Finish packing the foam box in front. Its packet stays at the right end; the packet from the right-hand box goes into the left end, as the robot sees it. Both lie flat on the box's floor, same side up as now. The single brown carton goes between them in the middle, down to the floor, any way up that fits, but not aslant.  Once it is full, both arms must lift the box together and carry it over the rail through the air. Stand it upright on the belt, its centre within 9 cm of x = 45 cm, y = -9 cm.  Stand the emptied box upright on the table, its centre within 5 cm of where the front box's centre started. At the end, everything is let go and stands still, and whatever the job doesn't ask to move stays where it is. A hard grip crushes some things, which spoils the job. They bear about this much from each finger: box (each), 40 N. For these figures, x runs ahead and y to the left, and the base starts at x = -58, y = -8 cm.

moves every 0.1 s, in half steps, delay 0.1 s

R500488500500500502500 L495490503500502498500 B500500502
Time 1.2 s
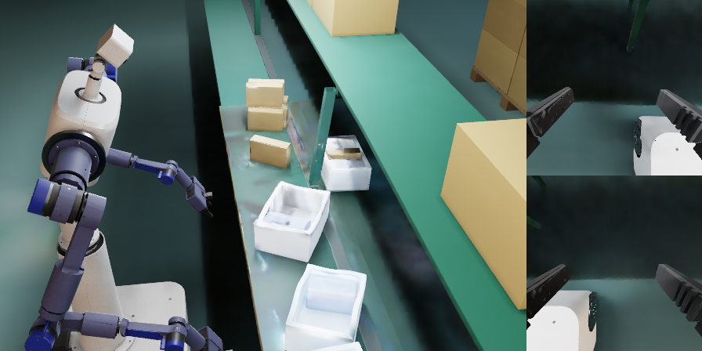C534 R473878524549587507515500401082e355793501 L441877733550586508516500401082e318791719 E500547

R502470502499500506500 L487482504499504496500
R501440504498500512500 L478460513497506491500
R500416502498500516500 L471440520498508486500
R501390504497500520500 L461418528497512481500
R501372506496502524500 L454402533497516479500
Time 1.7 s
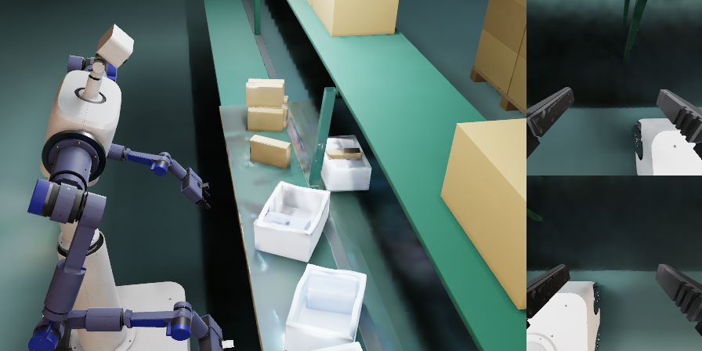C534 R472864525538592506515501401082e360794501 L438864736559580503510497401082e309786726 E500547

R503364505496502526500 L450396537497516477500
R503364505496500526500 L450394537495516477500
R503362507496500526500 L451396541497516477500
R503362507496500526500 L453396543498516475500
R505364507496500524500 L455400552496518475500
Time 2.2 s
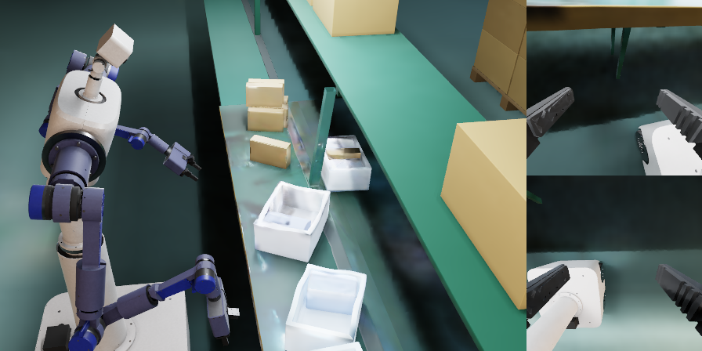C534 R471825526509600501513500401082e392793499 L427831747578561489491493401082e289759754 E500547

R505364507496500524500 L458404562496518475500
R513364510498500528500 L465416569497522465500
R514422504498500514500e629392336 L477458545499518478500
R508412487493498521500e628354360 L476454549498520473500
R547396510496508510500 L480440562494524461500
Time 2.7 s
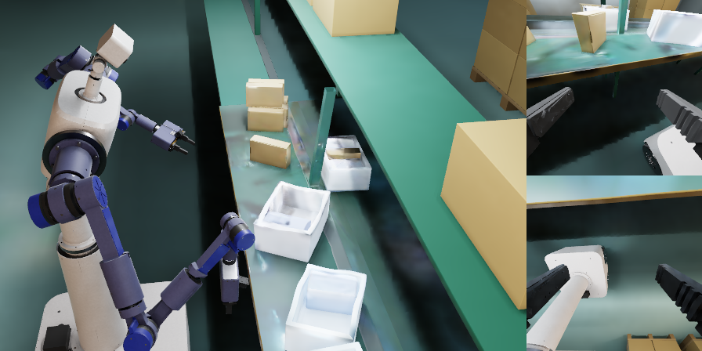C534 R473796529487599498512500401082e429774484 L419809762589535472472494404082e290726783 E500547

R584396520497518491500 L480450564498524465500
R604428535501524480500e572432520 L489466545500516478500
R622452536501526470500e554444517 L495480530500508488500
R607468529500522472500 L496494514499504494500
R589478526500518478500 L497502504
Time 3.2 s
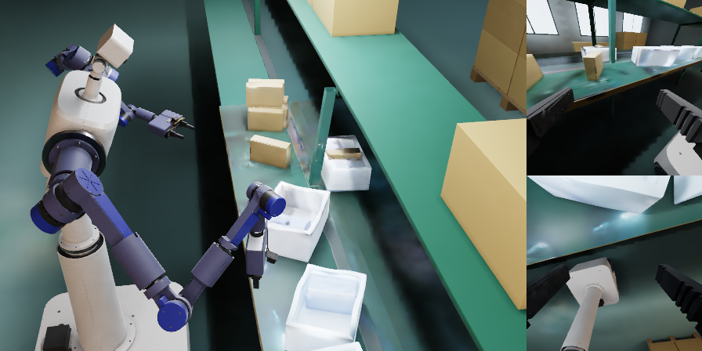C534 R499779534503600498489498401082e449755480 L417801772590517460459499409082e298719791 E500547

R560484520500512486500
R534488516501506492500e517472497 L498502502
R515494508e510476489 L498502502
R504496503 L496502501
R499496504
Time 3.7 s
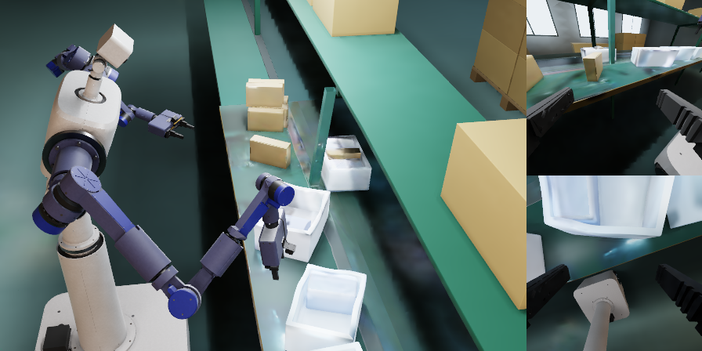C534 R511776537513599497480500402082e454749483 L417801773590516459459499409082e299720791 E500547

R499498504
R499498504
R499496504
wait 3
B505500500
B510500500
B515500500
B518500500
B519500500
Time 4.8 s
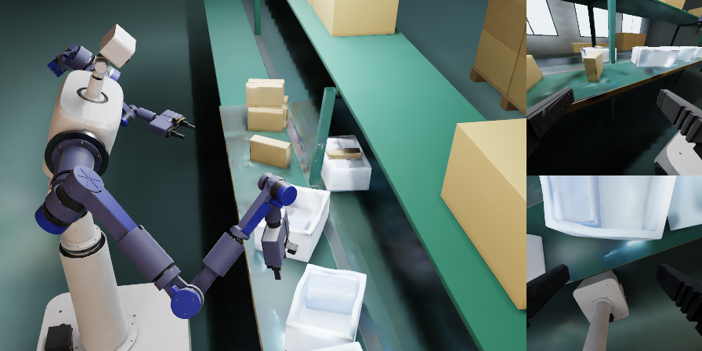C534 R514776538513599497481500402082e457749483 L419801773590517459459499409082e301719792 E500547

B519500500
B518500500
B518500500
B518500500
B518500500
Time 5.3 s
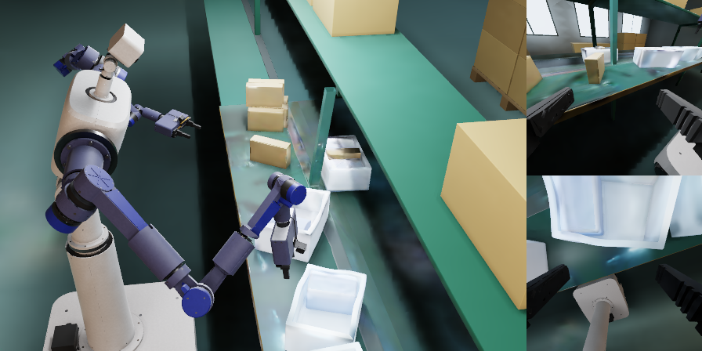C534 R520776539513599497481500402082e463749484 L425801774590517459459499409082e307719793 E500547

B519500500
B519500500
B519500500
B518500500
B518500500
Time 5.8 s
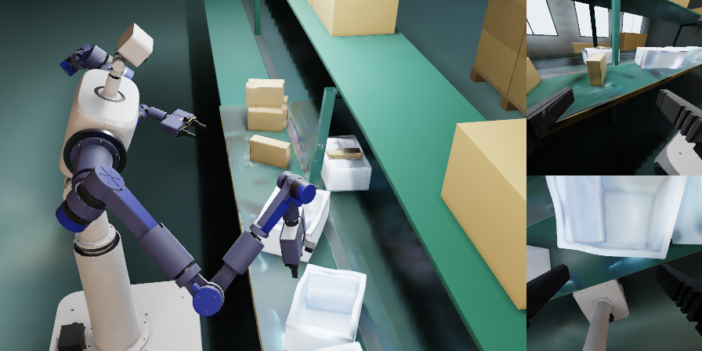C534 R526776540513599497481500402082e469749485 L431801775590517459459499409082e313719793 E500547

B518500500
B518500500
B519500500
B519500500
B519500500
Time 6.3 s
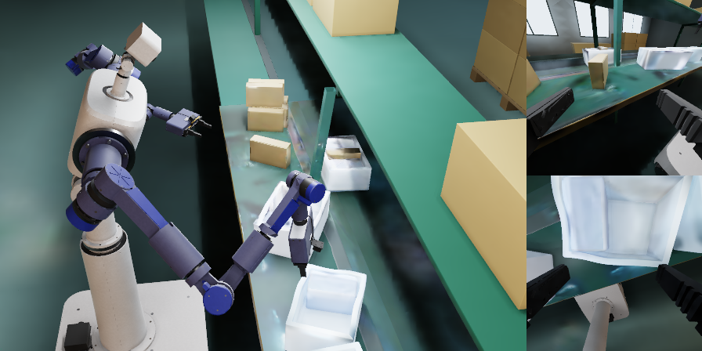C534 R532776541513599497481500402082e474749486 L437801776590517459459499409082e319719794 E500547

B518500500
B518500500
B518500500
B518500500
B519500500
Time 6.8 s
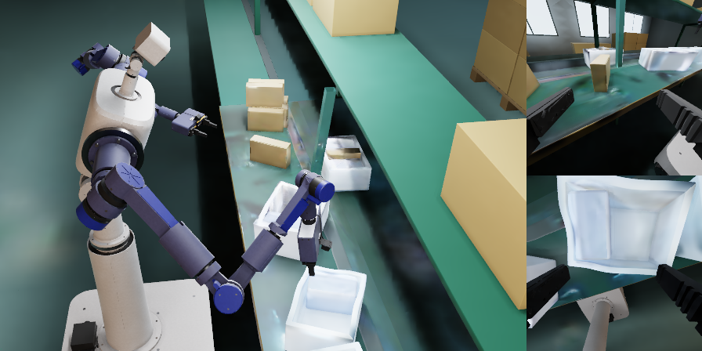C534 R538776542513599497481500402082e480749487 L443801777590517459459499409082e325719795 E500547

B519500500
B519500500
B518500500
B518500500
B518500500
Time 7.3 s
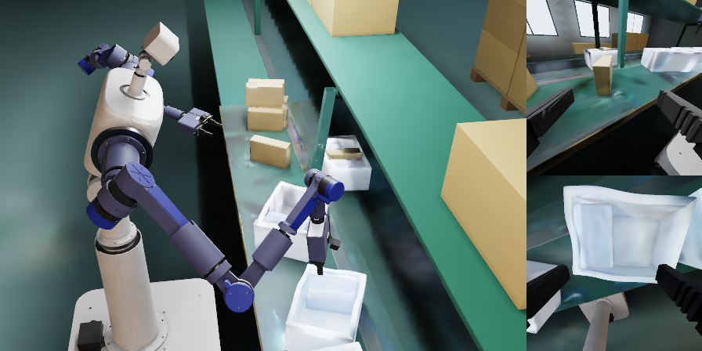C534 R544776543513599497481500402082e486749488 L449801778590517459459499409082e331719796 E500547

B518500500
B519500500
B519500500
B519500500
B518500500
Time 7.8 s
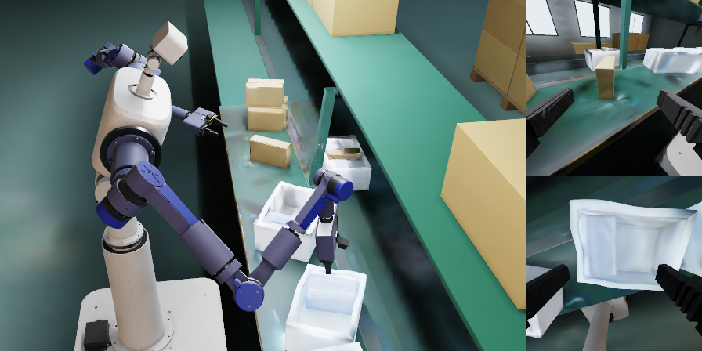C534 R549776543513599497481500402082e492749489 L454801779590517459459499409082e336719797 E500547

B518500500
B518500500
B518500500
B519500500
B519500500
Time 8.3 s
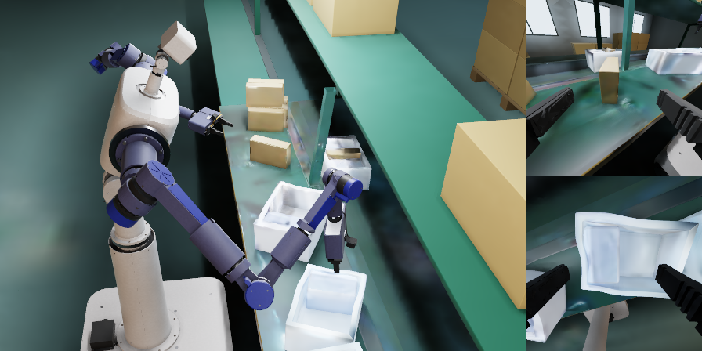C534 R555776544513599497481500402082e498749490 L460801779590517459459499409082e342719798 E500547

B514500500
B509500500
hold
hold
hold
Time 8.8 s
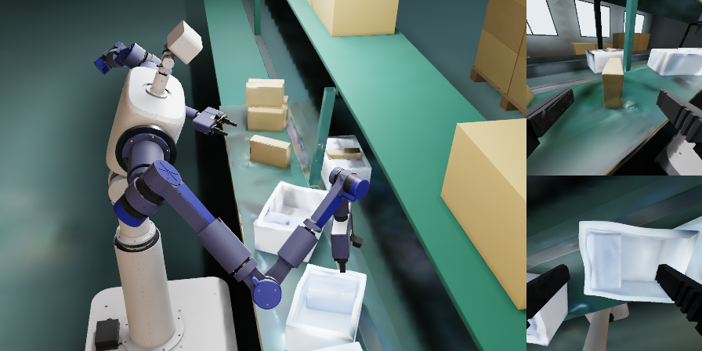C534 R559776545513599497481500402082e501750490 L464801780590517459459499409082e347721798 E500547

hold
R502512500 L509504497
R504524503 L517508495
R510550504 L538518488
R515574505e483516491 L558528481
R515580507e483518493 L564526478502502498495
R515578507 L564526480502502498495
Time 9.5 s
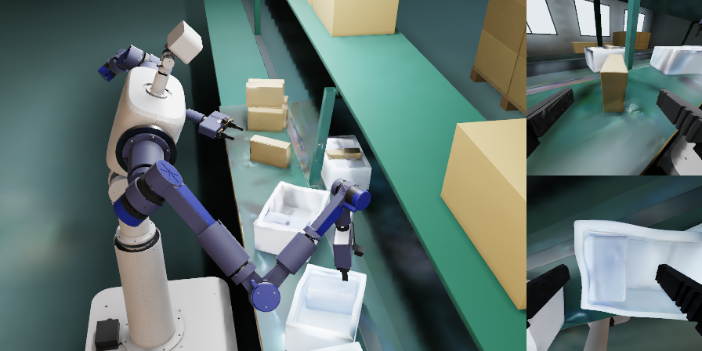C534 R562790546514599497481500402082e499753490 L474807777590517459458500409081e349729798 E500547

R510556504 L547518487
R504534503 L530508491
R502516500 L513504496
R500504500
hold
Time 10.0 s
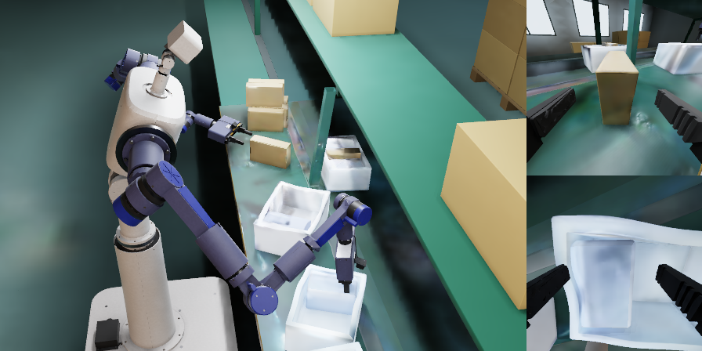C534 R564799547513599497481500402082e496756490 L481809775590517459458501409079e353737797 E500547

hold
R500518500 L511502494
R498534500 L522504489
R498532500 L531506485
R500522502 L537506482
R503512507 L535504483500500500495
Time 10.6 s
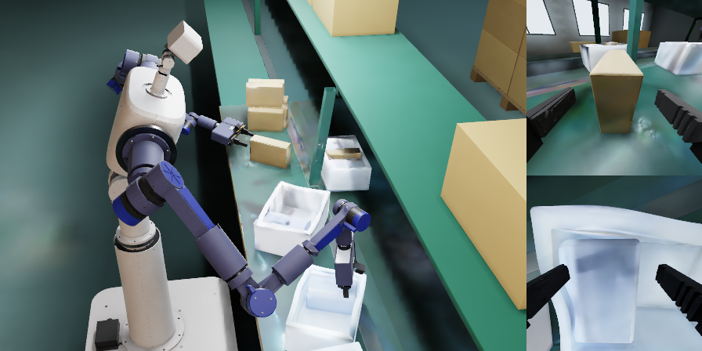C534 R564805547513599497481500402082e495758490 L487811771590517459458500409079e356741796 E500547

R502508511 L531504485500500500495
R501510508 L531504485500500500493
R501512504 L529504486500500500494
R500520500 L524504488500500500494
R498526500 L522504489500500500495
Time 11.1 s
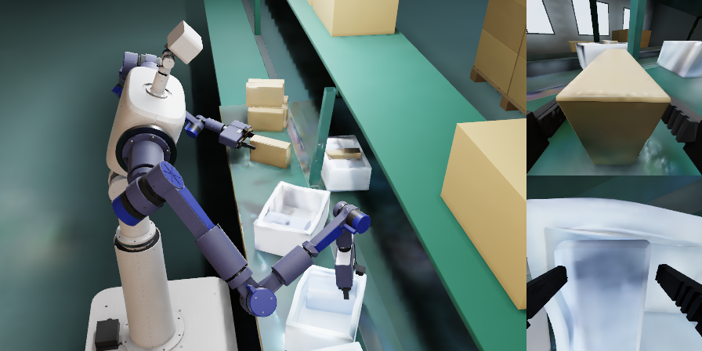C534 R564808548514599497481500402082e494760492 L495812767589517459458500409069e360746795 E500547

R498528500 L513502494
R498530498
R498526498
R498518500
R498510500498498500491 L500500500500500500491
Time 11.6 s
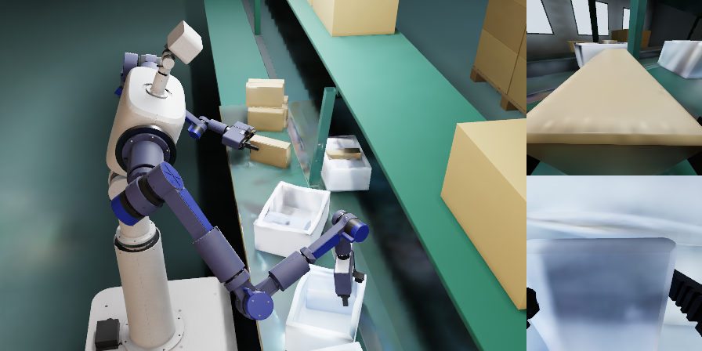C534 R564814548514599498480501402082e492761491 L497812766589517458458500409067e361748794 E500547

R498504500498498500491 L500500500500500500491
R498502498500500500483 L502500500500500500483
R498502498500500500483 L500500500500500500483
R498502500500500500485 L500500500500500500483
R500500500500500500488 L500500500500500500483
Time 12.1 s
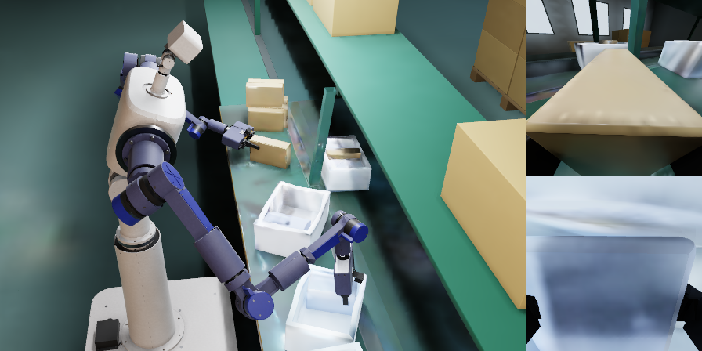C534 R564815548515599497482500402070e492762492 L497812767589517459458500409045e361748794 E500547

R500500500500500500491 L500500500500500500484
R500500500500500500491 L500500500500500500487
L500500500500500500491
R499488496 L500488500500500500491
R497476491 L500476500500500500491
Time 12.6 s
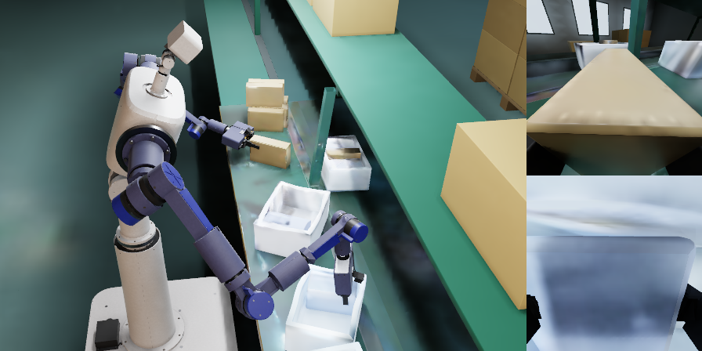C534 R563815548514599497482500402070e493761491 L497812766589518459458500409042e360745795 E500547

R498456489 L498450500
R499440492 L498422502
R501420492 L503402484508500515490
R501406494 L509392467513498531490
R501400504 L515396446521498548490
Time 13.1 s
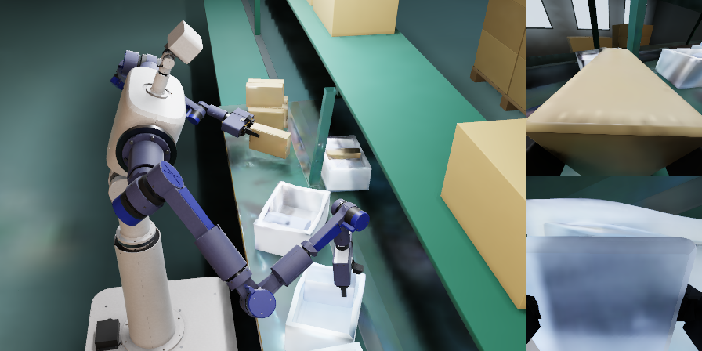C534 R562798546513599496482499402070e496757490 L498790763587529461459500409045e360730801 E500547

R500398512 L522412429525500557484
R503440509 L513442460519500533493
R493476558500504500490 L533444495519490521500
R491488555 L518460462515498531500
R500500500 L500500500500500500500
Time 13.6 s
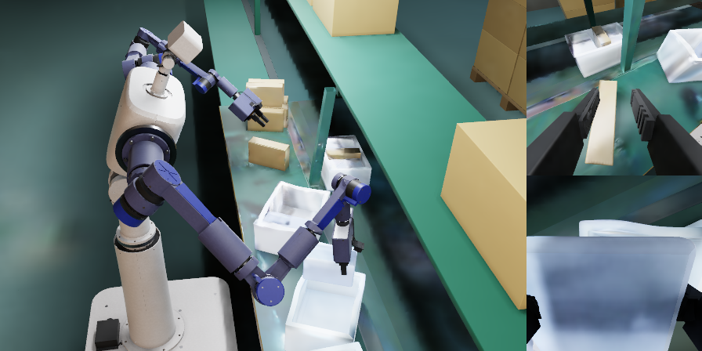C534 R560785554512599496480499402070e501751494 L502777752569567472462501408030e372709810 E500547

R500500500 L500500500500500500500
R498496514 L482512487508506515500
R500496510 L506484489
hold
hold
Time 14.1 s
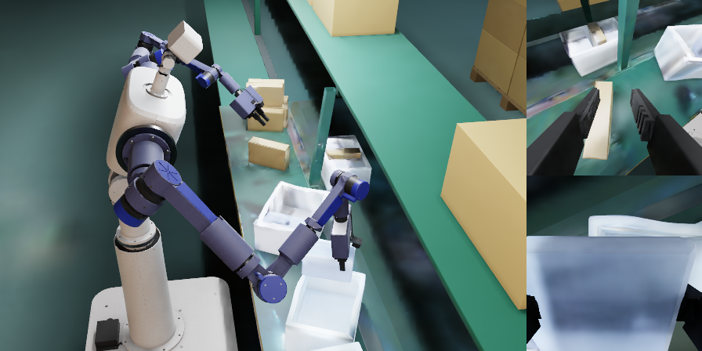C534 R560785554512599496480499402070e502752497 L502776750569566471461500408030e375712810 E500547

hold
R498490526 L495508503499500496540
R494484552500502500490 L491516509497500493540
R483488595502504500490 L480534521496500487533
R488496567 L481530515496500489516
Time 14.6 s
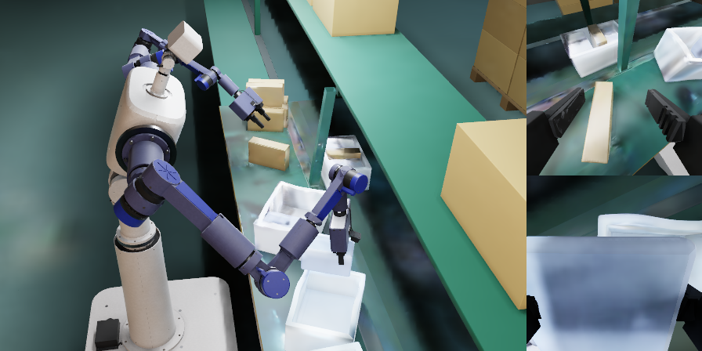C534 R559783563512599496476499403070e504751503 L502778753574560470463500407074e372711810 E500547

R486498577500502500490 L475536506497506491500
R491498555e513486534 L478530513497502491500
R483496580e514484549 L455566527495504483500
R480496610500504498490 L445590542484502471500
R473494633502504498490 L432604548480498471500
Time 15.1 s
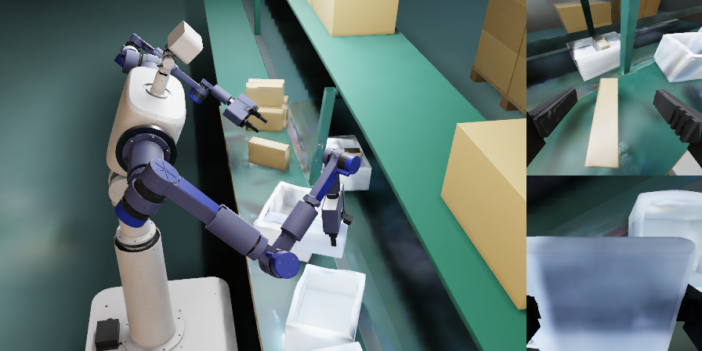C534 R555783581512599495474498403070e507749518 L496787758581547465459502409076e361717805 E500547

R473494633500504500490 L438594547481500467500
R473494633500504500490 L453574539484500471500e465590436
R473496633500504500490 L463560531487500478500e491564456
R473496633500504500490 L478538523490500484500
R473494631500506500490 L488522512496500489500
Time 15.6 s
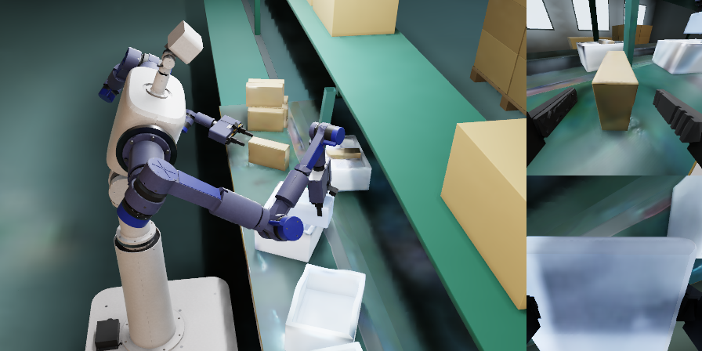C534 R548783621512599494470498405070e505743552 L481810770589520460459500409076e345745787 E500547

R473494627 L495508505
R473494625502504500490
R480506598
R486520573500502500490
R495526542
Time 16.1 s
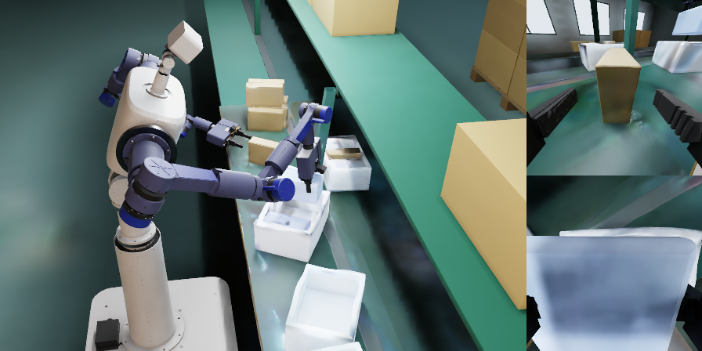C534 R543785649512599494466498406070e499733575 L480811770590517460459500409076e345748785 E500547

R499524518
R501512508
hold
hold
hold
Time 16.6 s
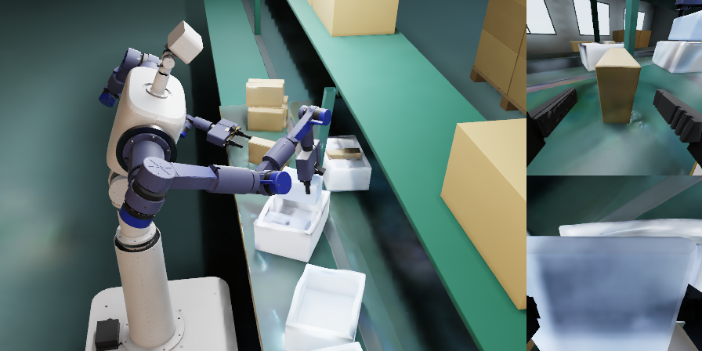C534 R543788652512599494465498406070e497731579 L480811770590517460459500409076e345748785 E500547

hold
R499510504 L511500494
R501522508 L520502489
R501542506 L529502484
R500558502 L537502482
R500562502 L535500483
R499562504 L529500486
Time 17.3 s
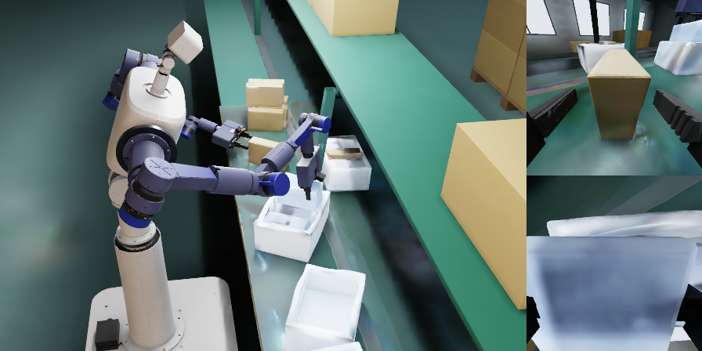C534 R543799653512599494465499406070e495733580 L488811767590517460459501409076e349752785 E500547

R501552506 L527500486500500500493
R504542511 L527500486500500500493
R501532508 L524500488500500500494
R499526504 L522502489
R500524502 L511500494
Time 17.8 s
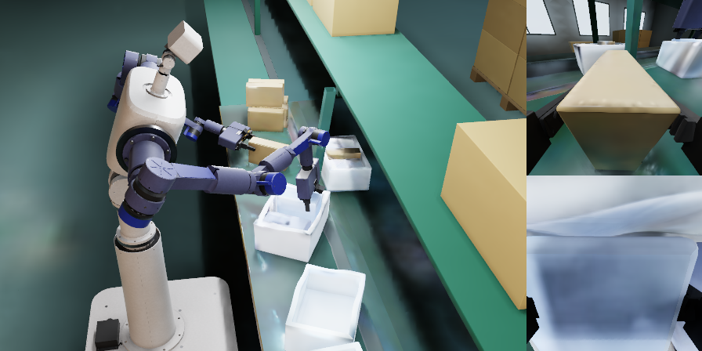C534 R543811655512599494466498406070e492734583 L495811763590517460459501409068e352755785 E500547

R500520500
R500510500500500498514
R498502500500500500509
L502500500500500500491
L502500500500500500491
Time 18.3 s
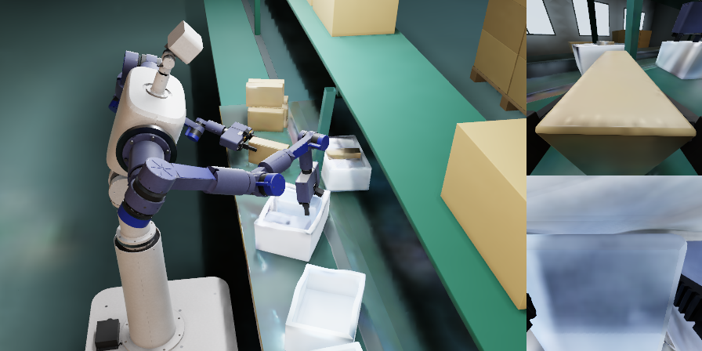C534 R543813655512599494466499406079e492735583 L495811763590517460459501409064e353756785 E500547

L500500500500500500483
L500500500500500500483
L500500500500500500483
L500500500500500500483
L500500500500500500484
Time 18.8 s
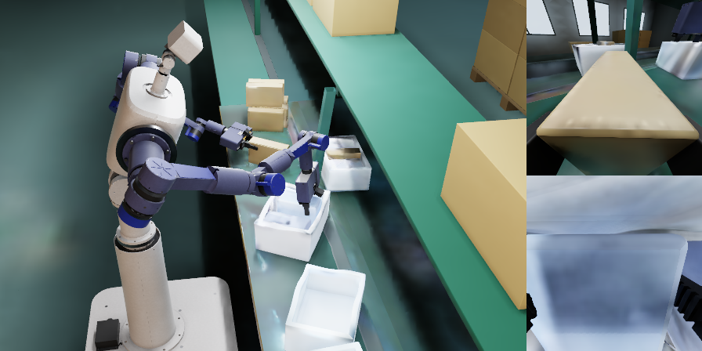C534 R543813655512599494466499406079e492735583 L495811763590517460459501409042e354756785 E500547

L500500500500500500487
L500500500500500500488
L500500500500500500491
R500488498 L500488500
R500476498 L500476500
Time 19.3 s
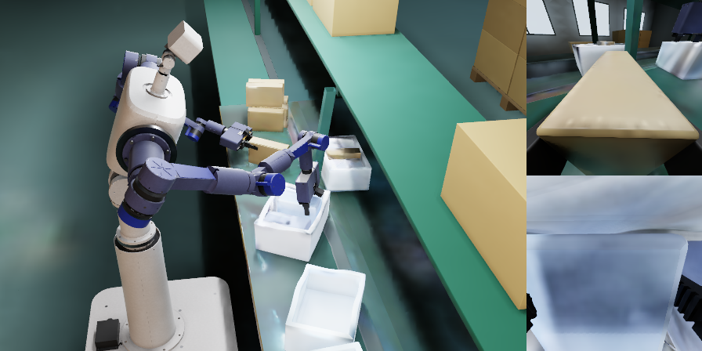C534 R543812655512599494466499406079e492734583 L495811762590517460459501409041e353754786 E500547

R500462498 L498450498
R500448498 L500426502500500502490
R497434493 L504406488506500515490
R494424487 L510392473512498526490
R468444450494500485492 L520398451521498544490
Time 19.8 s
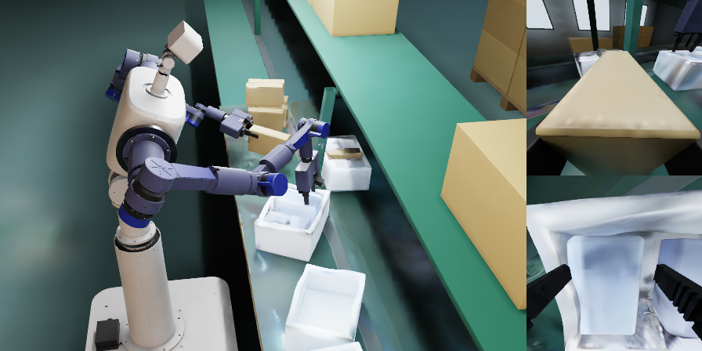C534 R542799654512599495466499406079e494735580 L496793761588526461460500408042e353741793 E500547

R445466414491500470493 L533416424522504550490
R463492443493498483500 L516446462520502536490
R462502437493500483492 L537448518519486517490
R469498453494500485492 L542448503514488516490
R490504486 L507464459508504524490e536564502
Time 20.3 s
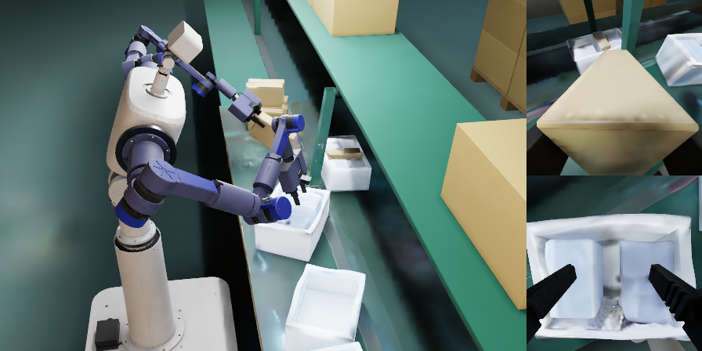C534 R531792637531594488465499406067e496749564 L504776752575561474465503407042e378712810 E500547

R471498455494500485500 L509466443509504536490e583616497
R468498457494500485500 L512464447511500536490
R461500441493500483492 L533454434514502539490
R471496453496502485492 L531466446513500533490
R460500438493500483500 L543454426519502542490
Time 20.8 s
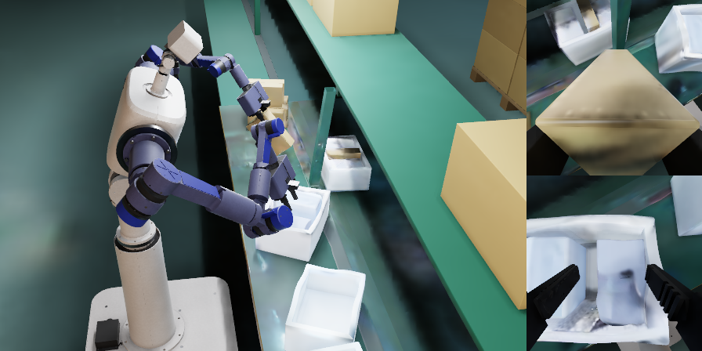C534 R523791626542589484465500406060e497755556 L507769737548585480462500407042e412730802 E500547

R440496409488500472492 L554466405526498563490
R432496397487500469493 L565462389527502567490
R443496413490500474492 L555474404525502559490
R453498431491498478494 L544482420520500548490e639448359
R469498455494500485495 L527490446513500532490e581468399
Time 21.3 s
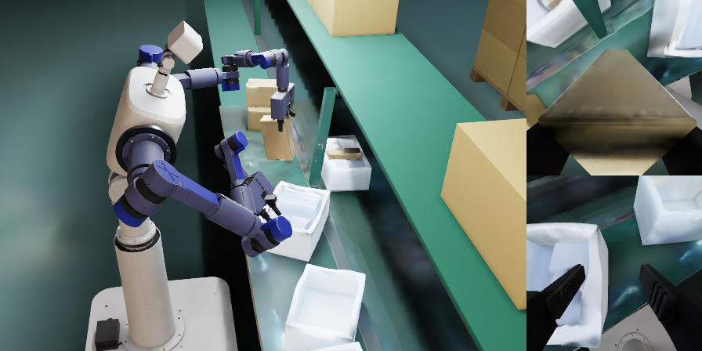C534 R507790603563574476464500407050e498757546 L520763715493600504465501406042e467723776 E500547

R484496471493498491500 L515494466507500519490
R494498487 L506496487503500509490
hold
hold
hold
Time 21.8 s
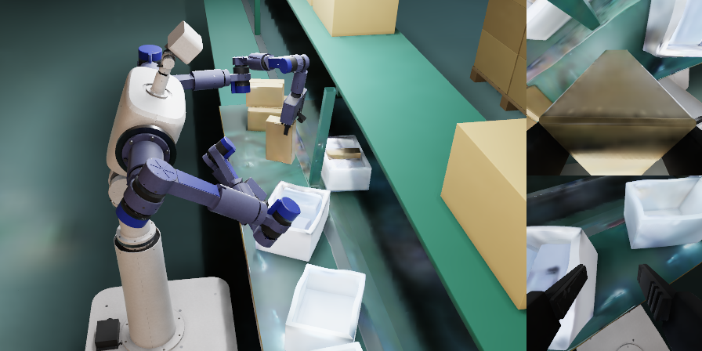C534 R506789599566570474464500407048e504748546 L522763710484599507465501406042e477719762 E500547

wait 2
L502500488
L504500472
L509500441
L514500413
L518498385
L521498368
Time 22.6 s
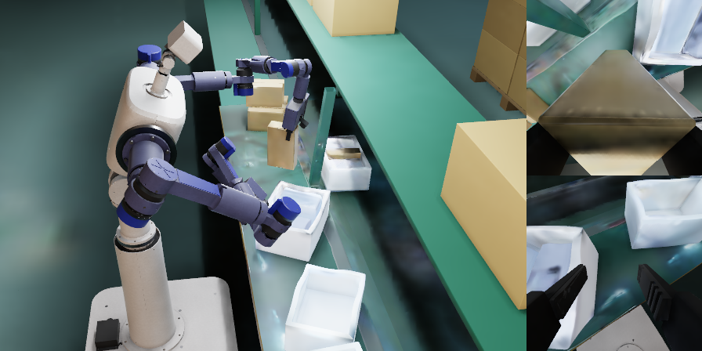C534 R506789600566570475465500406048e505748546 L525762693484599506466501406042e482717749 E500547

L522498362
L520498361
L520498361
L520496363
L515504385
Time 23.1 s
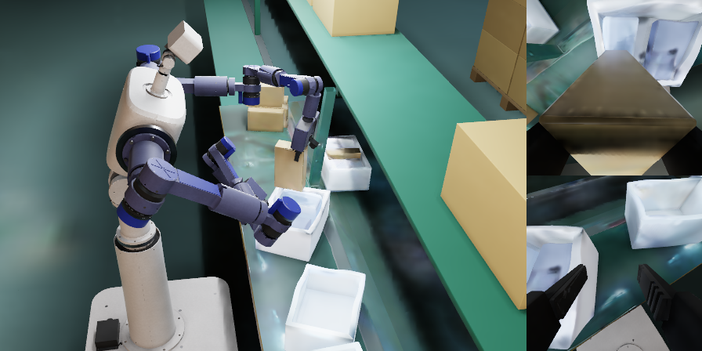C534 R506789600566570475465500406048e505748546 L532762656484599506466500406042e488711718 E500547

L511510405e486494386
L503518442e487506427
L497526471
L500516490
hold
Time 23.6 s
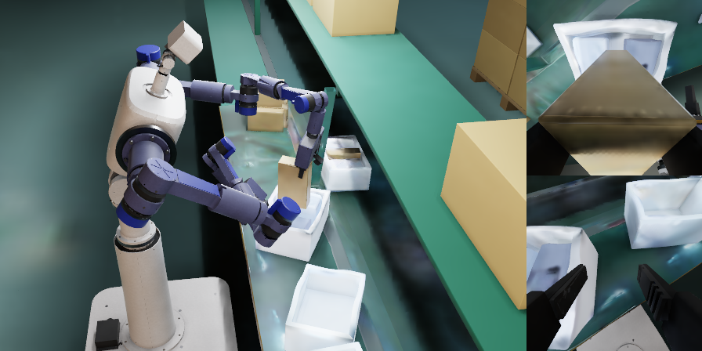C534 R506789599566570474464500407048e504748546 L533766642484599507465501406042e486710700 E500547

hold
hold
L499508504
L499516508500498500490
L501526506
L501530504
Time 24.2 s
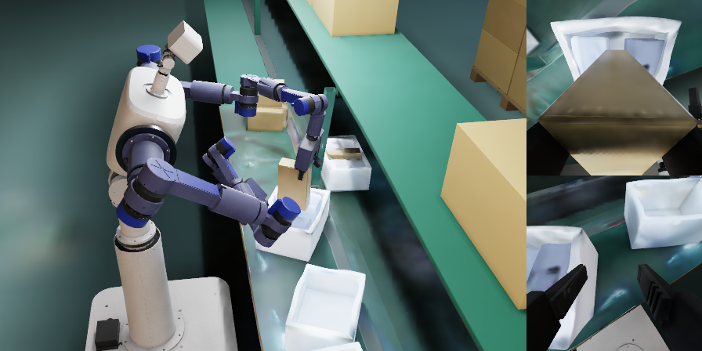C534 R506789599566570474464500407048e504748546 L533768642484599506465500406042e486712700 E500547

L500534502
L500536500
L500548500
L500560502
L498560502
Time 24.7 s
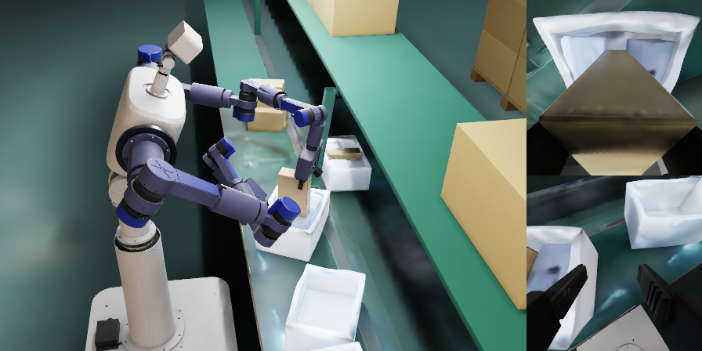C534 R506789599566570474464500407048e504748546 L533781642485599506465500406042e486718701 E500547

L498554500
L500538500
L500526500
L500520500
L500518500
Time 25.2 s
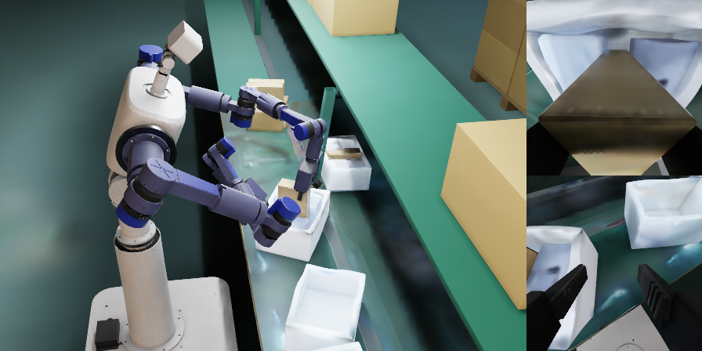C534 R506789599566570474464500407048e504748546 L533791642485599506465500406042e484723700 E500547

L500510500500500500523
L500502500500500500523
L500500500500500500513
hold
hold
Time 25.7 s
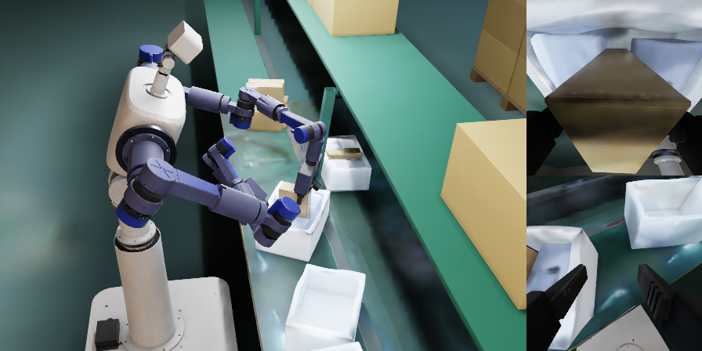C534 R506789599566570474464500407048e505748546 L533792642484599506466500406064e484724700 E500547

hold
L502488500
L504476501
L511448498
Re513472506 L513424494
Re517464507 L527438537
L538458581
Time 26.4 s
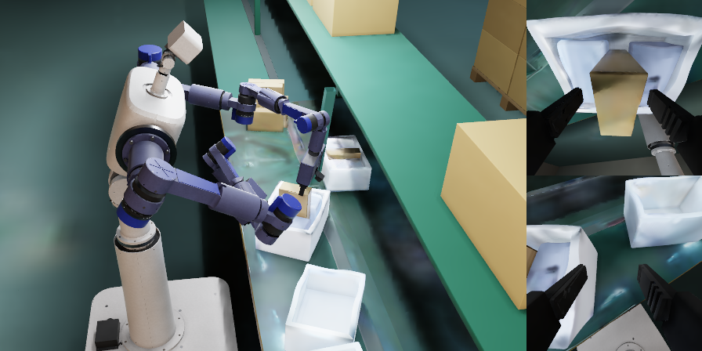C534 R506789599566571474464500407048e506745546 L536779644485599506464500407064e485719704 E500547

L528488591498498488500
L513514585492498476500
Re519456509 L496530566486500463500
Re520450511 L483534546481498451500e455598655
R504500511 L477536543480500446492e435606642
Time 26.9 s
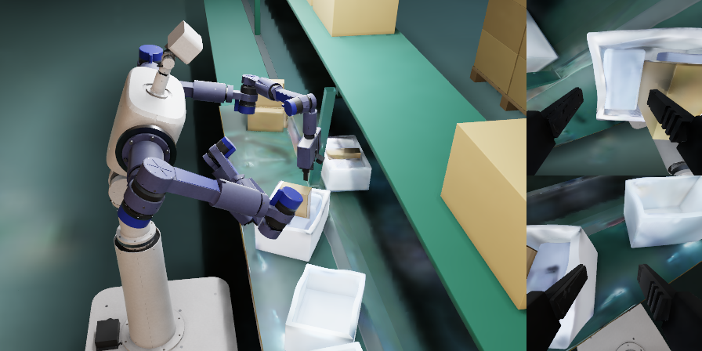C534 R506788599566570474464500407048e507741548 L539782663513599497466501406064e482729735 E500547

R503506517 L473540540480500448492
R507512535 L472540538482500449491
R510518552e501460545 L472538536482500449493
R511520558e500456549 L475534532484500457493
R513518559500498500500 L477530529487500466495
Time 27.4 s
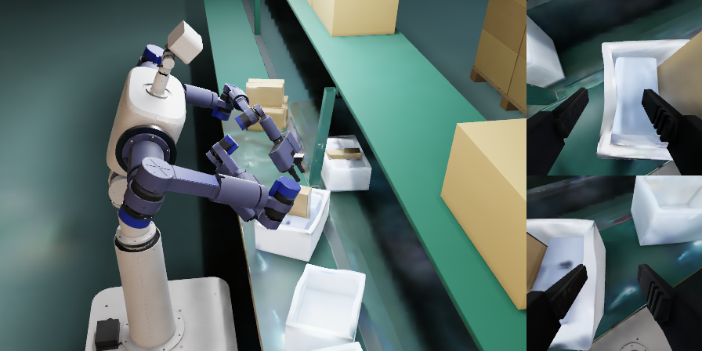C534 R509792610566571475464500407048e507738555 L533790672558579480467501406051e461751763 E500547

R508512540 L485520518492500476500
R505508521 L490516513496500487500e453532517
R503504509 L495508505e475520504
Re507474507 L498504500
Re507474505
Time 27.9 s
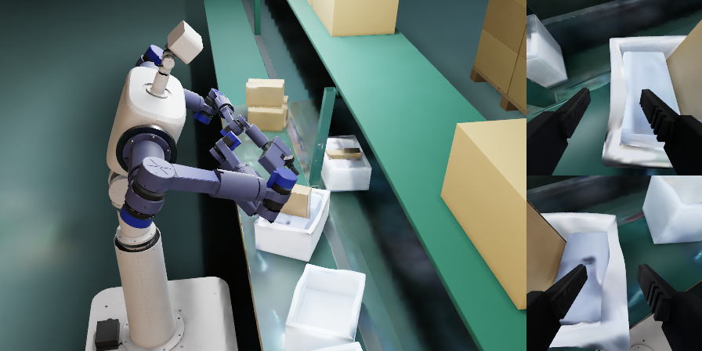C534 R509795617566571476466499406048e506736561 L530794676567571477467501406049e447760771 E500547

hold
hold
hold
hold
hold
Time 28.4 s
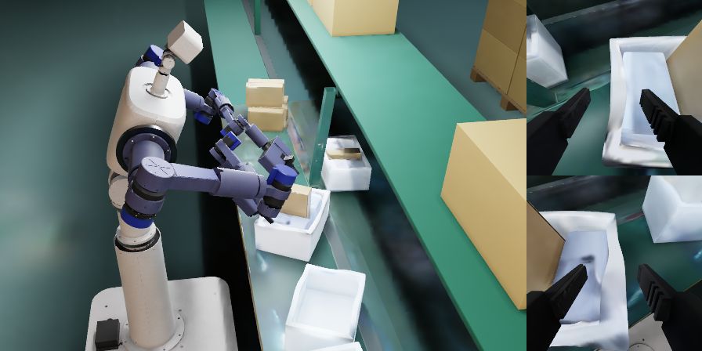C534 R510794617566571476466499406048e506734561 L530794676567571477467501406049e447760771 E500547

hold
hold
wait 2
R509512495 L512508490500500500493
R520522489 L524516480500500500493
R526528488500502500493 L528524480500500500488
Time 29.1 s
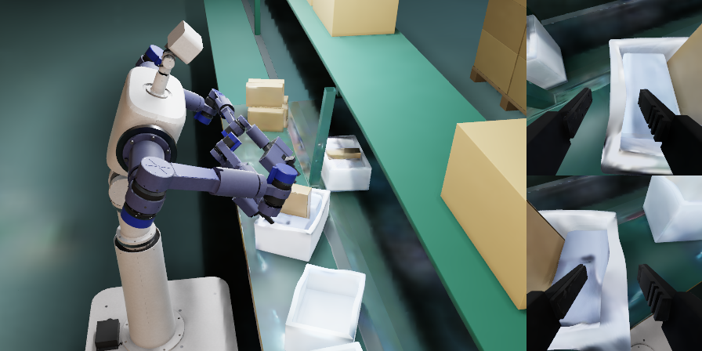C534 R512796617566571476466500406048e507733560 L532795674567570477467501406044e448760769 E500547

R528530488500502500493 L529528484500502500490
R524524490500500500486e508492487 L522524489500500500489
R520520491500500500488e508490491 L517518493500500500492
R513514494500500500490 L513514494500500500492
R509508495500500500494 L509510497500500500494
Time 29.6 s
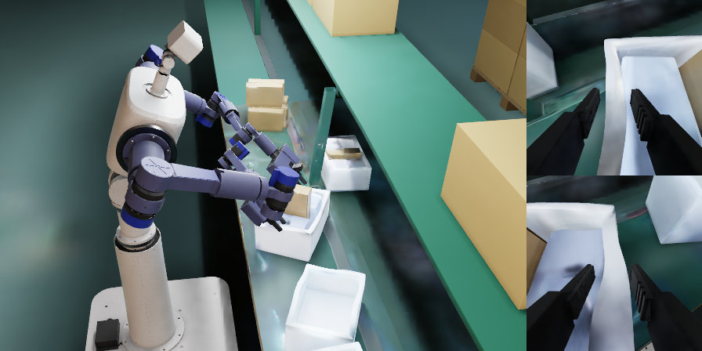C534 R517803614566571476465500406030e508733557 L538801671567570477467501406027e450761766 E500547

R507506497 L507508497500500502495
R507506497 L507506497
R504506499500500500493 L505504497500500500486
R502502500500500500493 L502502498500500500493e494508497
R502500500500500500485 L500500498498500500490
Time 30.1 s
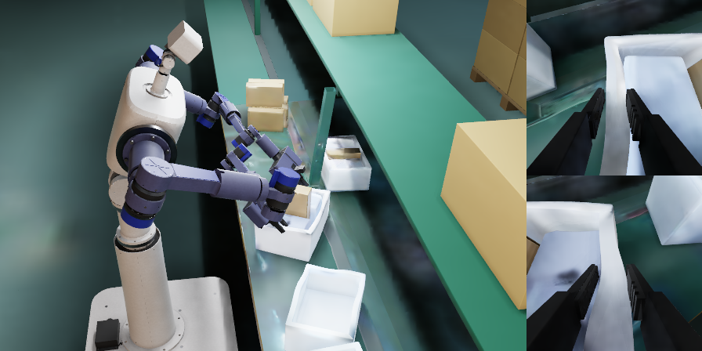C534 R518804613566571475465499406025e509733556 L540802671567571477467501406021e451761765 E500547

R502500500500500498486 L498500498498500500493
R500500500500500498487 L498500498500500500490
R502500500502500500493 L500500498500500500493
R502500500502500500493 L500500500500500500493
R500500502500500500493 L498500500500500500493
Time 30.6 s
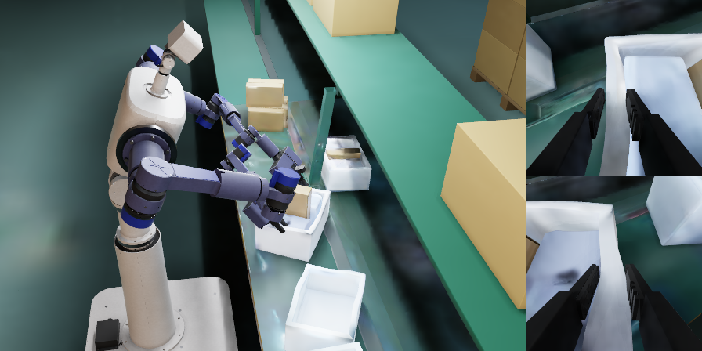C534 R518804613566571475466499406024e509734556 L540802671567570477467501406020e450762764 E500547

L500500498
hold
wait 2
R502490500 L500490500
R502482500 L500482500
R502466500 L502464500
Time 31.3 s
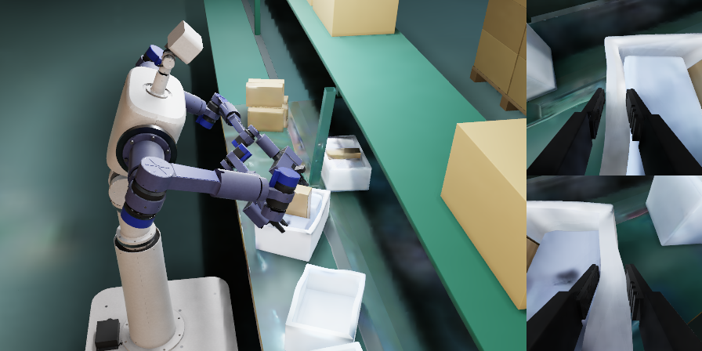C534 R518803613566571475466499406024e509732555 L539802671567571478467501405020e452761764 E500547

R504448501 L504448501
R533448499502496498490 L522448502500496498490
R557458497502490498490 L536456504500490498490
R590476497500486498490 L554474505500484498490
R616492495500480498490 L572490508500480500490
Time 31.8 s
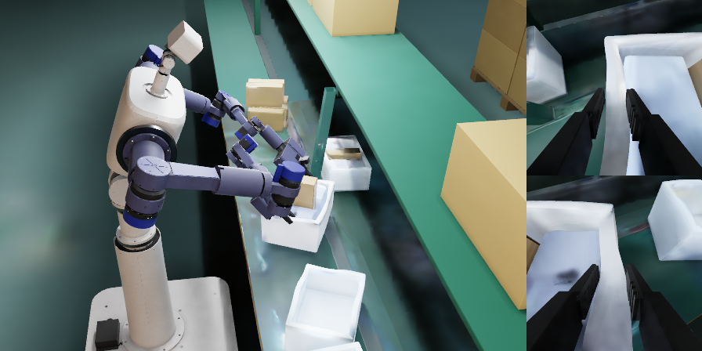C534 R530793613567571480473499404024e514725549 L547792672568571483475501403020e458758760 E500547

R629496495500478498490 L578496507500478500490
R631496495500478500490e516490428 L578494505500478498490e530502440
R630496499502480500490e509502433 L580494505500478498490e528500438
R628498499502480500490 L579496503500478500490
R625498502500482498490 L582494505500482500490
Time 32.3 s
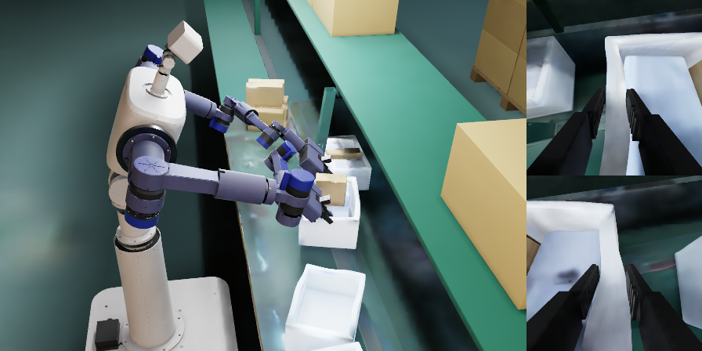C534 R564793613570572496495499400024e518720533 L568792675570571498496501400020e467755746 E500547

R623496506500486498490 L586494506500484498490
R620498509502486500490e498516489 L586494508500484498490
R618498511502486500490e496522497 L586494508500486498490
R610502512502488500490 L582496507500486500490e526474429
R603502513502486500490 L576496506500486500490e522474425
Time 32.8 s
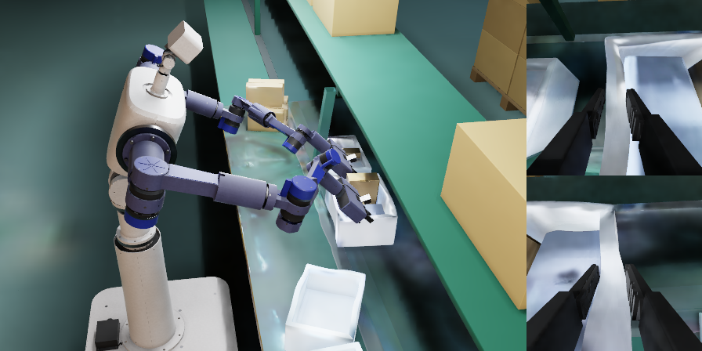C534 R597793616570572507510499401024e518721530 L591792677570571508511501401020e475748731 E500547

R576516508500490498490 L552514502500490498490
R548532506500496498490 L536528502500494498490
R524536504e491530519 L518534503
R506538501e490532511 L506534501
R502530500 L502526500
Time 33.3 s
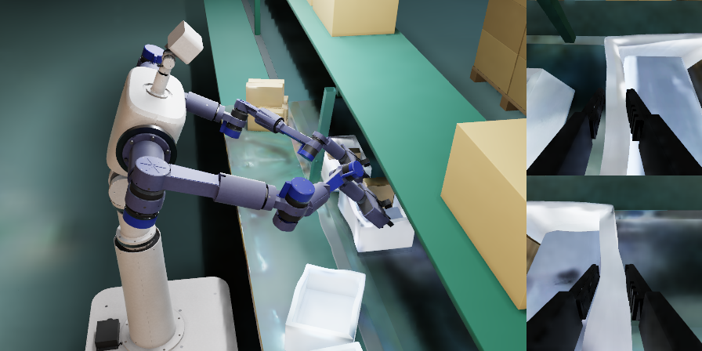C534 R609800617570571510516499401024e517725535 L600798678570571512516501401020e478746719 E500547

R500522500 L500520500
R500518500 L500516500
R500514500 L502512500
R500506500500500500518 L500506500500500500519
R500500500502500500518 L498500498500500500519
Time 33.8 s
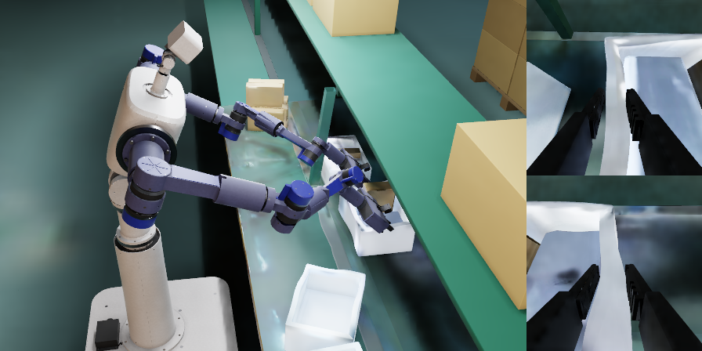C534 R610804617570571510515499401032e516728537 L601802678570570512516500401028e477747718 E500547

R500500500500500500509 L500500500500500500510
hold
hold
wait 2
R494486499 L494488499
R488476498 L490476498
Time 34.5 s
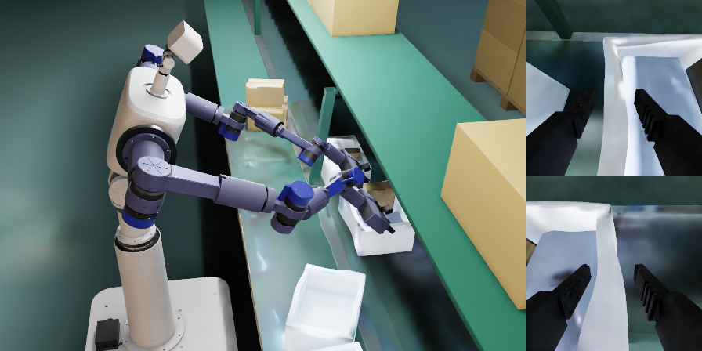C534 R609804617570571510515499401041e516727534 L600801677570570511516500401038e476748720 E500547

R471454493500498502500 L476454496
R458432481500496502500 L462436500
R436452445495480505500 L424446504
R415482411491466509500 L391466509
R411492398490464511500e481488341 L380480515
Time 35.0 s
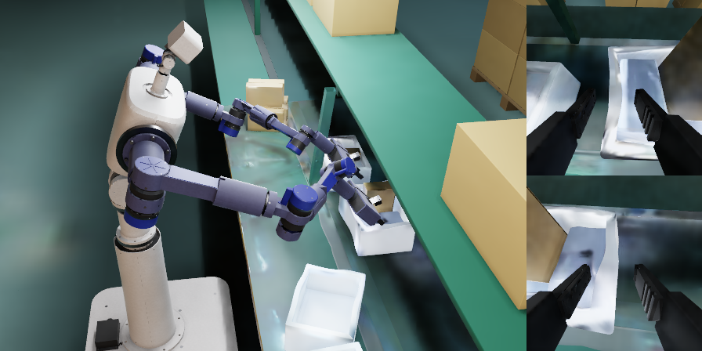C534 R593793607564574518530497405041e517720514 L583789677570570511516500401038e473752730 E500547

R410496396490462511500e468490349 L376482512e448560544
R411494398492464511500 L374484512e444560531
R409496398490464511500 L373488510
R409494398490464511500 L374486514
R409494398492464513500e434476386 L375484518
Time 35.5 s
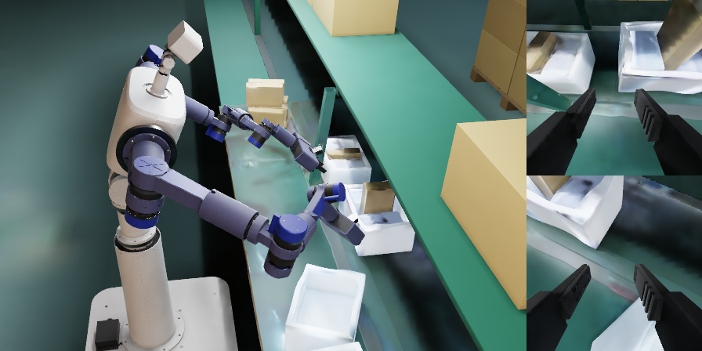C534 R568791581546583532564494423041e506713477 L549783679570570511516500401038e460765743 E500547

R409494400492464513500e426482395 L381486535499500504500
R409496400490466511500 L386486550499500506500e440538531
R407496400490466511500 L401488573500498514500e441532537
R407494400492466513500 L411492585497498520500
R409496400492464513500 L432494582497500518500
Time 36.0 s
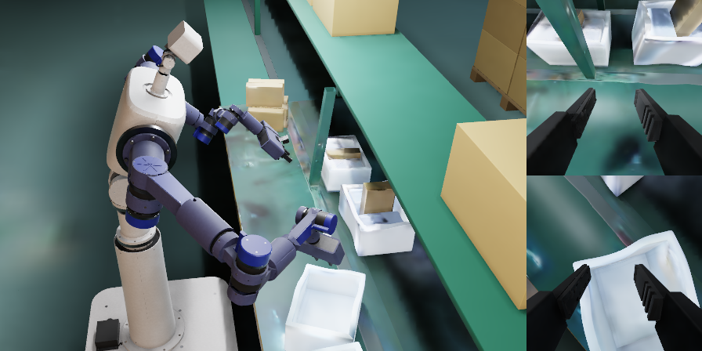C534 R542790555524590537588496453041e487706452 L520779695563577511517500401038e447772752 E500547

R409500400490464511500 L447496574498500514500
R431522416492478509507e427498454 L467498551498498510500
R453542429497488506507e441508466 L481500529499500506500
R471540455498494502506 L492498513
R488528476 L499500504
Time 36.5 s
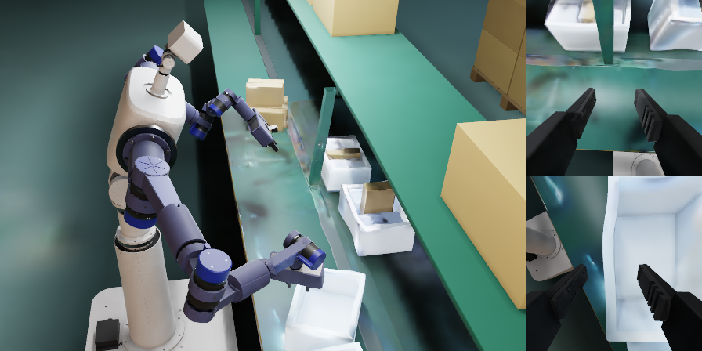C534 R526795535511593535596499472048e470703440 L512778706557582510516500401038e440773761 E500547

R496514489
R499504496
hold
hold
R501510504
R500522510
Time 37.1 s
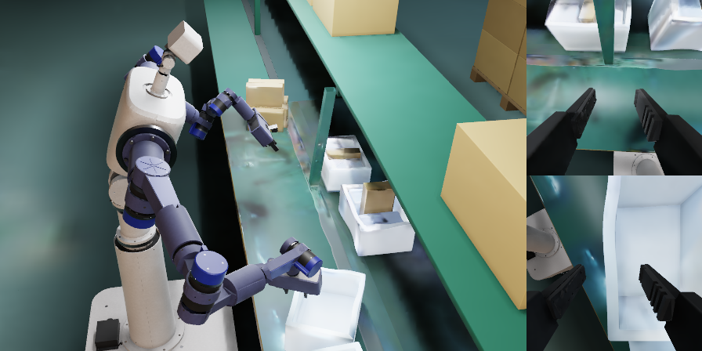C534 R525798533511593535596499472051e469704440 L512778707557582510516500401038e440773761 E500547

R499536516500498502494
R499548520500498502494
R501546518500500500487
R501540516500500500487
R502532514502500500487
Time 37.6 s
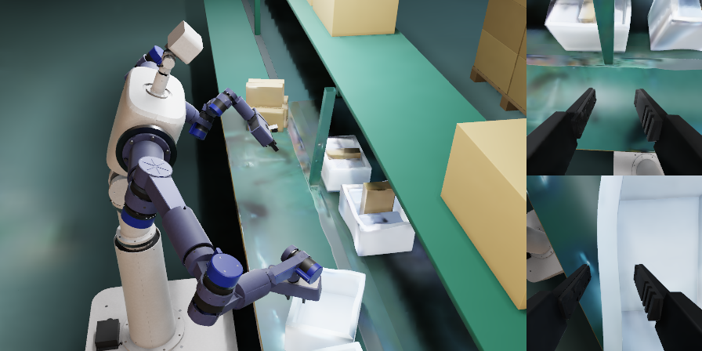C534 R525808537511593535596500472039e473708442 L512778707557582510516500401038e440773761 E500547

R502526511502500500489
R501514504500500500487
R500504502500498500487
R500502502500498500487
R500500500500500500490
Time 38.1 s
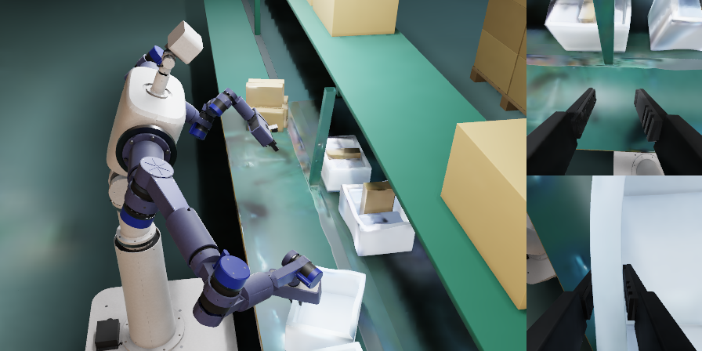C534 R525812539510593536596500473017e476710444 L512778707557582510516500401038e440773761 E500547

R500500500500500500491
R502500500500500500494
R500500500500502500494
R500488500500502500504
R502476500
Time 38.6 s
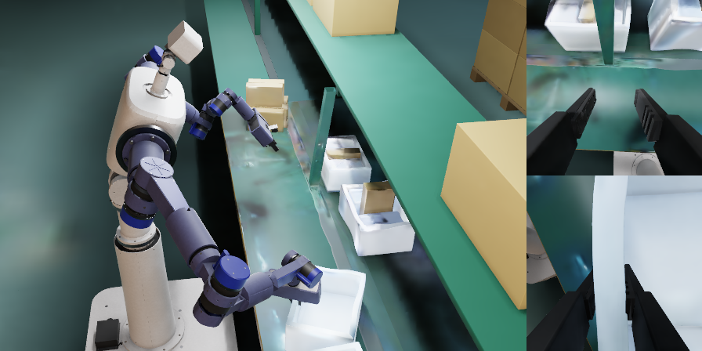C534 R525812539510593536596500472016e476710444 L512778706557582510516500401038e440773761 E500547

R495466517500498500500
R492456535500494500500
R487472567500490500500
R483492593500488498500
R477500608500484498500
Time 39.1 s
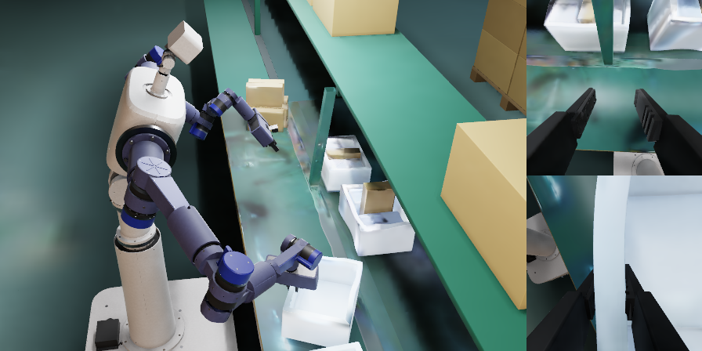C534 R522806551508593536597501477016e483712450 L512778706557582509516500401038e441773761 E500547

R476500616500484500500e570550570
R475498618500484500500e569556580
R475500618500484500500
R475500618500484500500
R476500616500484500500
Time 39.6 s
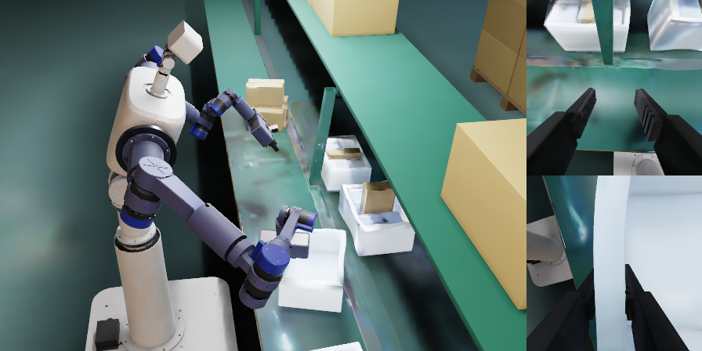C534 R516805582503593536600500490016e500723471 L512778706557582509516500401038e441773761 E500547

R476498616500484500500
R475498618500484500500e536550607
R477500620502482498500e527554610
R475500618502484500500
R476498614500486500500
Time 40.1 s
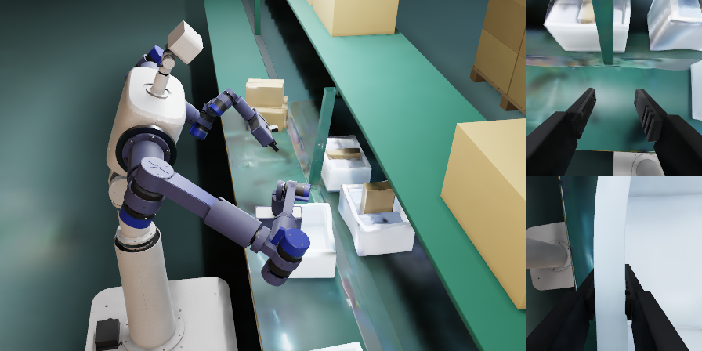C534 R510806613498593537600500504016e510733499 L512778706557582509516500401038e441773761 E500547

R476498612500484500500
R481506592500486500500e500530593
R484512574500490500500e492532574
R487524543
R495534519
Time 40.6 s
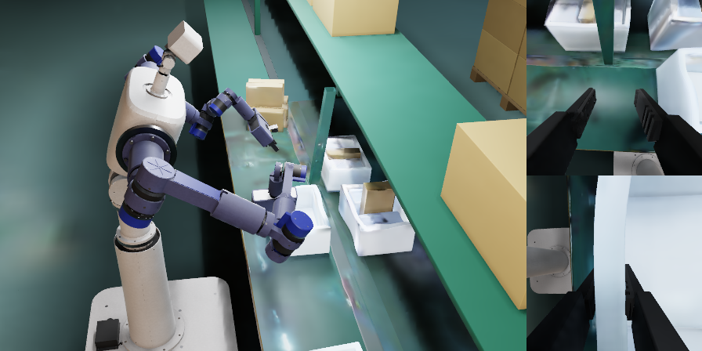C534 R506808636494593536599500515016e512739521 L512778707557582510516500401038e440773761 E500547

R497530506
R498522500
R500510500500500500523
R500500500500500500523
R500498500500498500512
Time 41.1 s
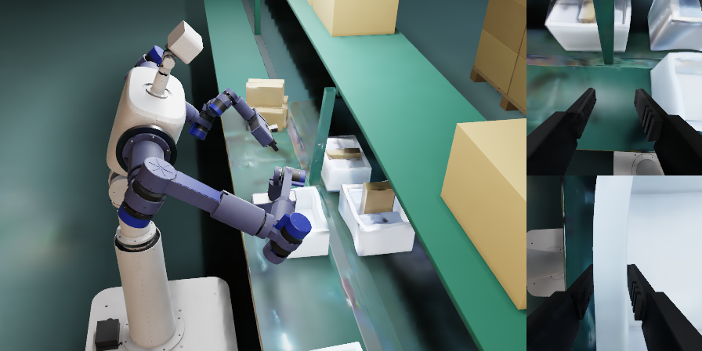C534 R507813636495593536599500514038e511742523 L512778707557582510516500401038e440773761 E500547

hold
hold
hold
R501490496
R501480492
R503454482502500500506
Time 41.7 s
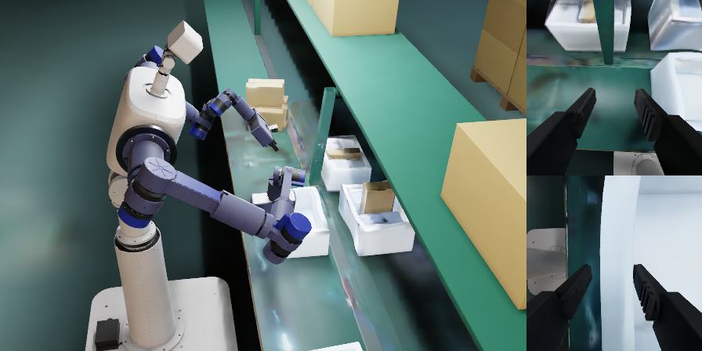C534 R506812635494593536599501516038e512740521 L512778707557582510516500401038e440773761 E500547

R504434472500500500506
R502422452
R495414432
R495428432e500474435
R495444441e495484442
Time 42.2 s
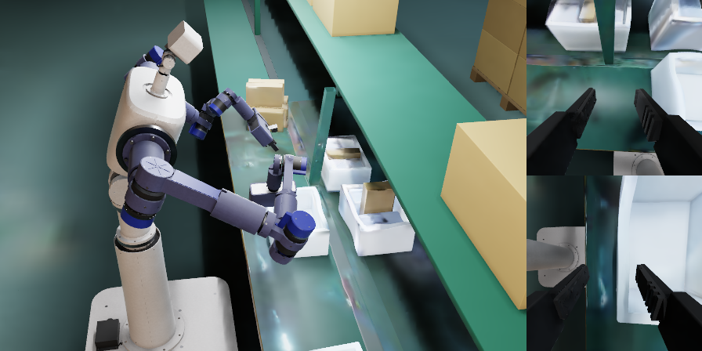C534 R505793624494593536599500516044e515732512 L512778707557582510516500401038e440773761 E500547

R497464459
R498478475
R500490488
R501498496
hold
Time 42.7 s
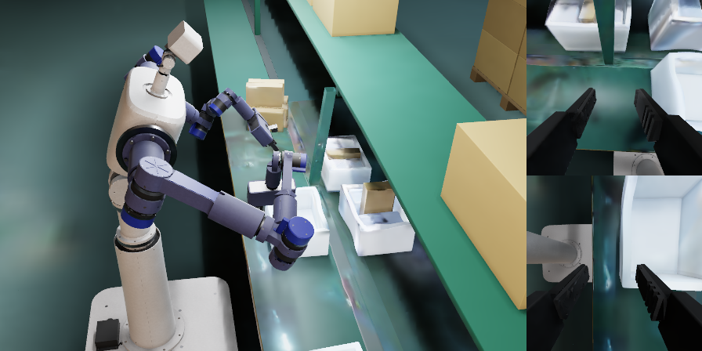C534 R504786616494593536599501515044e514730504 L512778707557582510516500401038e440773761 E500547

hold
hold
hold
hold
hold
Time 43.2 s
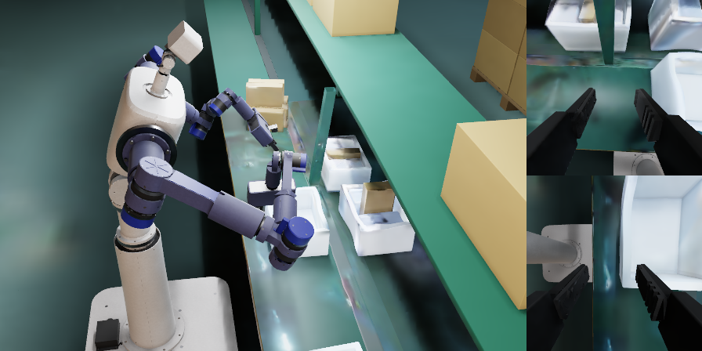C534 R504786616494593536599501515044e514730504 L512778707557582510516500401038e440773761 E500547

hold
hold
hold
hold
hold
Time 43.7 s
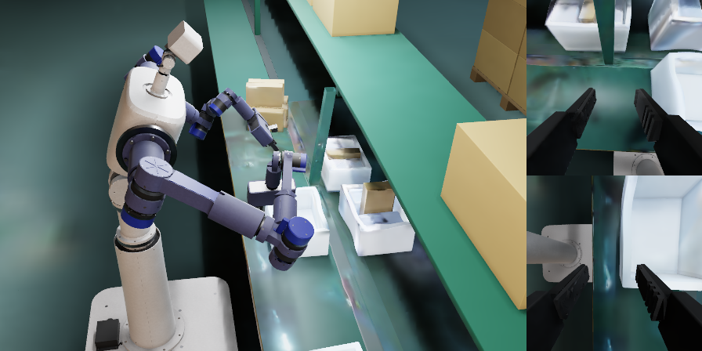C534 R504786616494593536599501515044e514730503 L512778707557582510516500401038e440773761 E500547

hold
hold
hold
hold
hold
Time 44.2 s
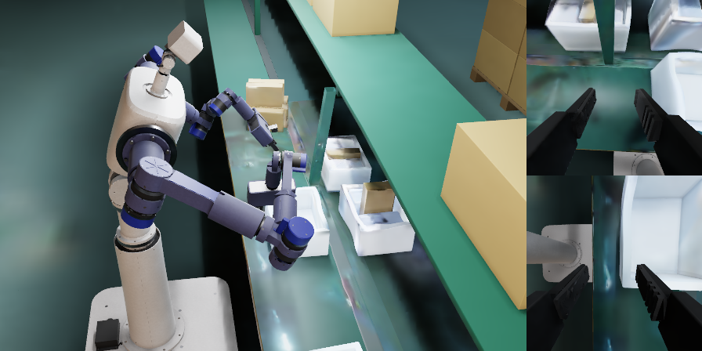C534 R504786616494593536599501515044e514730503 L512778707557582510516500401038e440773761 E500547

done
